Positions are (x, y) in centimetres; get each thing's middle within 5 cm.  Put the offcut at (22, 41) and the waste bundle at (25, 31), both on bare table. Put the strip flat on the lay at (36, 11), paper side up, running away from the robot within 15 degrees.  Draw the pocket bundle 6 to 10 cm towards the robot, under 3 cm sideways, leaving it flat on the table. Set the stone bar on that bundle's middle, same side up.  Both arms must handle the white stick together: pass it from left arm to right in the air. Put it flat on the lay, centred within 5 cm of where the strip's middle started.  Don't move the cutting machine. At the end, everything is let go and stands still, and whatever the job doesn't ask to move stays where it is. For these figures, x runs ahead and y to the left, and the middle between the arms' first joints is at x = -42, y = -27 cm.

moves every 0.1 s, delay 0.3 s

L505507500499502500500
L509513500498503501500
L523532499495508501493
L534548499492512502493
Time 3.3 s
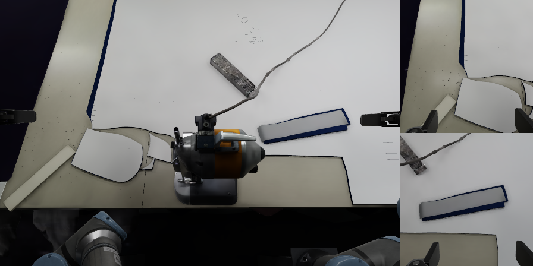C565 R609647330501589545600498500087 L380641330500587549600501500087

L549569498489518503487
L560585497487522504487
L567596497485524505486
L572602496484526505487
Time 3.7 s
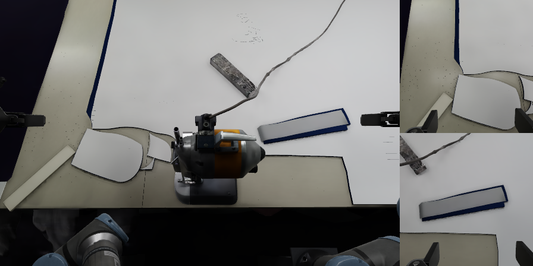C565 R609647330501589545600498500087 L385647330502589546600501494085

L574605496484527505486
L576607495484527506487
L576607495484527506486
L576608495484527507487
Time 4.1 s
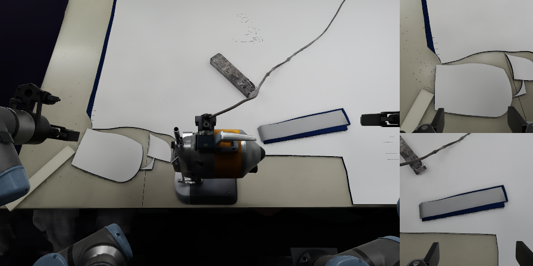C565 R609647330501589545600498500087 L400669330506594534597503475072

L576607494484527508486
L576608494484527508487
L571601494486526509487
L566594494487524508488
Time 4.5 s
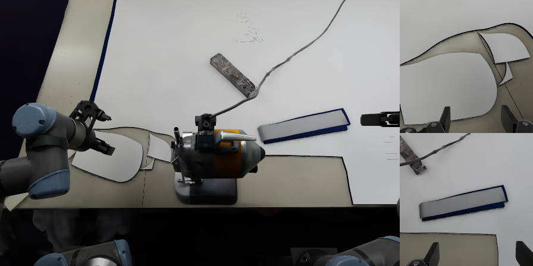C565 R609647330501589545600498500087 L418694329508598519588502453059

L553575495490519507492
L541559496492515506493
L526539497495510504500
L516522499497506502500
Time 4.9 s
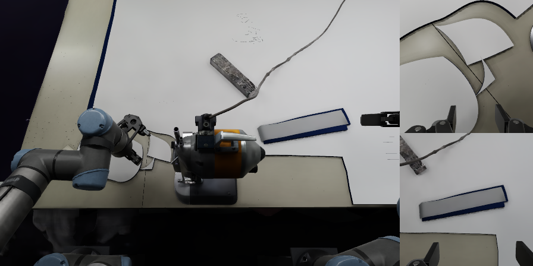C565 R609647330501589545600498500087 L435718329504600506576501435046

L508512500499503501500
L504505501
L502502501
hold
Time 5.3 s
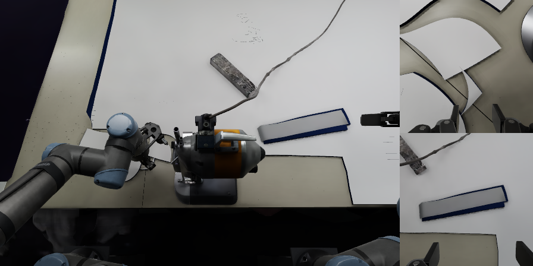C565 R609647330501589545600498500087 L443730328500600500569500428042

hold
hold
hold
hold
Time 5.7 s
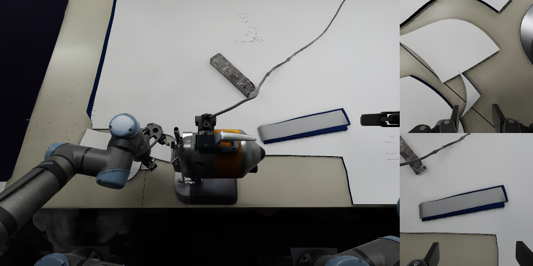C565 R609647330501589545600498500087 L444731328500600500569500427042

L500506500
L500513500
L501526500
L501538499
L501538499
L500534498
L500527498
L500521498
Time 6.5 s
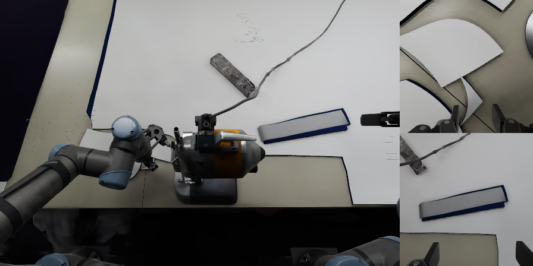C565 R609647330501589545600498500087 L444735328500600500569500427042

L500515498
L500510498
L500506498
L500503498
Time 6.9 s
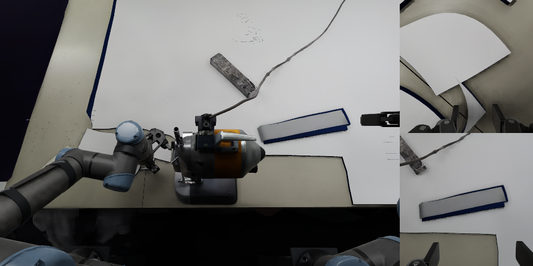C565 R609647330501589545600498500087 L444742328500600500569500427042

L499502498499499500461
L499501498499499500461
L499501499500499500461
L500500499
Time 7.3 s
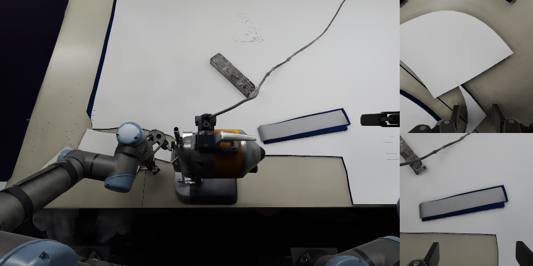C565 R609647330501589545600498500087 L444744328500600500569500427042

L500500499500500500474
L500499500500500500484
L500499501500500500484
L500499501500500500485
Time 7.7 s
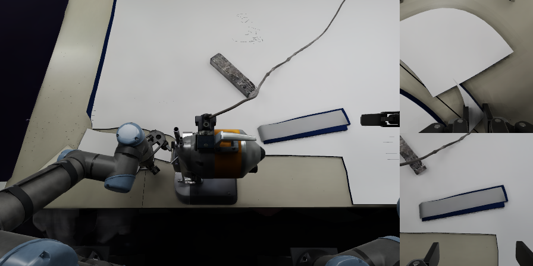C565 R609647330501589545600498500087 L444744328500600500569500428019

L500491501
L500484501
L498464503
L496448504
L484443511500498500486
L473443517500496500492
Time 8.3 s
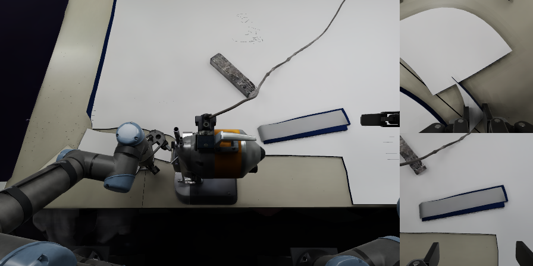C565 R609647330501589545600498500087 L444743328500600500569500428018

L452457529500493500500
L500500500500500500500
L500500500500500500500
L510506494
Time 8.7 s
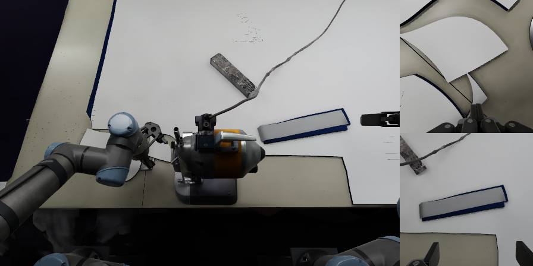C565 R609647330501589545600498500087 L442732329500600499570500428003

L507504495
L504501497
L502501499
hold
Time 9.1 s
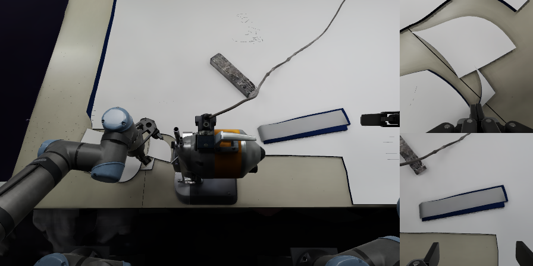C565 R609647330501589545600498500087 L439729331500600500571500430003

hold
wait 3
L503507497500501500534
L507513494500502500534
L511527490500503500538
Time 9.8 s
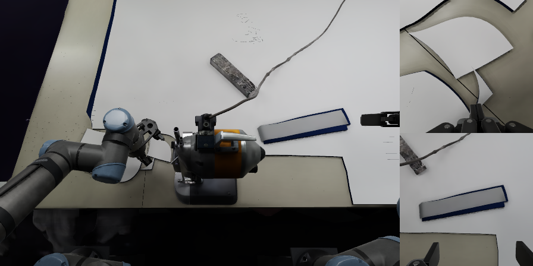C565 R609647330501589545600498500087 L440729331500600499571500429003

L515539488501504500538
L512541490501504500526
L509538493501503500511
L505531496
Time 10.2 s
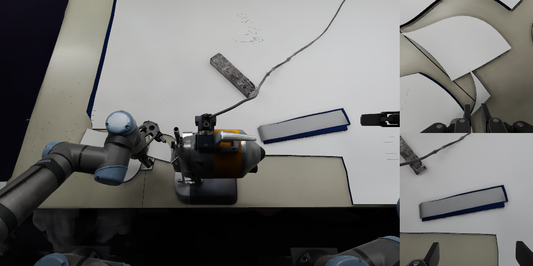C565 R609647330501589545600498500087 L441732329500600499570500428023

L502524498
L501516499
L500510499
L500505499
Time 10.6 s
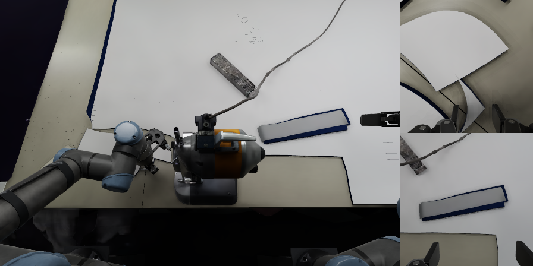C565 R609647330501589545600498500087 L444742328500600500568500427042

L500502500
L500500500500500500461
L499500500500500500461
L499500500500500500461
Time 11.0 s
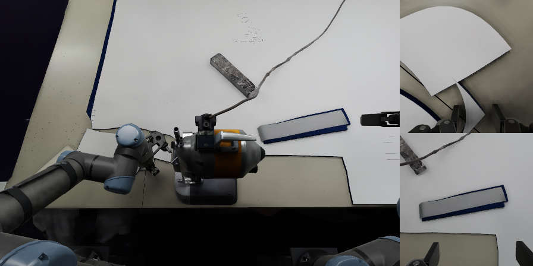C565 R609647330501589545600498500087 L444745327500600500568500426042

hold
L499500500500500500474
L500500500500500500484
L500500500500500500484
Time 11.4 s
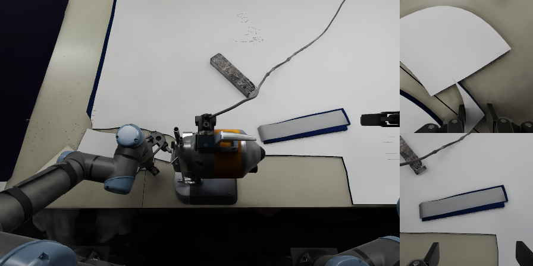C565 R609647330501589545600498500087 L444745327500600500568500426029

L500500500500500500485
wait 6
L500494500500500500514
L500488500500500500514
L500473500500500500523
L500458501500500500523
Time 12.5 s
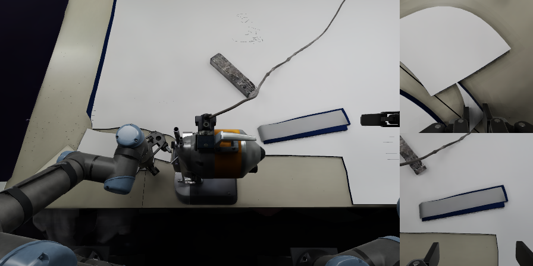C565 R609647330501589545600498500087 L444745327500600500567500426018

L500457501500500500518
L500459501500500500509
L500470501
L500481501
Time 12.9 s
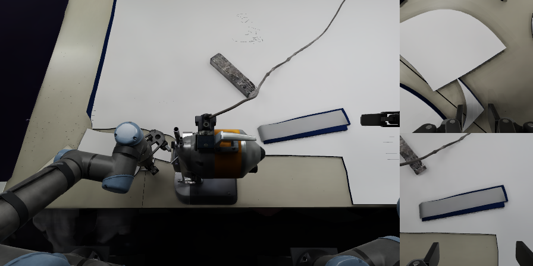C565 R609647330501589545600498500087 L444740327500600500567500426036

L500489501
L500494501
L500496501
L500497501
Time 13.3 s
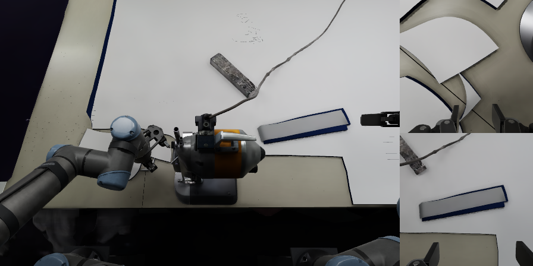C565 R609647330501589545600498500087 L444732327500600500567500426041

L500498501
hold
hold
hold
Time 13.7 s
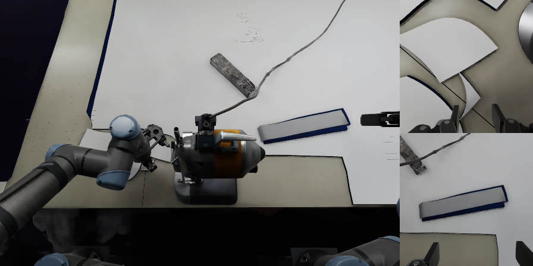C565 R609647330501589545600498500087 L444731327500600500567500426041

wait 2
L500506500
L500512499
L500525499
L500537497
L500537498
L500534498
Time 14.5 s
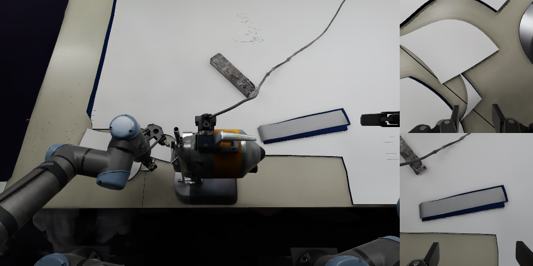C565 R609647330501589545600498500087 L444731327500600500567500426041

L500527498
L500521498
L500515498
L500510498
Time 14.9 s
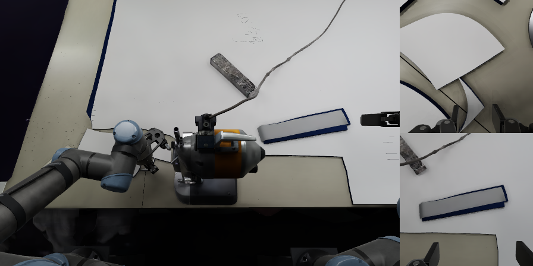C565 R609647330501589545600498500087 L444739327500600500567500426041

L500506498
L500504498
L500503498500501500462
L500502499500501500462
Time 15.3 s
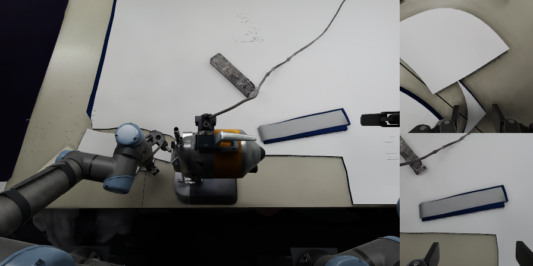C565 R609647330501589545600498500087 L444743327500600500567500426041

L500501499500501500462
hold
L500500500500500500475
L500499500500500500484
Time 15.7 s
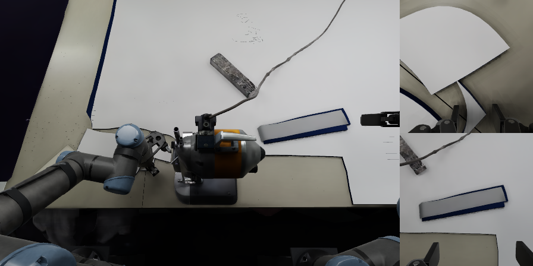C565 R609647330501589545600498500087 L444744327500600500567500426035

L500499500500500500485
L500499500500500500485
L500492500
L500484500
L498464502
L495447505500499500490
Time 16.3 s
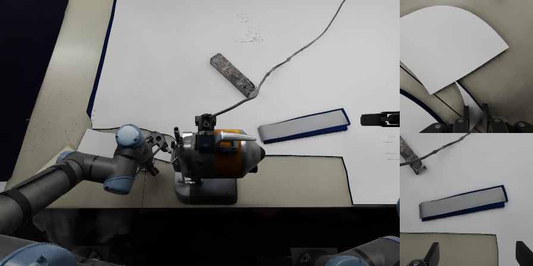C565 R609647330501589545600498500087 L444744327500600500567500426018

L484442511500497500490
L473442518500495500490
L452456530500492500490
L434470540500489500490
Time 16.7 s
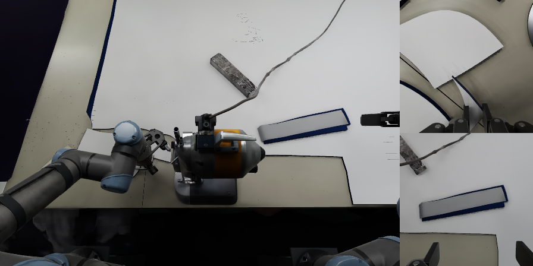C565 R609647330501589545600498500087 L443737327500600500567500426018

L416482550500486500490
L404491557500484500490
L396496562500483500490
L391500564500483500490
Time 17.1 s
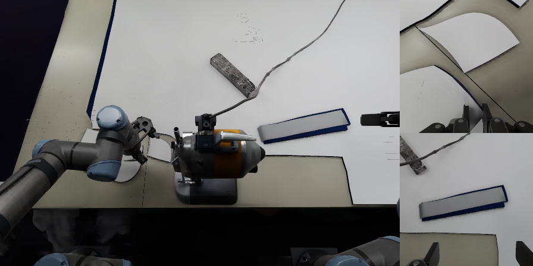C565 R609647330501589545600498500087 L433726333500600500571500430018

L389501565500482500490
L388502566500482500490
L387502566500482500490
L387502566500482500490
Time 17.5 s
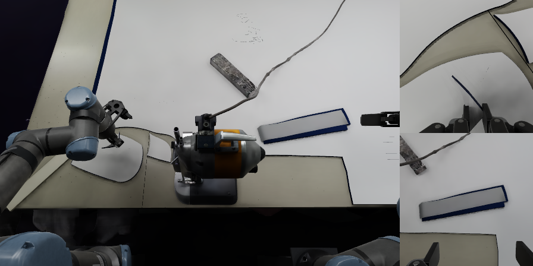C565 R609647330501589545600498500087 L410725347500600500580500440018

L386503566500482500490
L386503566500482500490
L386503566500482500490
L387503565500482500490
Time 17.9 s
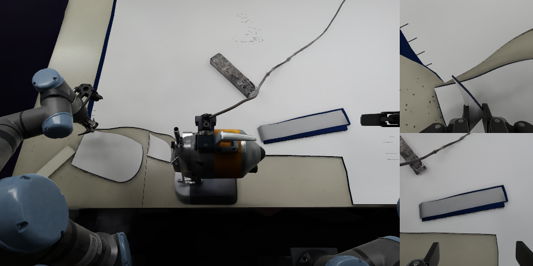C565 R609647330501589545600498500087 L383725363500600500588500453018

L390503564500482500490
L393504562500483500490
L408512553500485500490
L423520544500488500490
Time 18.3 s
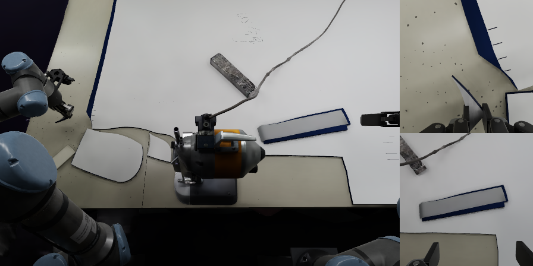C565 R609647330501589545600498500087 L356726379500600500594500466018

L446534530500492500490
L465546519500495500490
L480545511501497500490
L489541506
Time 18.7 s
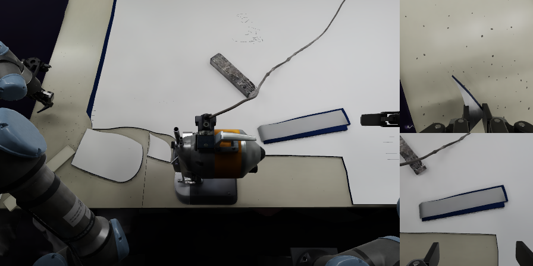C565 R609647330501589545600498500087 L335727391500600500597500478018

L494532503
L497526501
L498518500
L499512500
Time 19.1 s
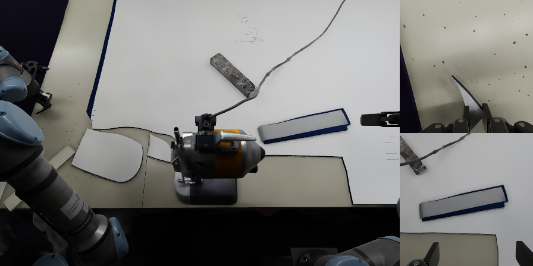C565 R609647330501589545600498500087 L327737396500600500598500481018

L499507500500499500516
L499504500500500500516
L499502500500500500516
L499501500500500500516
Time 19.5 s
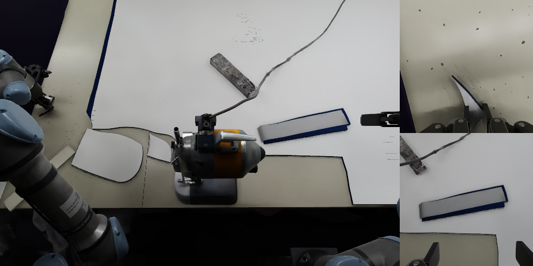C565 R609647330501589545600498500087 L327742396500600500598500482018

L500501500500500500510
hold
hold
hold
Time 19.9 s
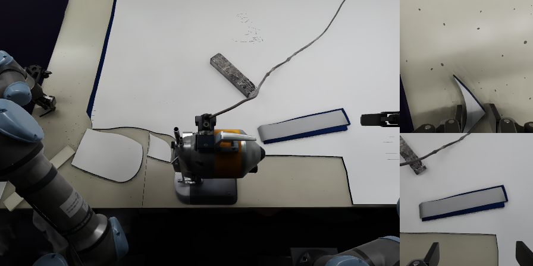C565 R609647330501589545600498500087 L326743396500600500598500482034

hold
L500492500
L500485500
L501466499
L502446499
L511436493
L519433486
L537443473500500501506
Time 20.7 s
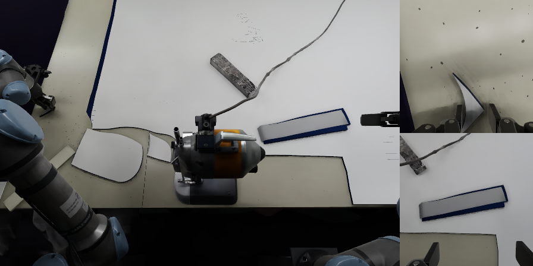C565 R609647330501589545600498500087 L327741396501600500598499482034

L552454461500500501506
L569469448500500500510
L581479438500500500510
L589487432500500500509
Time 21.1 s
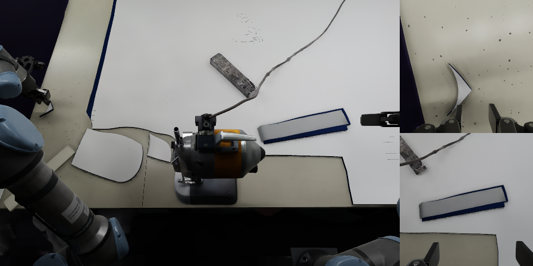C565 R609647330501589545600498500087 L331726393500600500598500482034

L594492428500500500508
L596497427500500500509
L597501426500500500508
L597506426500500500509
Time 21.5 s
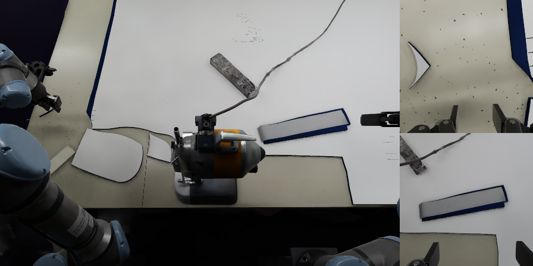C565 R609647330501589545600498500087 L349720379500600500598500482043

L597510426501500500508
L589514431501500500508
L582516437501500500507
L564514450500500500505
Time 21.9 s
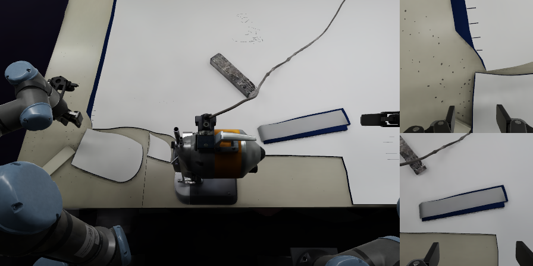C565 R609647330501589545600498500087 L370720364500600499598500482051

L549512461
L532508475
L519504485
L510502493
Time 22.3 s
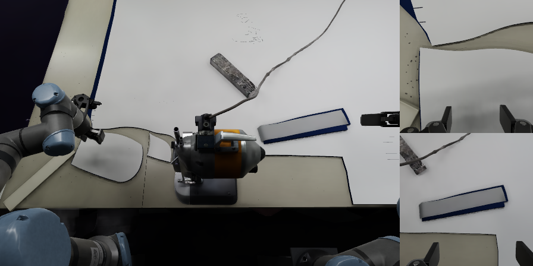C565 R609647330501589545600498500087 L391724348500600500598500482058

L505500497
L502499499
hold
hold
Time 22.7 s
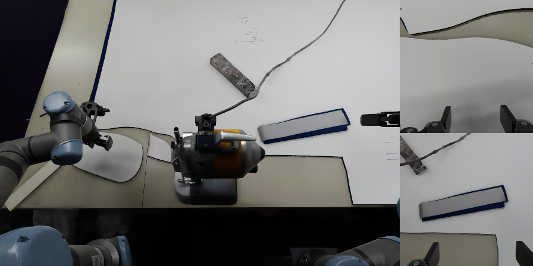C565 R609647330501589545600498500087 L399726342501600499598499482060

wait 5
L500509500
L500517499
L501535499
L501550499
L501551499
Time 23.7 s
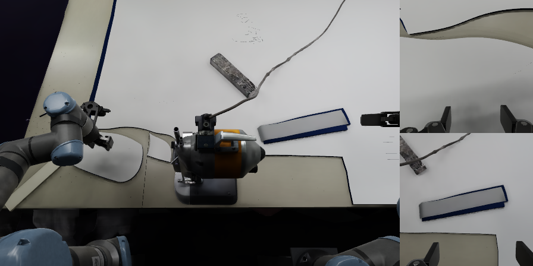C565 R609647330501589545600498500087 L399726342500600500598500482060

L501547499
L501537499
L501528499
L500518499
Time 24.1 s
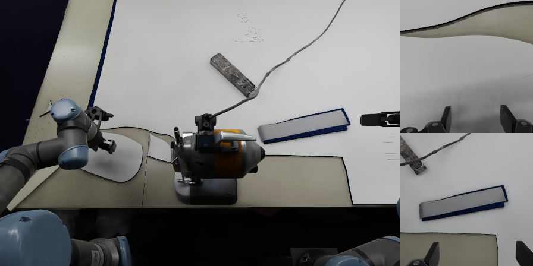C565 R609647330501589545600498500087 L399734342500600500598500482060

L500512499
L500507494
L499504488
L499502479
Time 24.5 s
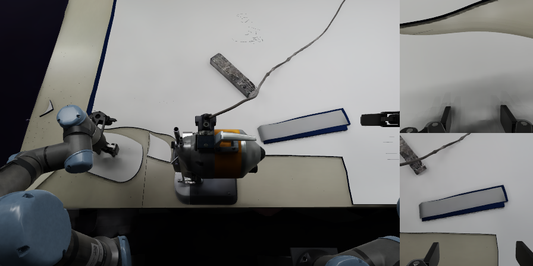C565 R609647330501589545600498500087 L399743342500600500598500482060

L498501470
L498501464
L498501461
L498501459
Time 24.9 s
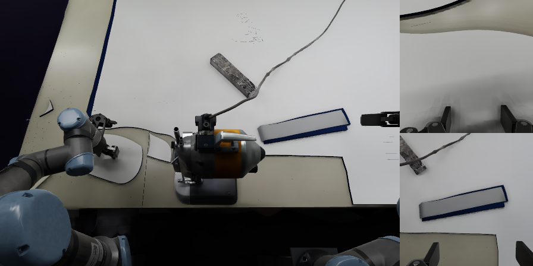C565 R609647330501589545600498500087 L399744340500600500598500482060

L498501458
L498500462
L498500466
L499500476
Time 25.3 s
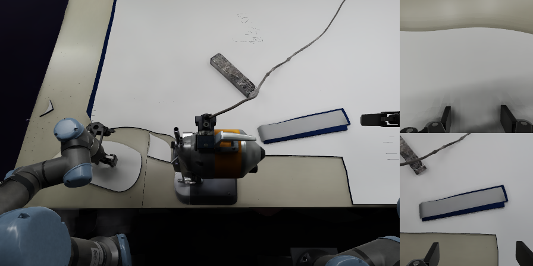C565 R609647330501589545600498500087 L399744331500600500598500482060

L499501484
L500501491
L500501495
L500501497
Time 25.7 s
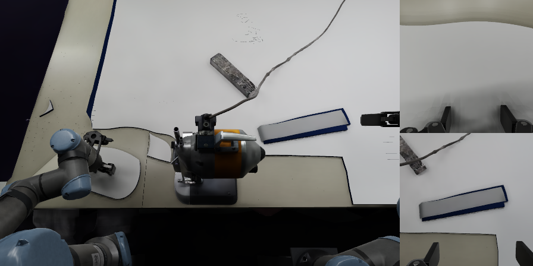C565 R609647330501589545600498500087 L398744322500600500598500482060

L500501498
hold
hold
hold
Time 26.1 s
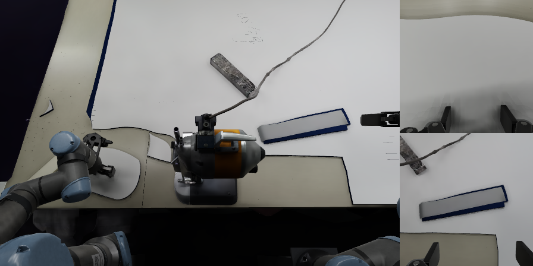C565 R609647330501589545600498500087 L398744321500600500598500482060

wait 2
L500492501
L500485501
L502464502501499500500
L504444503501498501500
L516436508501491501500
L527433511501484501500
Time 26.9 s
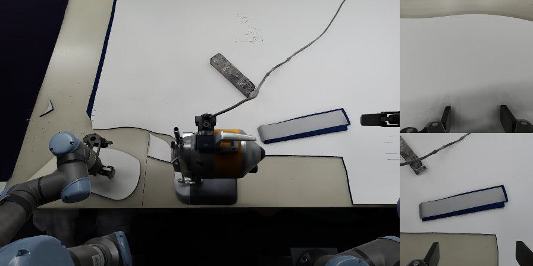C565 R609647330501589545600498500087 L398743320501600499598499482060

L550445520500471500508
L569458527500460500508
L588474535500449500515
L602486540500441500515
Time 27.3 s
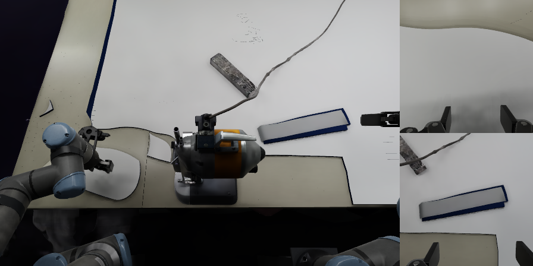C565 R609647330501589545600498500087 L402729322500600500599500489060

L609501542500436500515
L614513543500432500513
L611524542501433500512
L607533541501434500511
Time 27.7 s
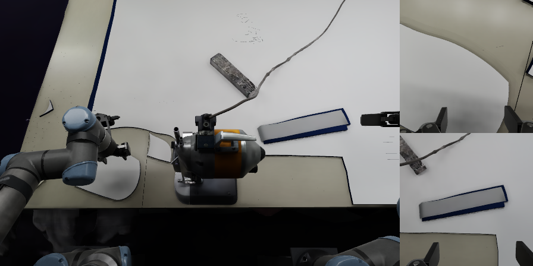C565 R609647330501589545600498500087 L419722329500600499597500526071

L591534534501444500507
L574533527501454500506
L551525518500469500500
L531516511500481500500
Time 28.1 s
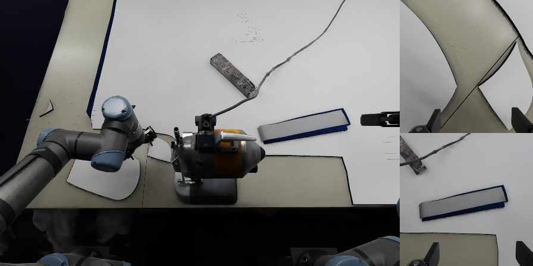C565 R609647330501589545600498500087 L439724337500600499577500563081

L517508506500490500500
L509503504500496500500
L505501503
L503500502
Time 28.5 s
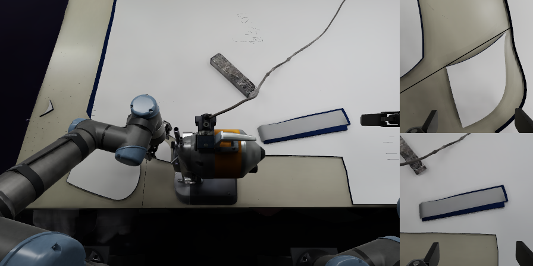C565 R609647330501589545600498500087 L456732343500600500549501587087

L502500502
hold
hold
hold
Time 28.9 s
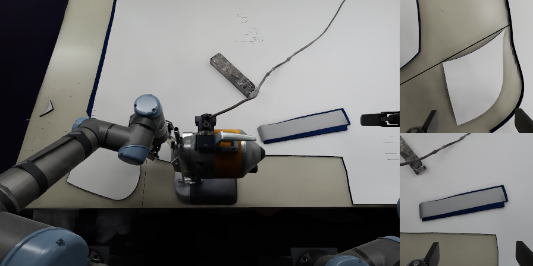C565 R609647330501589545600498500087 L457732344500600499547501588087

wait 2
L499506499
L499512499
L499526499
L499538499
L499538499
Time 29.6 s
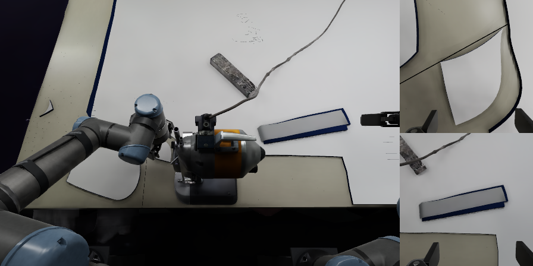C565 R609647330501589545600498500087 L458732344500600500547500588087

L499534499
L499527499
L499521498
L499515498
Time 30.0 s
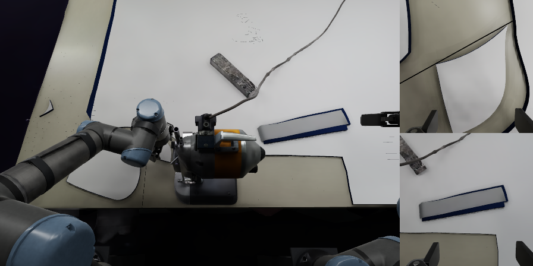C565 R609647330501589545600498500087 L458740344500600500547500588087

L499510498
L499506499
L499503499
L499502499
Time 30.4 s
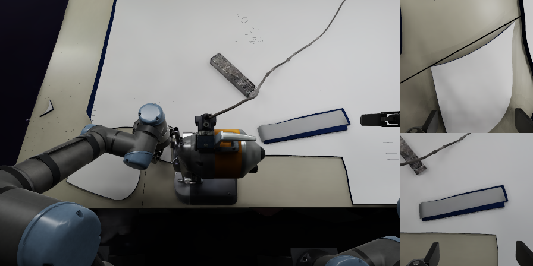C565 R609647330501589545600498500087 L458745344500600500547500588087

hold
L500501499500499500468
L500500499500499500468
L500500500500499500468
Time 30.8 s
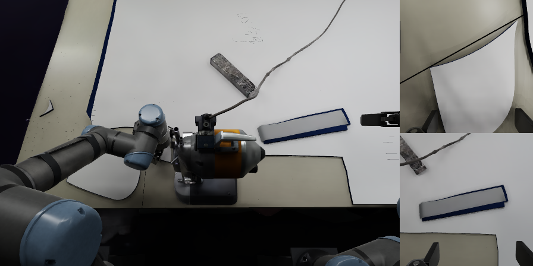C565 R609647330501589545600498500087 L457746344500600500547500588087

hold
L500499500500500500481
L500499500500500500484
L500499500500500500484
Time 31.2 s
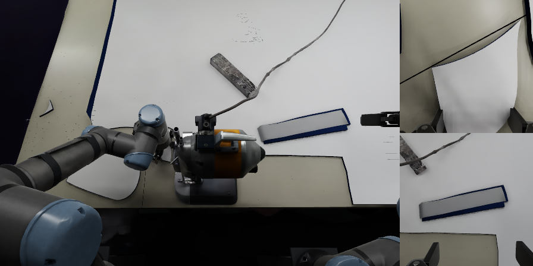C565 R609647330501589545600498500087 L457746344500600500547500588074

L500492500500500500484
L500485500
L498465502
L496448504
L485443510
L475442515
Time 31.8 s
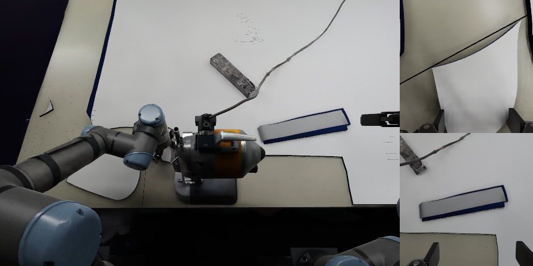C565 R609647330501589545600498500087 L457745344500600499547501589072

L454456526501501500490
L437468535
L418481545
L405490551501502500490
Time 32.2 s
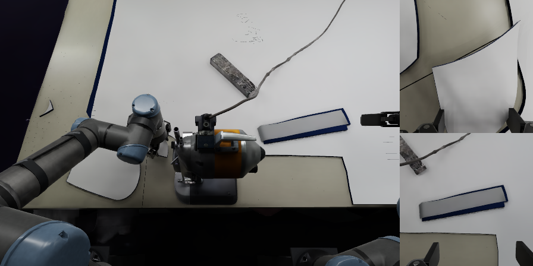C565 R609647330501589545600498500087 L454733345500600499546501589072

L396496556
L392499558
L389501559
L388502559
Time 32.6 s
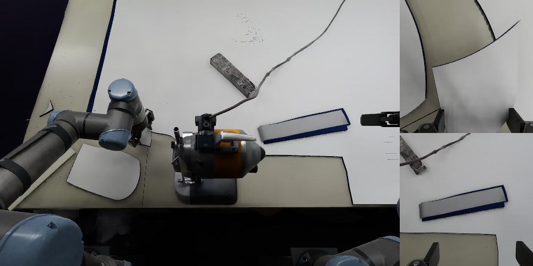C565 R609647330501589545600498500087 L436727355500600500547500588072

L387502559500501500490
L387503559
L387503559500502500490
L387503559
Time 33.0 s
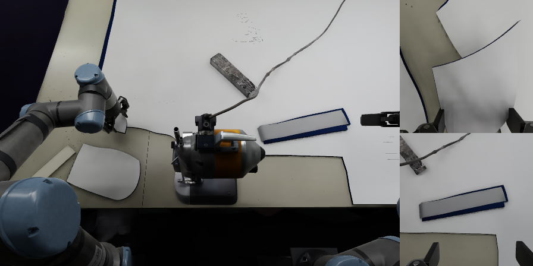C565 R609647330501589545600498500087 L410727369500600500548500588072

L390504558
L393505556
L410513547
L426521539
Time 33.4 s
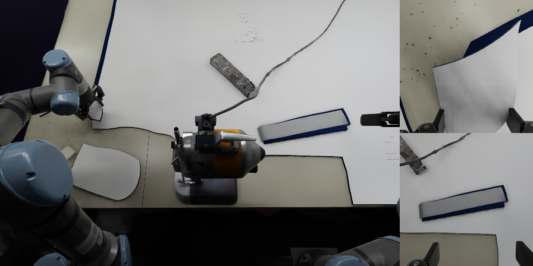C565 R609647330501589545600498500087 L383728383500600500549500587072

L449535526
L468546517
L482544510
L490540506
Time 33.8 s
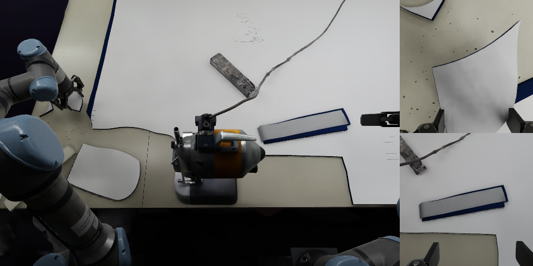C565 R609647330501589545600498500087 L363729394500600500549500587072

L495531503
L498525501
L499517500
L500511500
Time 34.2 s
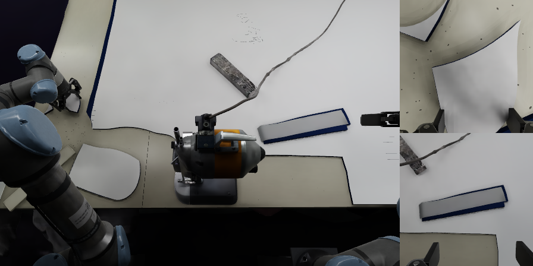C565 R609647330501589545600498500087 L355740398500600500550500587072

L500506500500501500516
L500504500500501500516
L500502500500501500516
L500502500500501500516
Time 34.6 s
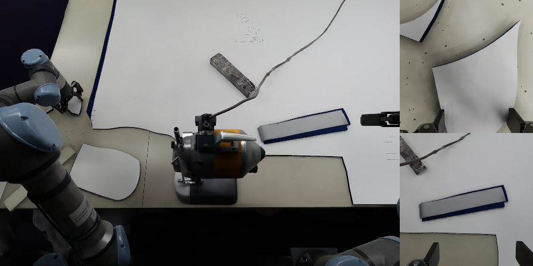C565 R609647330501589545600498500087 L355744398500600500550500587072

L500501500500500500511
hold
hold
hold
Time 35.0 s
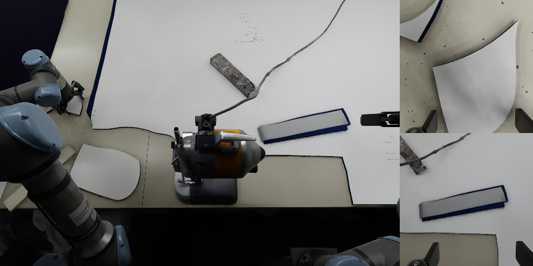C565 R609647330501589545600498500087 L355745398500600500550500586088

hold
L500492500
L500485500
L501464500500501500500
L503444502
L514435507503505501500
L525432511505509501500
L547442520508516503491
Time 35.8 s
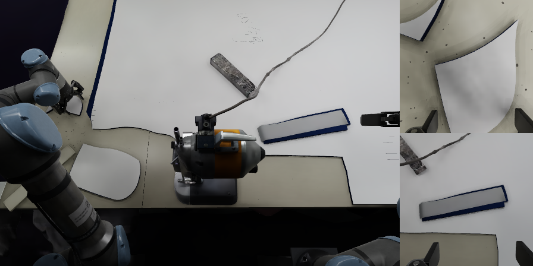C565 R609647330501589545600498500087 L355743398500600500550500587087

L565454527511522504491
L585467534515529505484
L599476540517533505484
L609484542519536505484
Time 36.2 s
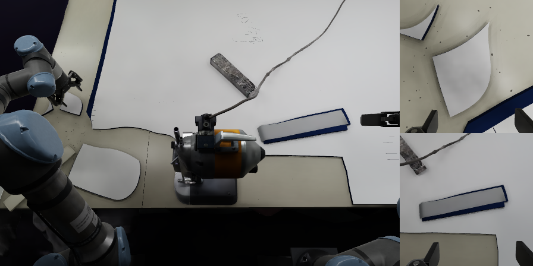C565 R609647330501589545600498500087 L360728400499600503556498583087

L614487544519538506485
L617488544520539506484
L619489545520539506485
L620492544520540506484
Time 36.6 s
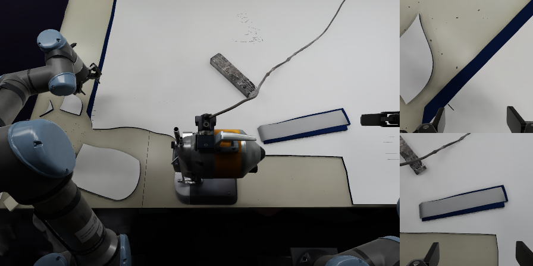C565 R609647330501589545600498500087 L382722410498599517575491565072

L621492545520540506486
L621491546520540506484
L621491546520539506485
L621491545520539506484
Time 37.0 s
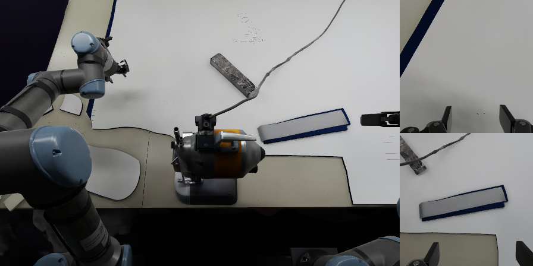C565 R609647330501589545600498500087 L407720419500595531591487540058

L621492545520539505486
L621494545520539503485
L622496545520540502486
L622498545520540499485
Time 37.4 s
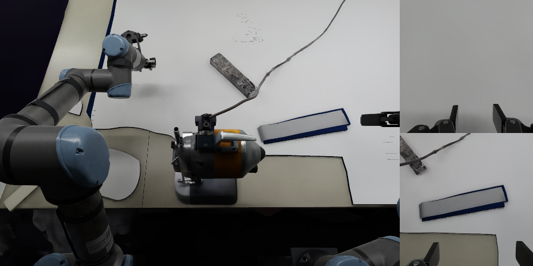C565 R609647330501589545600498500087 L439718432510588546599489501043

L622500544520540498486
L622503544519540496484
L622505543518540494486
L621508542517540492484
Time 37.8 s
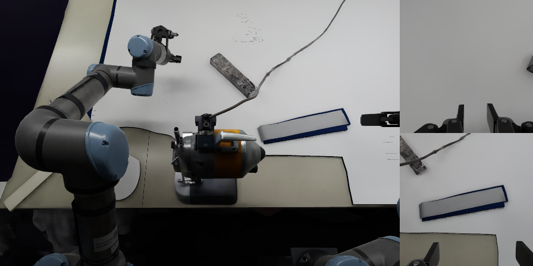C565 R609647330501589545600498500087 L468717444525580554594493467029

L621510542517540490486
L612511538515537489487
L604512534513535489487
L582510526510528491492
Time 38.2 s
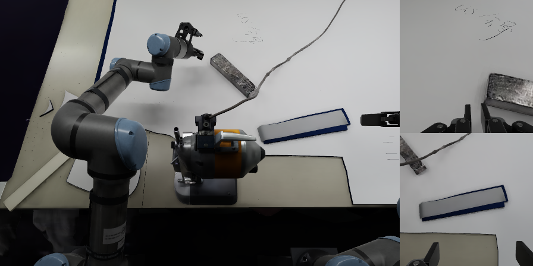C565 R609647330501589545600498500087 L497719455547570554578496437015

L563507519508522493493
L541505510505514496500
L524502505503508498500
L513501502502504499500
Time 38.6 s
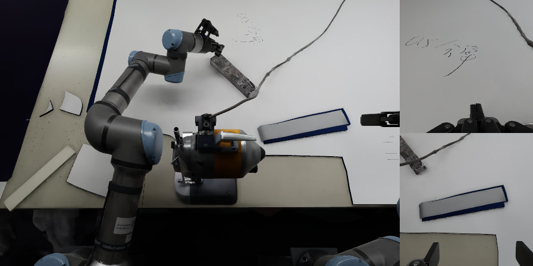C565 R609647330501589545600498500087 L522721464567560544556498417002

L507500500
L504500500
L502500500
hold
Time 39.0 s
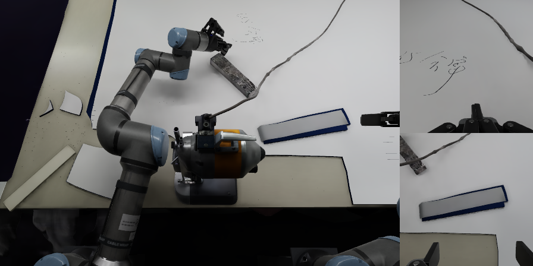C565 R609647330501589545600498500087 L529722466572556540549500413000

hold
hold
hold
L499505500
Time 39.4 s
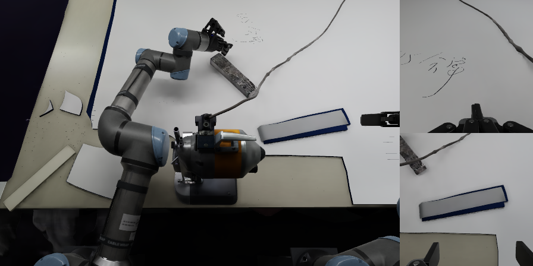C565 R609647330501589545600498500087 L530722466573556540548500412000

L499511500
L499523500
L499535500
L499535500
L499532500
L499525500
L499519500
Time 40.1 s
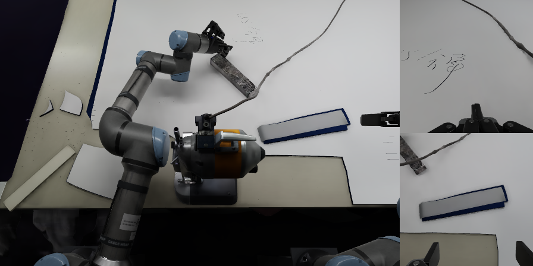C565 R609647330501589545600498500087 L530727466573556540548500412000

L499512500
L499507500
L497504498
L494502496
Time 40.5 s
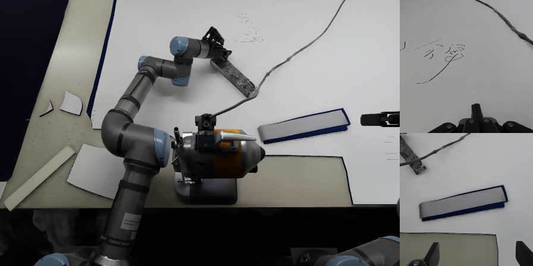C565 R609647330501589545600498500087 L530733466573556540548500412000

L491502494
L488497492
L484495490
L482497488
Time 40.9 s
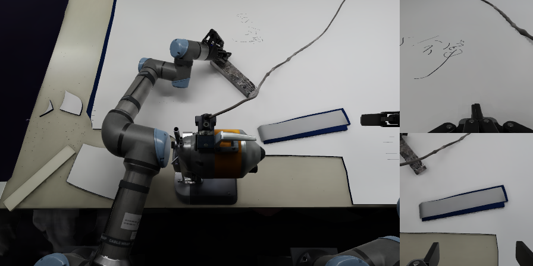C565 R609647330501589545600498500087 L530736465573556540548500412000

L479498487
L477498486
L476499485
L476499484
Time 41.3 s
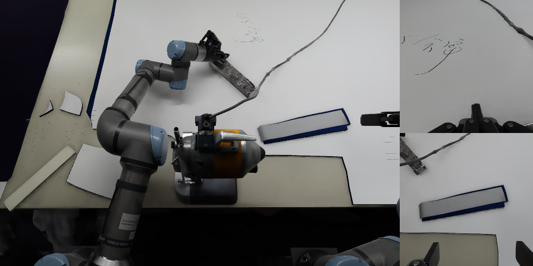C565 R609647330501589545600498500087 L527735463573556540548500412000

L476499483
L477499482
L478500481
L479500480
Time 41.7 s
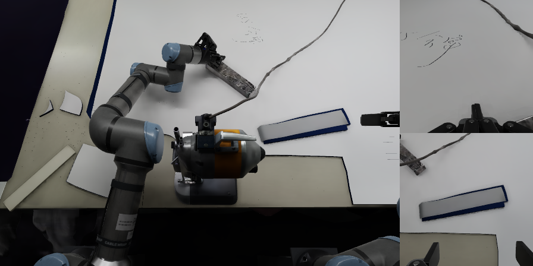C565 R609647330501589545600498500087 L522735460573556540548500412000

L480500479
L480500478
L482500477
L483500476
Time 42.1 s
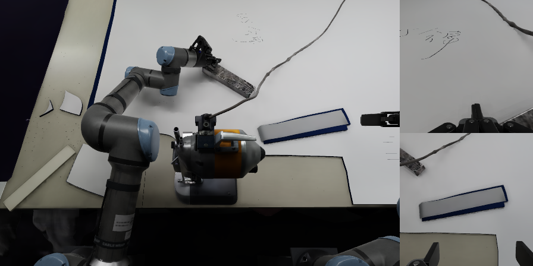C565 R609647330501589545600498500087 L517735456573556540548500412000

L484501476
L485501475
L486501476
L487501477
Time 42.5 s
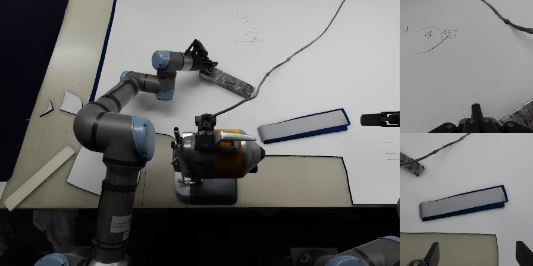C565 R609647330501589545600498500087 L513735450573556540548500412000

L491501483
L493501488
L496495493
L497490496
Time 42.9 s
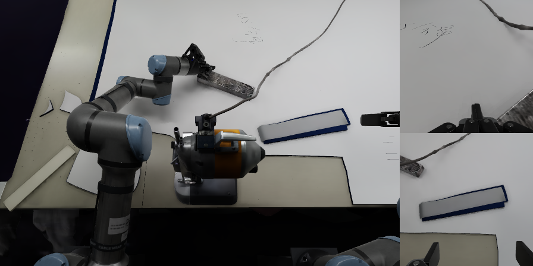C565 R609647330501589545600498500087 L510734444573556540548500412000

L498476498
L499463499
L499460500
L499462500
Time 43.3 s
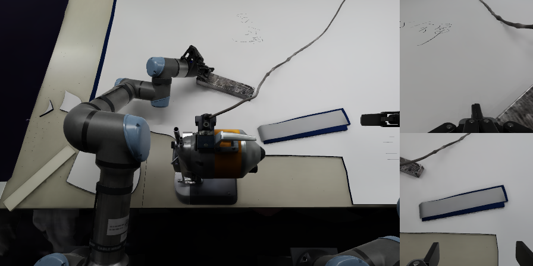C565 R609647330501589545600498500087 L509734442573556540548500412000

L499472500
L499481500
L499489500
L499493500
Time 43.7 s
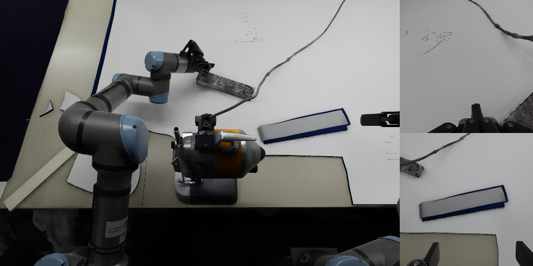C565 R609647330501589545600498500087 L509726442573556540548500412000

L499496500
hold
hold
hold
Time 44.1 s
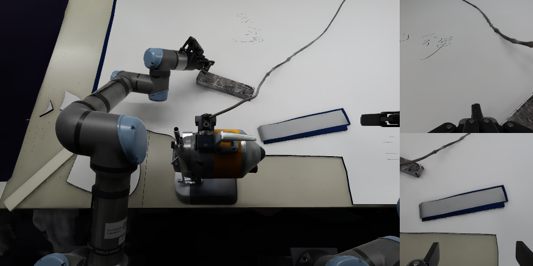C565 R609647330501589545600498500087 L509722442573556540548500412000

hold
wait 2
L501502497500504501514
L501503495500509502508
L503506487499522505530
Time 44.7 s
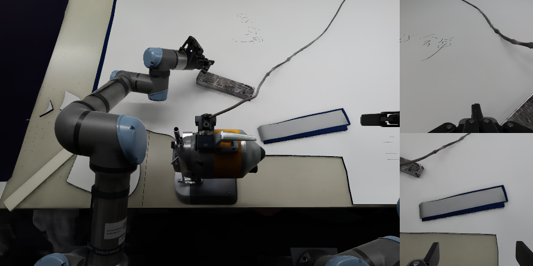C565 R609647330501589545600498500087 L508722442573556540548500412000

L505506481499533508530
L506508472499546511540
L507509466499555513540
L507509464499558513540
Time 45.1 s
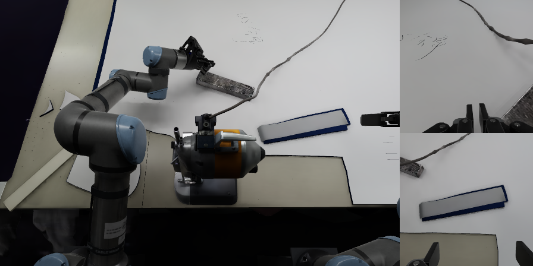C565 R609647330501589545600498500087 L509723440574558534541501409010

L506508462499559512540
L505506466499551510540
L505505469499544509538
L503503475499532506529
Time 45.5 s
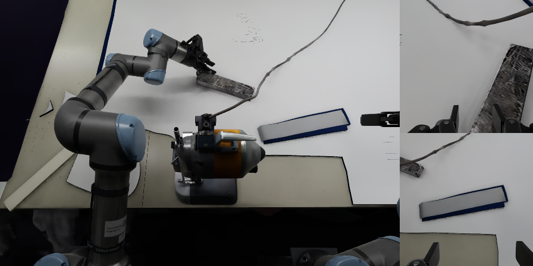C565 R609647330501589545600498500087 L510725435575566505504503400046

L502501482499520503519
L501501489499511502507
L501501494499506501500
L501501497
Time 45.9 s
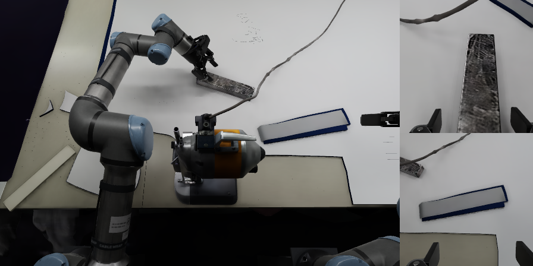C565 R609647330501589545600498500087 L511727429567571479469501405083

L501501498
hold
hold
hold
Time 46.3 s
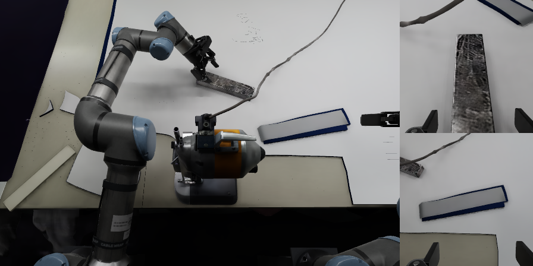C565 R609647330501589545600498500087 L511727427564572473462500408087

hold
hold
L506505499
L511511497
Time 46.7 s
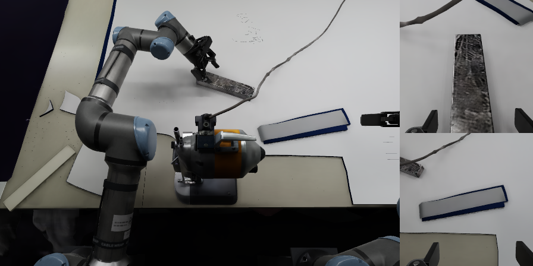C565 R609647330501589545600498500087 L511727426564572473461499408087

L523524492
L534536488
L534537487
L531535488
L524527490
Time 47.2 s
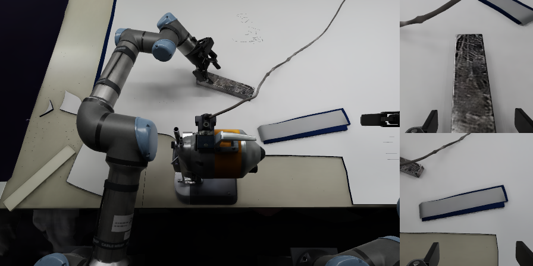C565 R609647330501589545600498500087 L514729426564572473461500408087

L518521492
L512514495
L507509497
L504505498
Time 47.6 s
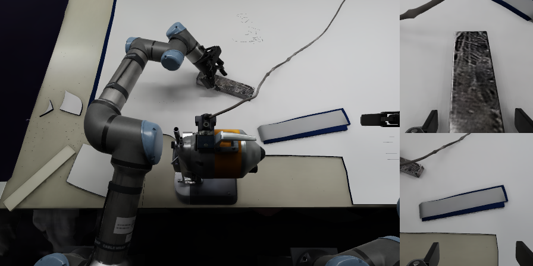C565 R609647330501589545600498500087 L522737423564572473461500408087

L501503499
L501501499500500500460
L500501499500500500460
L500500500500500500460
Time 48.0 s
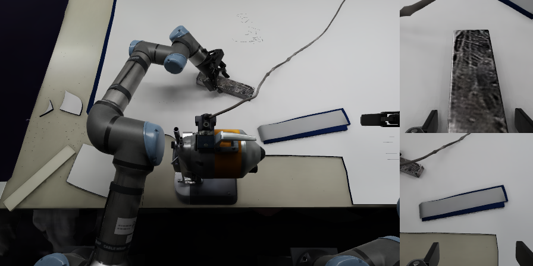C565 R609647330501589545600498500087 L524740422564572473461500408087

hold
L500498500500500500467
L499499500500500500482
L499499500500500500483
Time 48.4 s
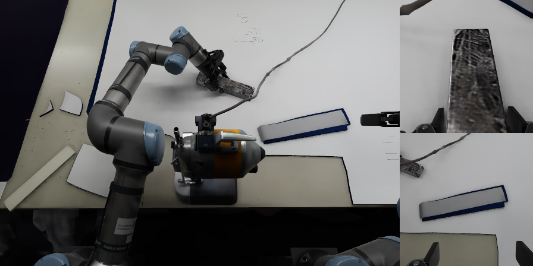C565 R609647330501589545600498500087 L524740422564572473461500408067

L499499500500500500483
L499491500500500500483
L500483500
L495469497
L492456495
L478454485
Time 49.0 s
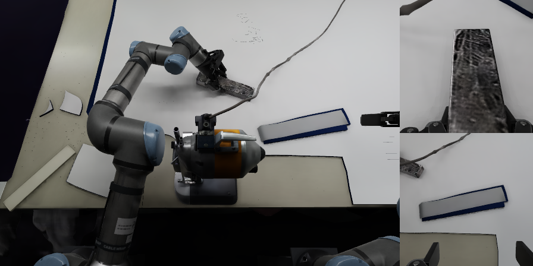C565 R609647330501589545600498500087 L524740422564572473461499408059

L464461473
L447473459501498499490
L434481449
L424487441501497499490
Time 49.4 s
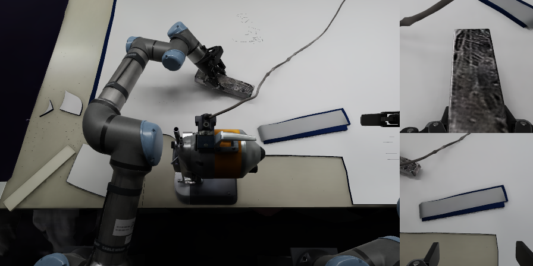C565 R609647330501589545600498500087 L521733420563572472461499408059

L418491435501497499490
L415493432501497500490
L413494430501497500490
L413494429501497500490
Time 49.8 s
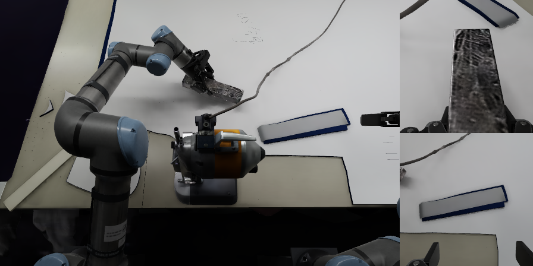C565 R609647330501589545600498500087 L507728408564572473463499407059

L413495429501497500490
L413495429501497500490
L412495429501497499490
L412496430501497499490
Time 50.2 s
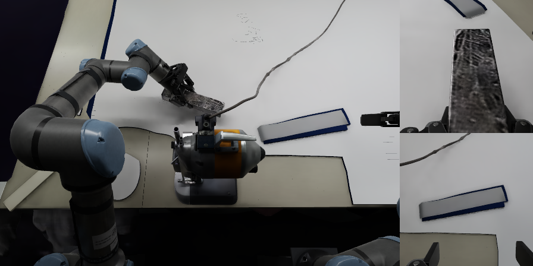C565 R609647330501589545600498500087 L486727392565572475465499406059

L412496430501497499490
L413496429501497500490
L413496429501497500490
L413497429501497500490
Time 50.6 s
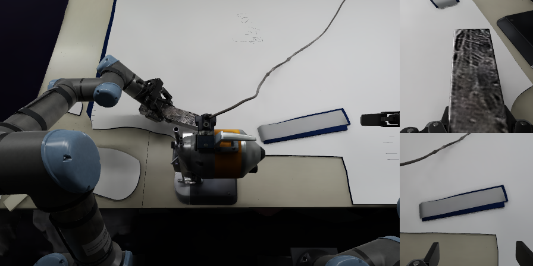C565 R609647330501589545600498500087 L464727374565572476467499406059

L413497429501497500490
L413497429501497500490
L413497429
L413497430501497500490
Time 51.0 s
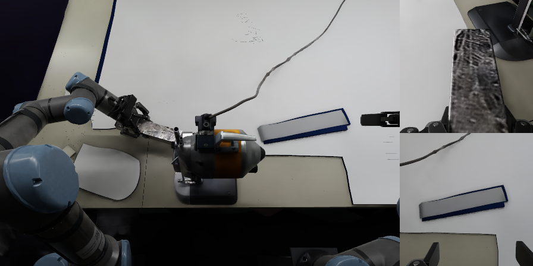C565 R609647330501589545600498500087 L443726357566572478469499405059

L414497430
L424504438500497500490
L433510445
L453524461
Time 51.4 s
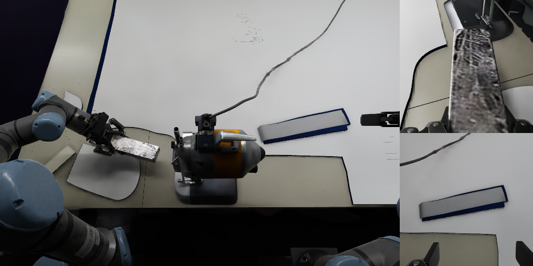C565 R609647330501589545600498500087 L424725342566572480471500404059

L468536474
L482538485
L490537492
L495531496
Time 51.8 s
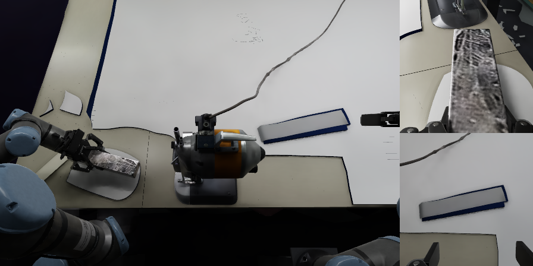C565 R609647330501589545600498500087 L405728326567572481474500404059

L498524499
L499517500
L499510500
L499506501500500500529
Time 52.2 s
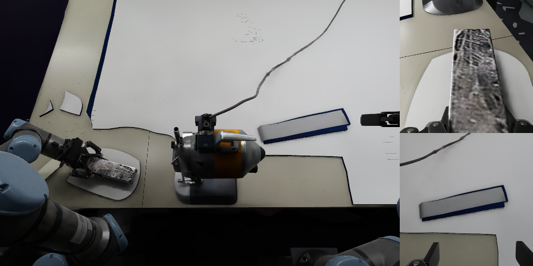C565 R609647330501589545600498500087 L402736324567572482474500403059

L499503501500500500529
L500501501500500500529
L500501501500500500529
L500500501501500500521
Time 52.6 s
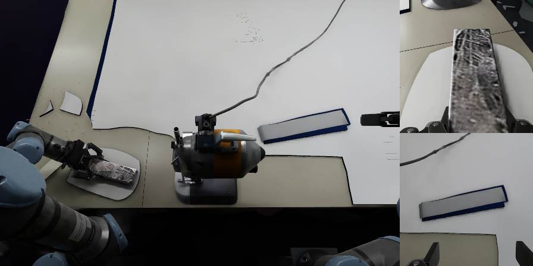C565 R609647330501589545600498500087 L402739323567572481474500403059

L500500501501500500507
hold
hold
hold
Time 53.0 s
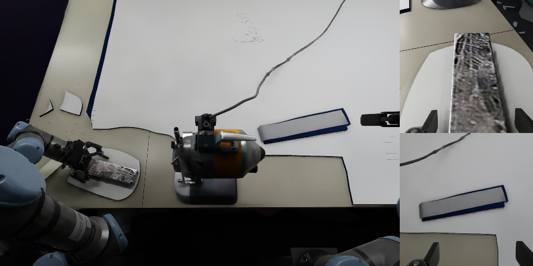C565 R609647330501589545600498500087 L402740324567572482474500403087

hold
R503506504499496499500 L500493499
R507512508498493499500 L500486499
R517529519496482497493 L502467500
R526545529494473496493 L503450502
R537564541491462494486 L513443508500500503500
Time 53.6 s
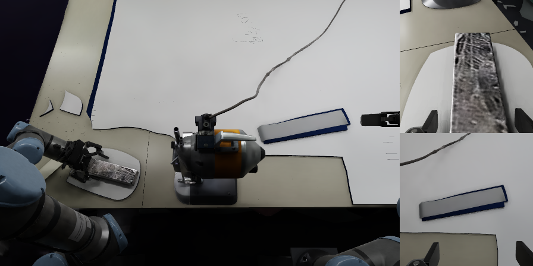C565 R609647330501589545600498501087 L402739324567572482474500404087

R546579550489453493486 L523441513501500505500
R552589556488448492484 L543454523502501509500
R556595559487444492486 L560466531503501512500
R558596561487442492485 L579479541505502515500
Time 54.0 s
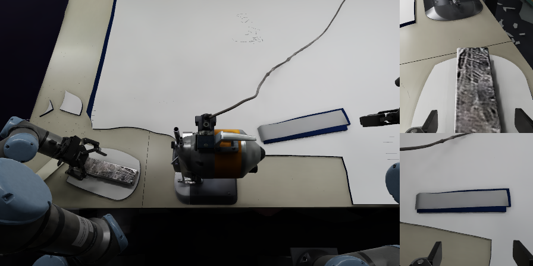C565 R614656337496592540598495522081 L403730324567573482474500403087

R559598561487441491487 L592488548506502517500
R560599562488441490485 L602493552506502519500
R560599562489441489487 L607496554507502520500
R560600562490441488484 L610499555507502520500
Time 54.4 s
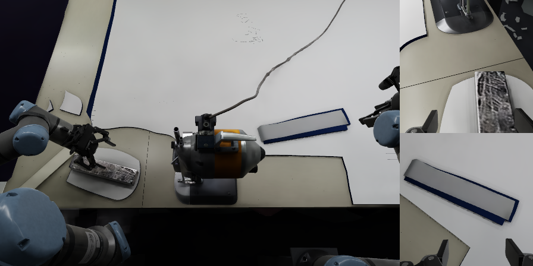C565 R627678351488596525577493563067 L415721331559579483473500404087

R560600562491441487486 L611502556507502520500
R556594559493445487486 L612505556507502520500
R553587555494448488488 L613508557507502521500
R542570544496458490491 L613512556507502521500
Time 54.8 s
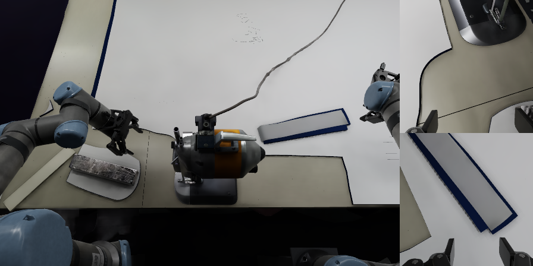C565 R641702366488599509537496593054 L440720344545588486471500404087

R533554534497468492493 L612516556507502521500
R522536522499479495500 L611520555508502521500
R513521513499488497500 L610524555508502521500
R507511507500493498500 L602526551507502519500
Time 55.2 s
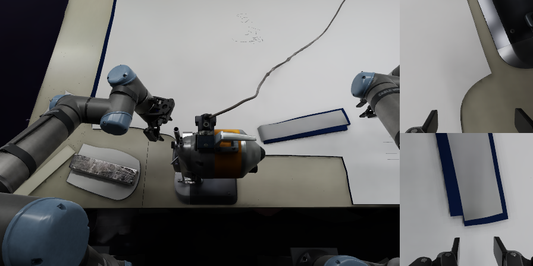C565 R653722379496600501495499600042 L466721358528595490469500405087

R504506504500497499500 L594527546507502518500
R502503502 L574523535505501514500
R501501502 L557519527504501511500
L537513517502500507500
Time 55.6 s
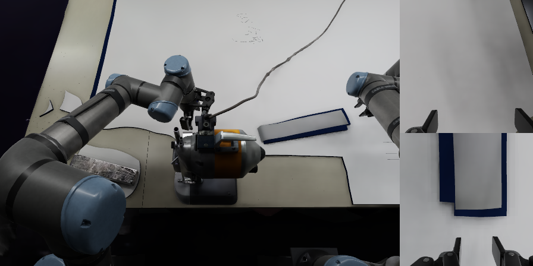C565 R657729383500600500481500598039 L491726372511599496467500405087

L522509510501500504500
L512506505
L506504502
L503503500
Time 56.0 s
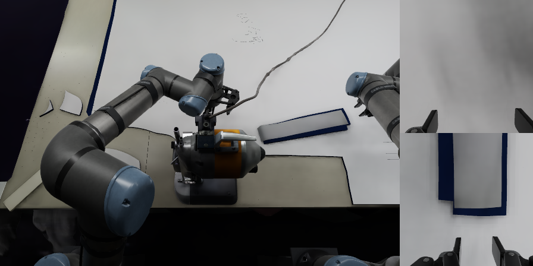C565 R657729384500600500480500598039 L506731379502600500467500406087

L501502500
hold
hold
hold
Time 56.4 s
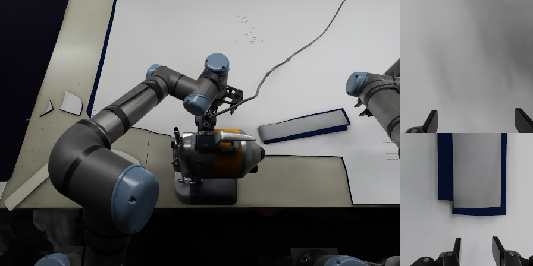C565 R657729384500600500480500598039 L508731380501600500467500406087

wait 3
R500506500
R500512500
R500523500
R500534500
R500534500
R500531500
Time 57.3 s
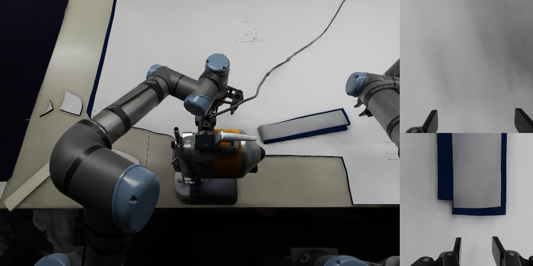C565 R657730384500600500480500598039 L508732380500600500467500406087

R500525500
R500520499
R500514499
R500509499
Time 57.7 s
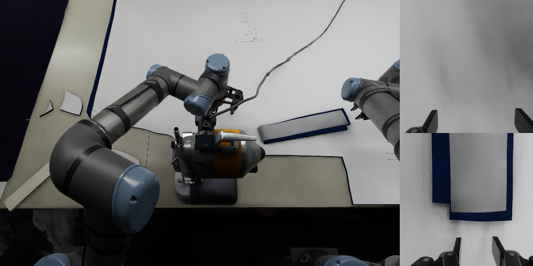C565 R657737384500600500480500598039 L508732380500600500467500406087

R494506498
R488504496
R477503488500503500500
R467501481500506500500
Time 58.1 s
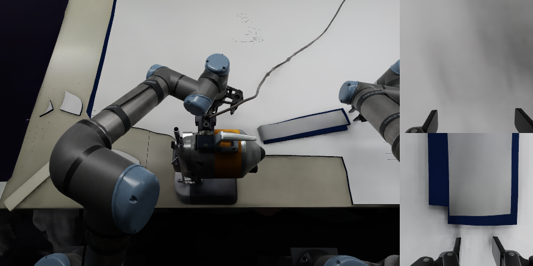C565 R657741384500600500480500598039 L508732380500600500467500406087

R458499473500510500500
R452498467500512500500
R448498464500514500500
R445498462500515500500
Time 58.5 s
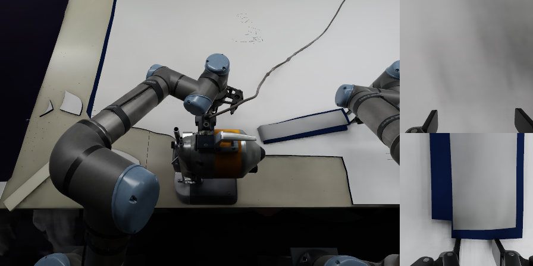C565 R653742381500600500483500598039 L508732380500600500467500406087

R443499463500515500500
R441499464500515500500
R440499466501515500500
R439499467501515500500
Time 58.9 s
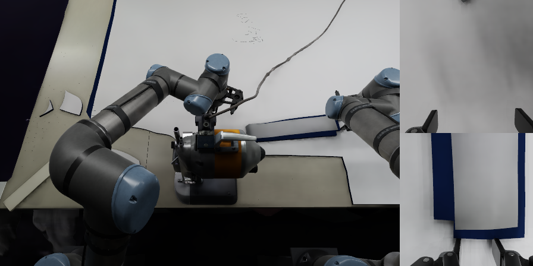C565 R641742373500600499494501600039 L508732380500600500467500406087

R438499470501516500500
R437499471500516500500
R436499474500516500500
R435499475500516500500
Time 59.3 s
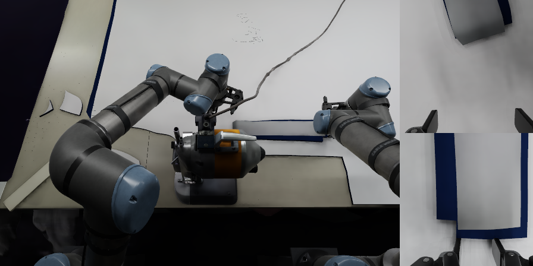C565 R626742364500600500506500600039 L508732380500600500467500406087

R435499478500515500500
R434499480500515500500
R444499484500513500500
R452499487500511500500
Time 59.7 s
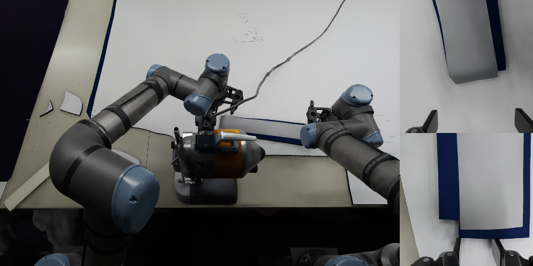C565 R611742358500600499520501598039 L508732380500600500467500406087

R468499491500507500500
R480499495501505500500
R494492496
R504485496
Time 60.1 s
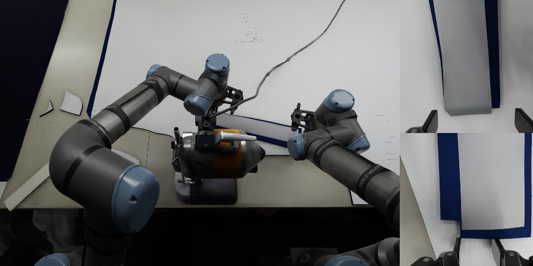C565 R598742354500600499530501595039 L508732380500600500467500406087

R513466494
R520449491
R520446492
R518448494
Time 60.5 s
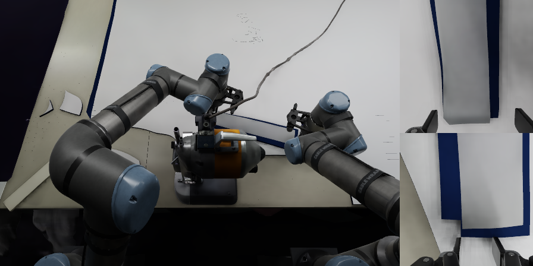C565 R594740352500600500534500594039 L508732380500600500467500406087

R513462496
R508475498
R505485499
R502492500
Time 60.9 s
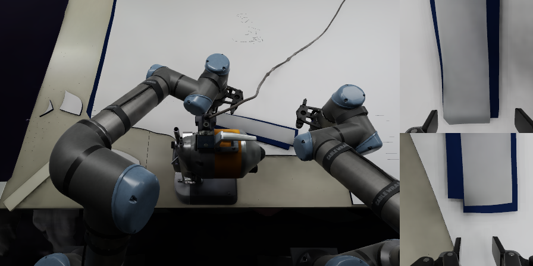C565 R598730350500600500534500594039 L508732380500600500467500406087

R501496501
hold
hold
R499502500
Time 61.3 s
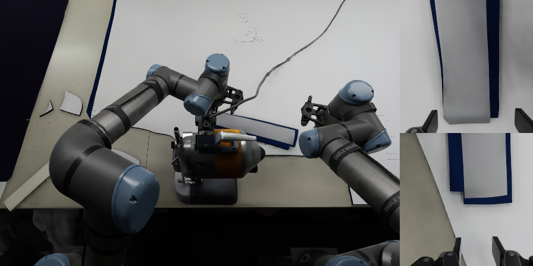C565 R600724350500600500534500594039 L508732380500600500467500406087

R499503500
R499503500
R499503500
R500503499
hold
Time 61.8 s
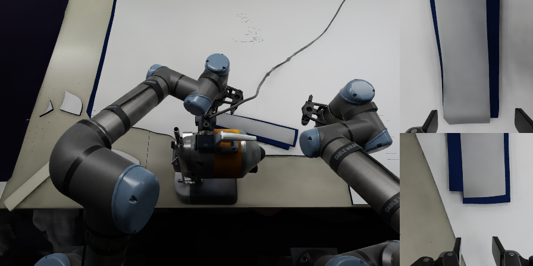C565 R601723350500600500534500594039 L508732380500600500467500406087

hold
hold
hold
hold
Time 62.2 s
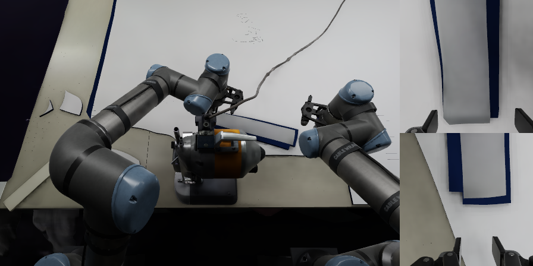C565 R600724350500600500534500594039 L508732380500600500467500406087

L502505500500499500500
L505511500500497500500
L506523501500496500500
L507533501500496500500
L506533501500497500500
L504531500
L502526499
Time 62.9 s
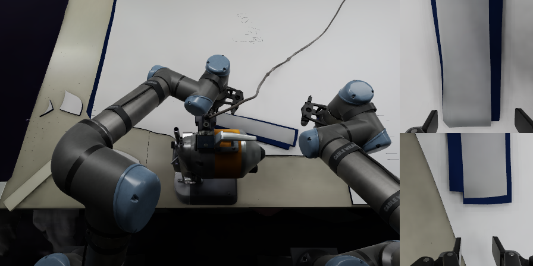C565 R601724350500600500534500594039 L509733380500600500468500405087

L501521499
L500515499
L500510499
L500506499
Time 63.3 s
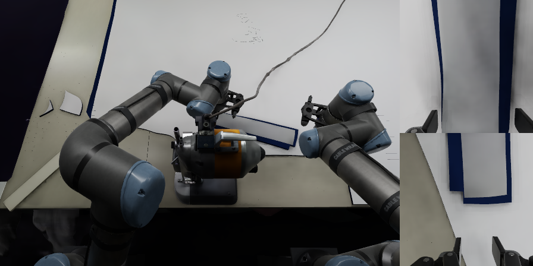C565 R601724350500600500534500594039 L510741381500600500470500404087

L500504499
L500503499
L500502499
L500501499500500500491
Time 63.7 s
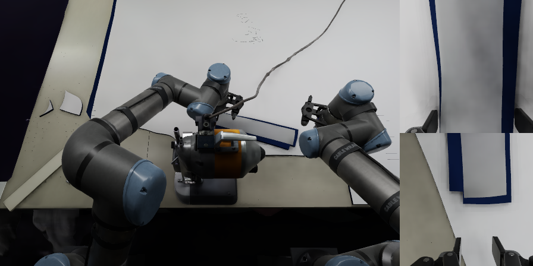C565 R601724350500600500534500594039 L510743381500600500471500404087

L500499499500500500491
L500499500500500500491
hold
hold
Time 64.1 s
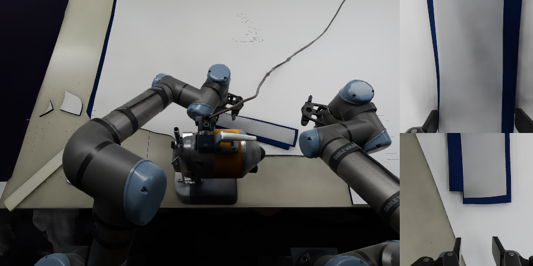C565 R601724350500600500534500594039 L510744381500600500471500404087

hold
hold
hold
hold
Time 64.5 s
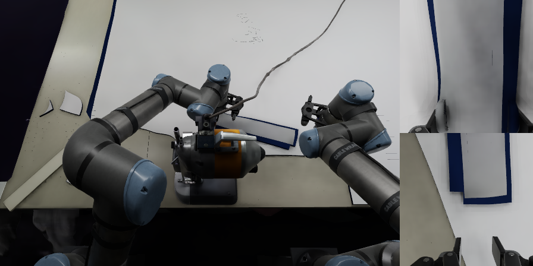C565 R601724350500600500534500594039 L510744380500600499471500404082

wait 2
L494498502
L487497504
L471497509501496500490
L455498513500492500490
L439499517500485500490
L428500520500479500490
L421500518500472500490
L418500516500467500490
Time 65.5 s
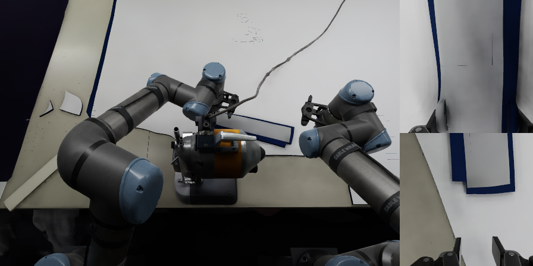C565 R601724350500600500534500594039 L504743382500600500473500404082

L418500512500463500490
L420501509500460500490
L422501507500459500490
L424501505500458500490
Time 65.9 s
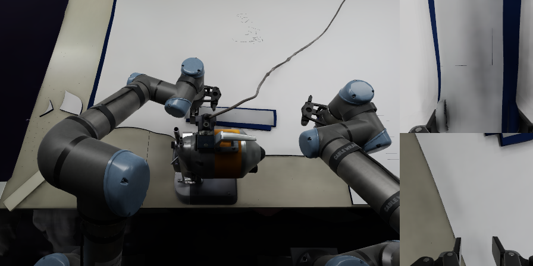C565 R601724350500600500534500594039 L486743387500600500494500400082

L425501504500458500490
L426501503500458500490
L427501503500458500490
L427501503500458500490
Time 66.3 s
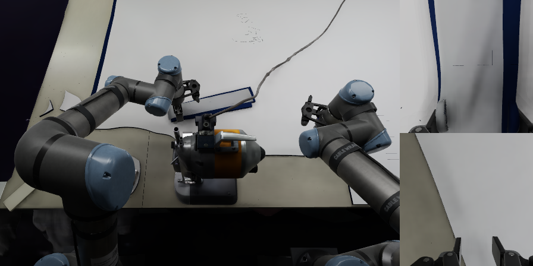C565 R601724350500600500534500594039 L470743389500600500523500403082

L427501503500458500490
L427501503500458500490
L427501503500458500490
L427501503499458500490
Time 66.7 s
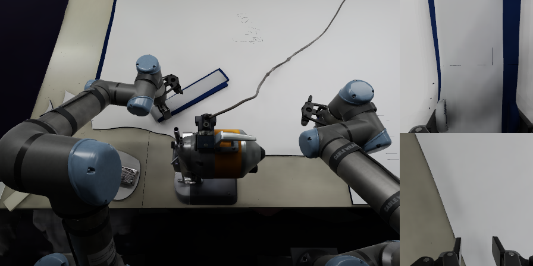C565 R601724350500600500534500594039 L452743390500600500555500417082

L427501503499457500490
L427501503499457500490
L428501502500457500490
L428501502500458500490
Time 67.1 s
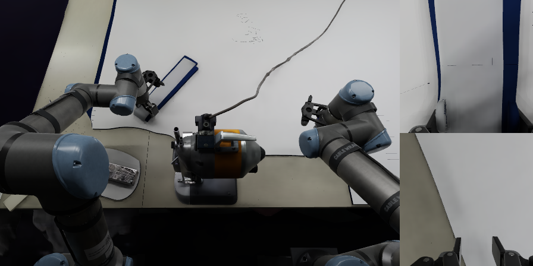C565 R601724350500600500534500594039 L432743391500600500583500445082

L433501502500464500490
L437502503500470500490
L449503502500479500490
L460504502500487500490
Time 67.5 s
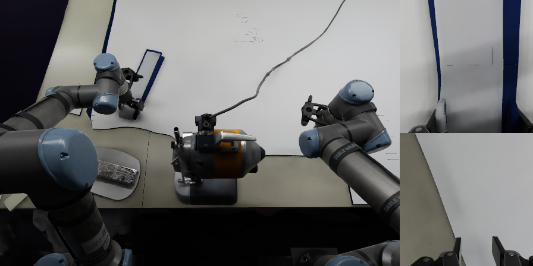C565 R601724350500600500534500594039 L415743392500600500597500477082

L474503501500493500490
L484503500500496500490
L491503499500498500514
L496503499499499500506
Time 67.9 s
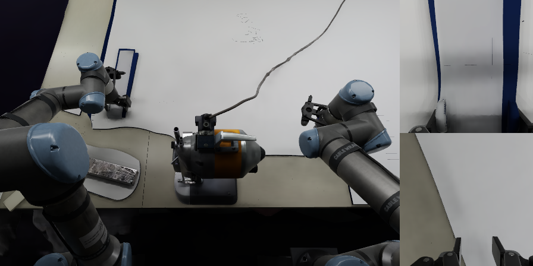C565 R601724350500600500534500594039 L402743393500600500600500497082

L498503499499499500506
L499503499499500500506
L499502499
hold
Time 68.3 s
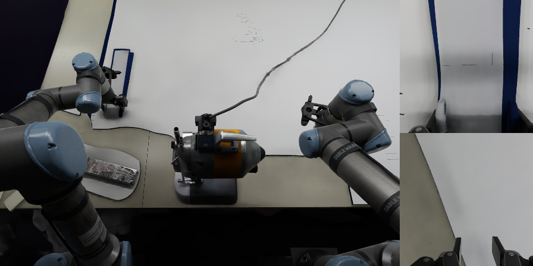C565 R601724350500600500534500594039 L399743393500600500600500499083

hold
hold
hold
hold
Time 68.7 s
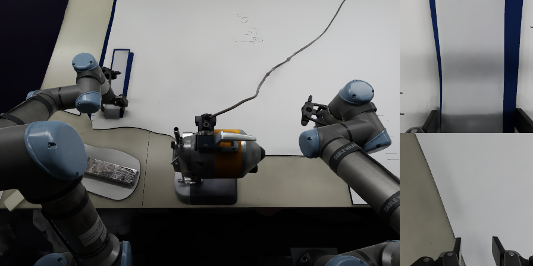C565 R601724350500600500534500594039 L399743393500600500600500499087

L501492500
L501485500
L499464498
L498444497
L490436488501504500500
L482434479501507500500
L466446461501513500500
L453459445501517500500
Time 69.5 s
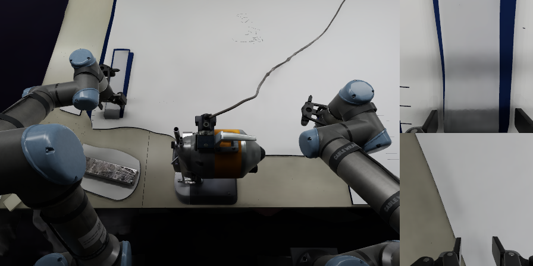C565 R601724350500600500534500594039 L399737392500600499600500499087

L439474428500522500493
L430485416500526500493
L424495409500528500490
L421502405500530500490
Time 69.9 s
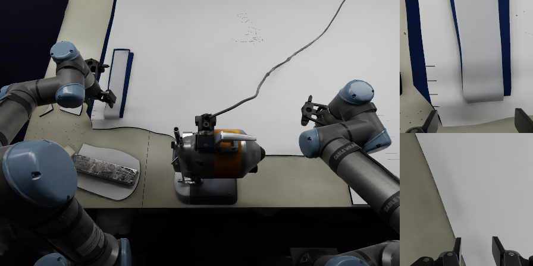C565 R601724350500600500534500594039 L391723384500600500599500490087

L421511404500531500493
L421518404500531500494
L427524411500529500495
L433528418501527500495
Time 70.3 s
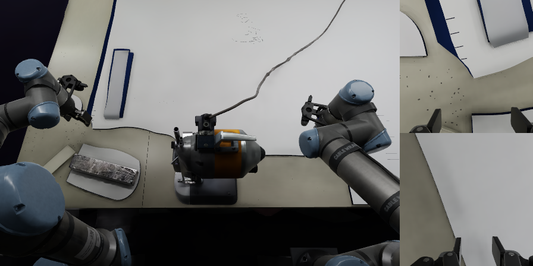C565 R601724350500600500534500594039 L373721363500600500595500468079

L448526435501522500500
L460522450501517500500
L475515468500511500500
L486509481500506500500
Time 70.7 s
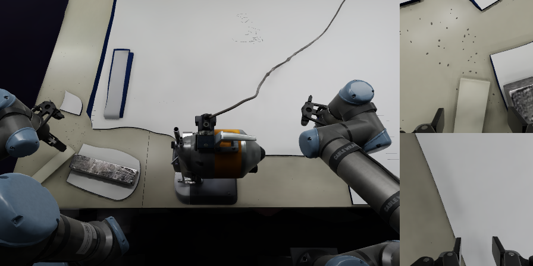C565 R601724350500600500534500594039 L357725344500600499585499448075

L493505490500503500500
L497502495
L499501497
hold
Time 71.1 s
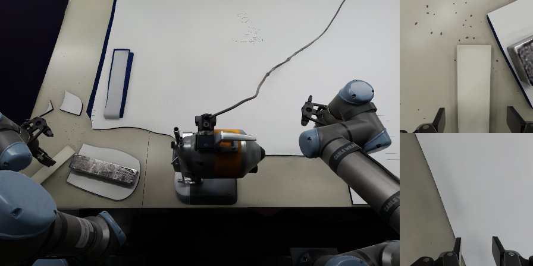C565 R601724350500600500534500594039 L348731332500600500577499436073

hold
hold
hold
hold
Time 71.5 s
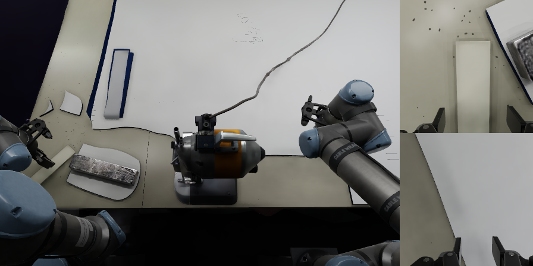C565 R601724350500600500534500594039 L347731331500600500577499436073

hold
L500506500
L500512500
L500526500
L500538499
L500538499
L500534499
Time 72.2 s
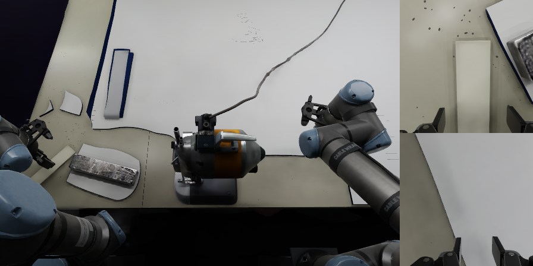C565 R601724350500600500534500594039 L347732331500600500577500436073

L501527499
L501521499
L501514500
L500509500
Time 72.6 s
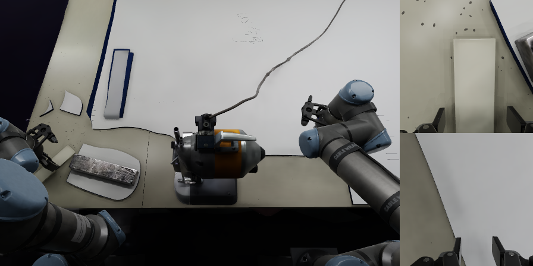C565 R601724350500600500534500594039 L347740331500600500577500436073

L500506500
L500503500
L500502500500501500462
L500501500500501500462
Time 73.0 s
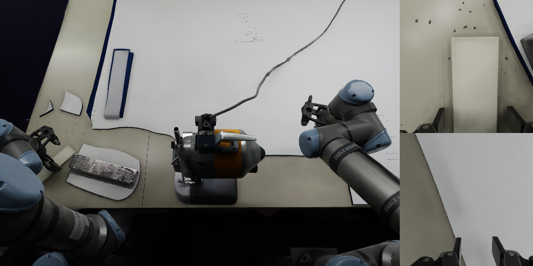C565 R601724350500600500534500594039 L347744331500600500577500436073

L500501500500501500463
hold
L501500500500500500476
L501500499500500500484
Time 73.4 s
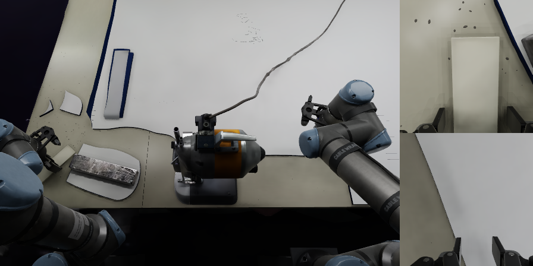C565 R601724350500600500534500594039 L347744331500600500576500435066

L501500499500500500484
R498492502500503500500 L501492499500500500484
R497485504500507500500 L501484499
R493464509500519500500 L502462501500499500490
R489444514500530500500 L502440503
R485420520500543500508 L511422512500492500490
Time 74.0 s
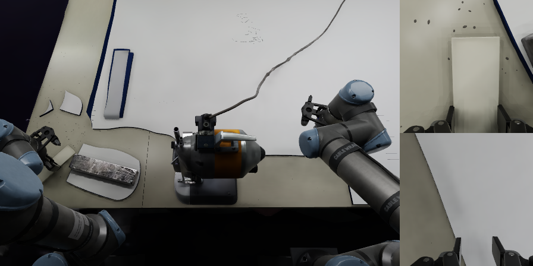C565 R601724350500600500534500594039 L347744331500600500576500435051

R482402524500553500508 L522411520500487500490
R480389527500559500512 L541412535500476500490
R479382528500563500512 L557416548500468501490
R478378528500566500510 L571423559500460501490
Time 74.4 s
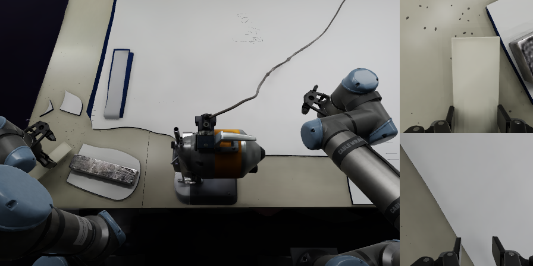C565 R598712353500600500555500584039 L348733332500600500577500437051

R478376528501567500508 L581429567500455501490
R474379529501568500510 L586433571500452501490
R471383529500568500508 L590436573500450500490
R460398530500567500510 L593438572500449500490
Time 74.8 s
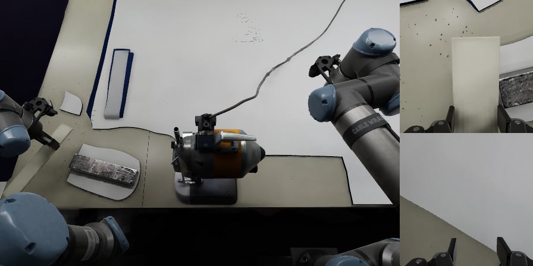C565 R594689359500600499585500552050 L357715340500600500588499453051

R450411530500567500509 L596439571500448500490
R433435531500566500509 L600440566501448500490
R418455532500565500508 L604441561501448500490
R403473534500565500509 L608443554500447500490
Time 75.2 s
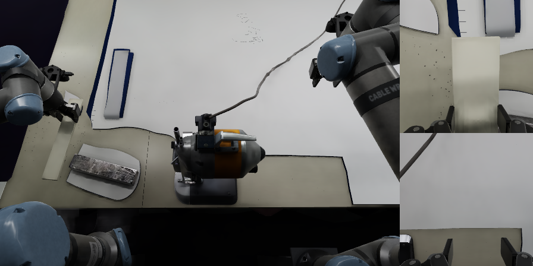C565 R586657367500600500600500491059 L380698360500600499600500497051

R392485536500566500508 L612445547500447500490
R385493536500566500509 L616447539500447500490
R380497537500567500508 L619449532500447500490
R386499534500562500508 L622452524500448500490
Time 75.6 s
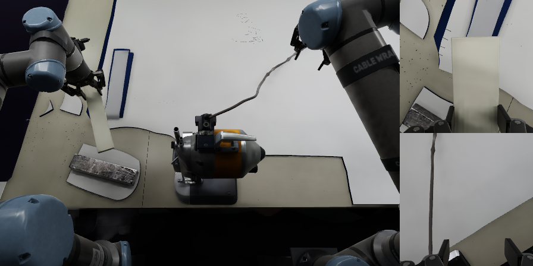C565 R571645374500600500584499445067 L401685374500600500594500534051

R393500532500558500507 L624454518500448500490
R415500525500546500505 L626455514500448500490
R434500519500536500500 L626456511500449500490
R457500512500523500500 L619459509500452500490
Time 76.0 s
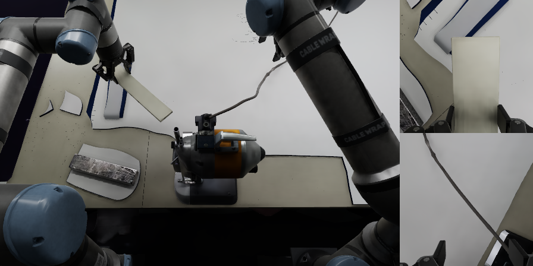C565 R544643383500600499542499409075 L429673384500600500570500571051

R474500507500514500500 L611462507500455500490
R486500503500507500500 L589470505500464500490
R493500501500504500500 L569476503500472500490
R497500500 L545484501500482500490
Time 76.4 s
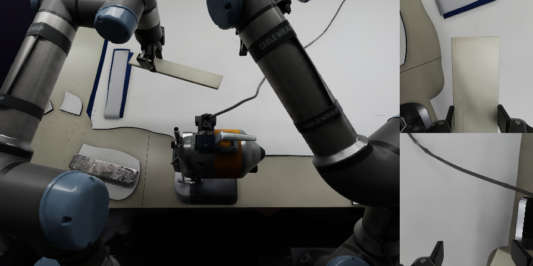C565 R524643389500600499506499400079 L459663389500600500534500594051

L527490500500489500490
L514494500500494500490
L507496499
L503497499
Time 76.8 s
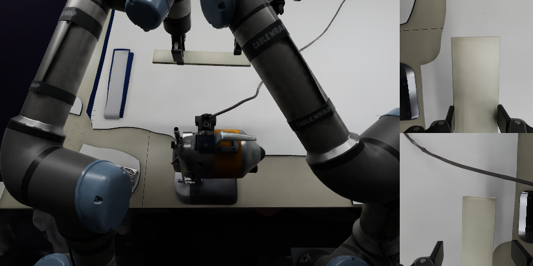C565 R521643390500600499500499400079 L479656390500600500505500600051

L502498499
hold
hold
hold
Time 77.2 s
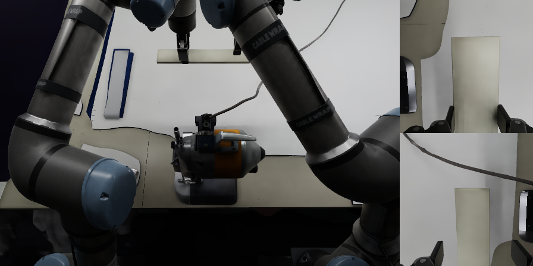C565 R520643390500600499499499400079 L483655390500600500500500600051

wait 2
R500506500
R500512501500499500500
R500523501
R501532501
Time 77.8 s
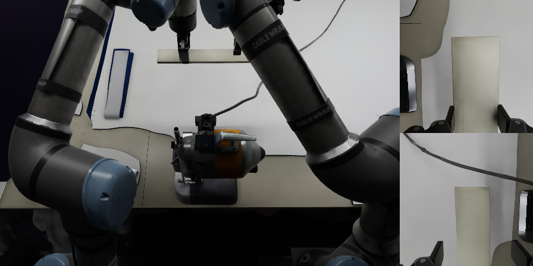C565 R520643390500600499499499400079 L483654390500600500500500600051

R501532501
R501529500
R501523500
R501518500
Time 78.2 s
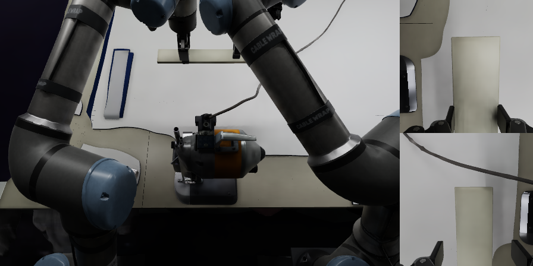C565 R520647390500600499500499400079 L483654390500600500500500600051

R500512500
R500507500
R500503500501500500460
R500500500501500500460
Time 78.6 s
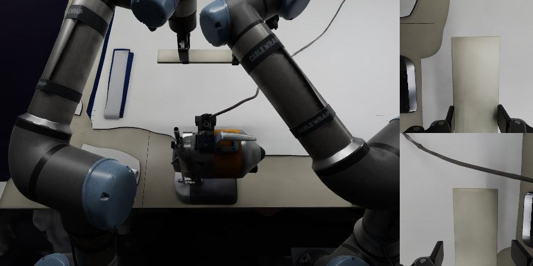C565 R520655390500600499500499400079 L483655390500600499500501600051

R500499500501500500460
hold
R500499500500500500469
R500499500500500500484
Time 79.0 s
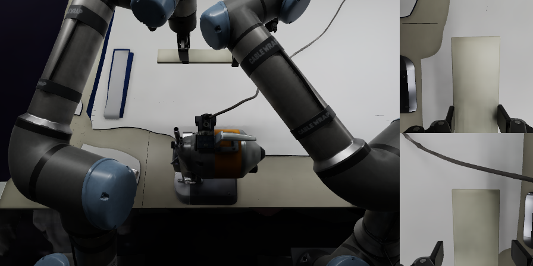C565 R520656390500600500500500400073 L483654390500600500500500600051

R500499500500500500485
R500499500500500500485
R500499500500500500485 L498493500500500500535
L497486500500500500535
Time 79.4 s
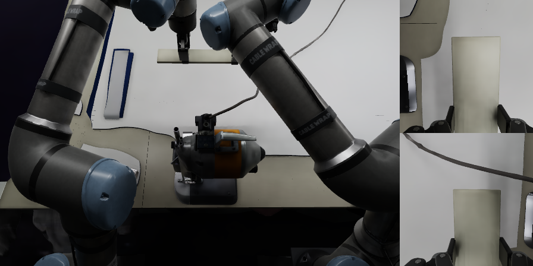C565 R521656390500600500500500400051 L483654390500600500500500600051

L490474499500501500537
L484466499500502500537
R508501499 L464468494500508500528
R516501497 L447473488500513500514
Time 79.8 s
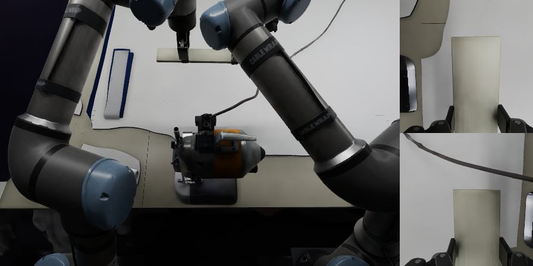C565 R520656390500600500500500400051 L483652390500600500500500600055

R539501492500502500490 L425481481500520500500
R559501487500503500490 L409487475500525500500
R584500481500504500490 L398492472500529500500
R603501477500505500490 L391496470500530500500
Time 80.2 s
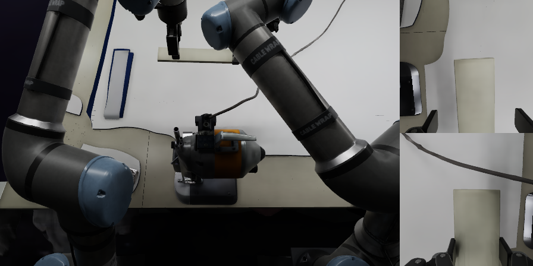C565 R522656390501600500500500400051 L475645389500600500506500600087

R615501473500506500490 L395498471500530500500
R623501471500506500490 L400499472500528500500
R626501470500506500490 L420500477500523500500
R627501470500506501490 L437500482500518500500
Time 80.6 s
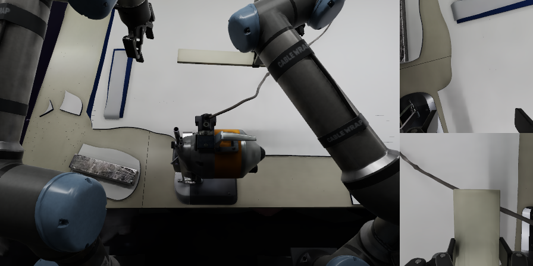C565 R540656386501600500497500400051 L452642383500600500528500596087

R628501470500507501490 L459500488500512500500
R628501470500507501490 L476500493500507500500
R622504471500506500490 L487501496500503500500
R616506472500506500490 L494501498
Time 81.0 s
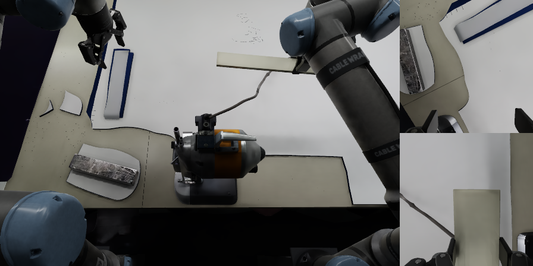C565 R570655380500600500492500400051 L431642377500600500546500589087

R601522475500505500490 L497501499
R589537478500504500490
R570557482500503500490
R555572486
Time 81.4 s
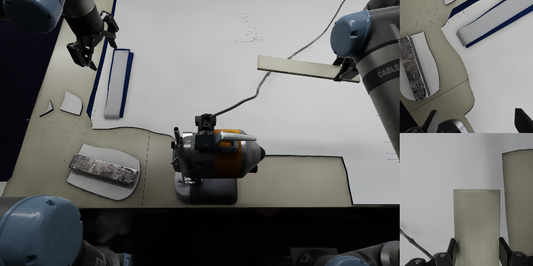C565 R600656373500600500487500401051 L427641375500600500550500587087

R539582490500502500490
R528587492
R518587494
R512588496
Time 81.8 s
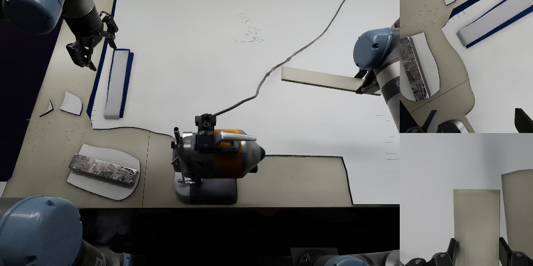C565 R618668369500600500484500401051 L426642375500600500550500587087

R507587497
R504586498
R502585498
R501585498
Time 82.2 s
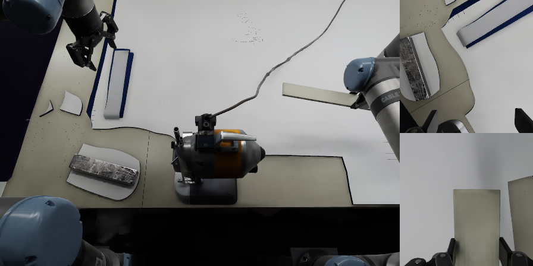C565 R624688368500600500483500402051 L426642375500600500550500587087

R500585498
R500585498
R500583498
R500581498
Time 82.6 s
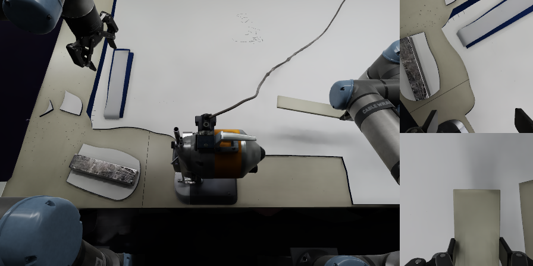C565 R624706368500600500482500402051 L427642375500600500550500587087

R500568498
R500556498
R500541498
R500531498
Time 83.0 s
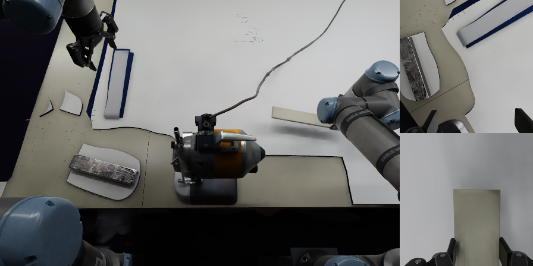C565 R624728368500600500482500402051 L427642375500600500550500587087

R500520499
R500513499
R500508499500500500524
R500504499500500500524
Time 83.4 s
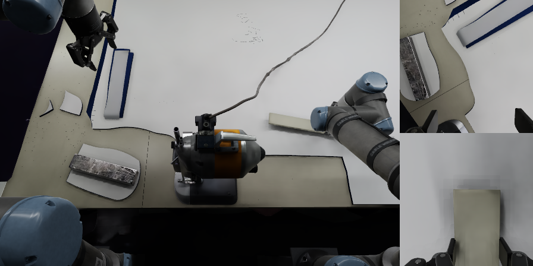C565 R624739368500600500482500402051 L427642375500600500550500587087

R500503498500500500524
R500502499500500500524
R500501499500500500518
hold
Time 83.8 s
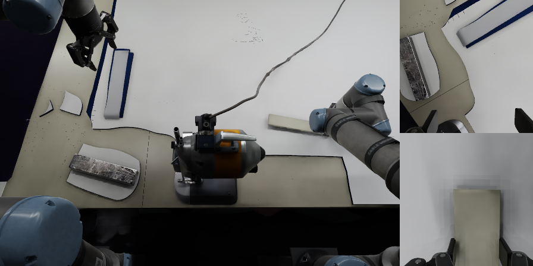C565 R624741368500600500482500402054 L427642375500600500550500587087

hold
hold
hold
R500491500
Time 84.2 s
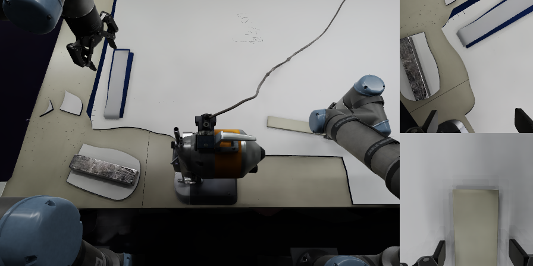C565 R624741367500600500482500402075 L427642375500600500550500587087

R500483500
R504459498
R508437497
R519423491500500500510
R529415486500500500510
R531426485500500500513
R529439485500500500513
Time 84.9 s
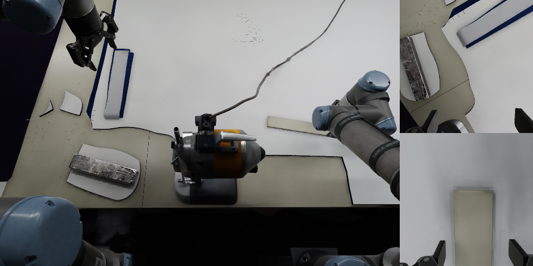C565 R625734367500600500482500402075 L427642375500600500550500587087

R521459489500500500506
R513475493
R507486497
R504492499
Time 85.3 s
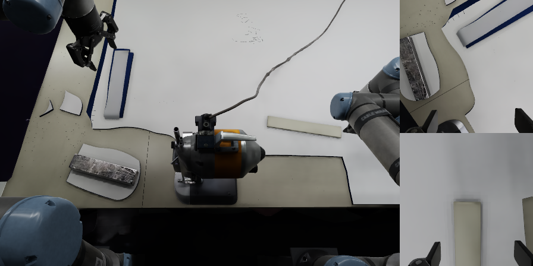C565 R631718364500600499482499402084 L427642375500600500550500587087

R502496500
hold
hold
R499502501
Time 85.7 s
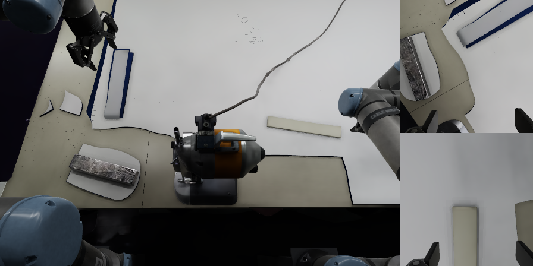C565 R634711362500600499482499402087 L427642375500600500550500587087

R498502501
R498502501
R499502501
R499502500
R499502499
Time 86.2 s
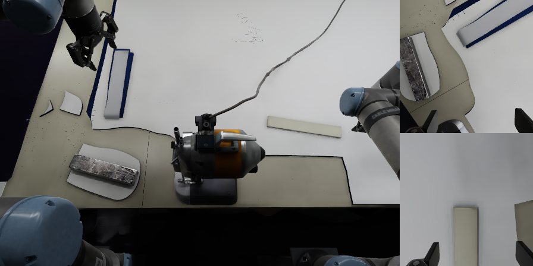C565 R635711362500600500482500402087 L427642375500600500550500587087

hold
hold
hold
hold
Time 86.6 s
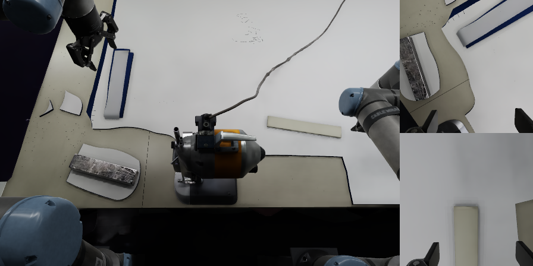C565 R634711363500600500482500402087 L427642375500600500550500587087

hold
hold
hold
hold
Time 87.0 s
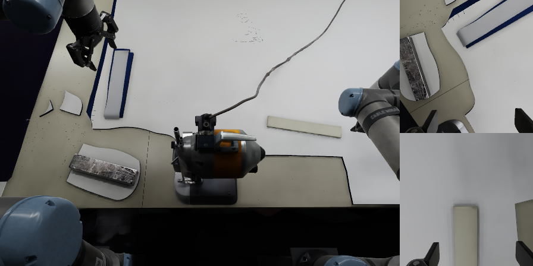C565 R634711362500600499482499402087 L427642375500600500550500587087

hold
hold
hold
hold
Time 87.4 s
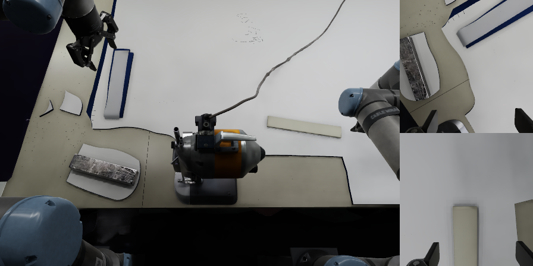C565 R634711362500600499482499402087 L427642375500600500550500587087

hold
hold
hold
hold
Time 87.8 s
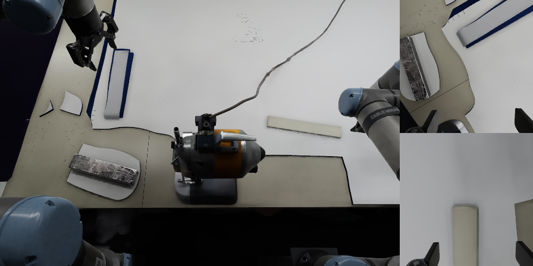C565 R634711362500600499482499402087 L427642375500600500550500587087

done
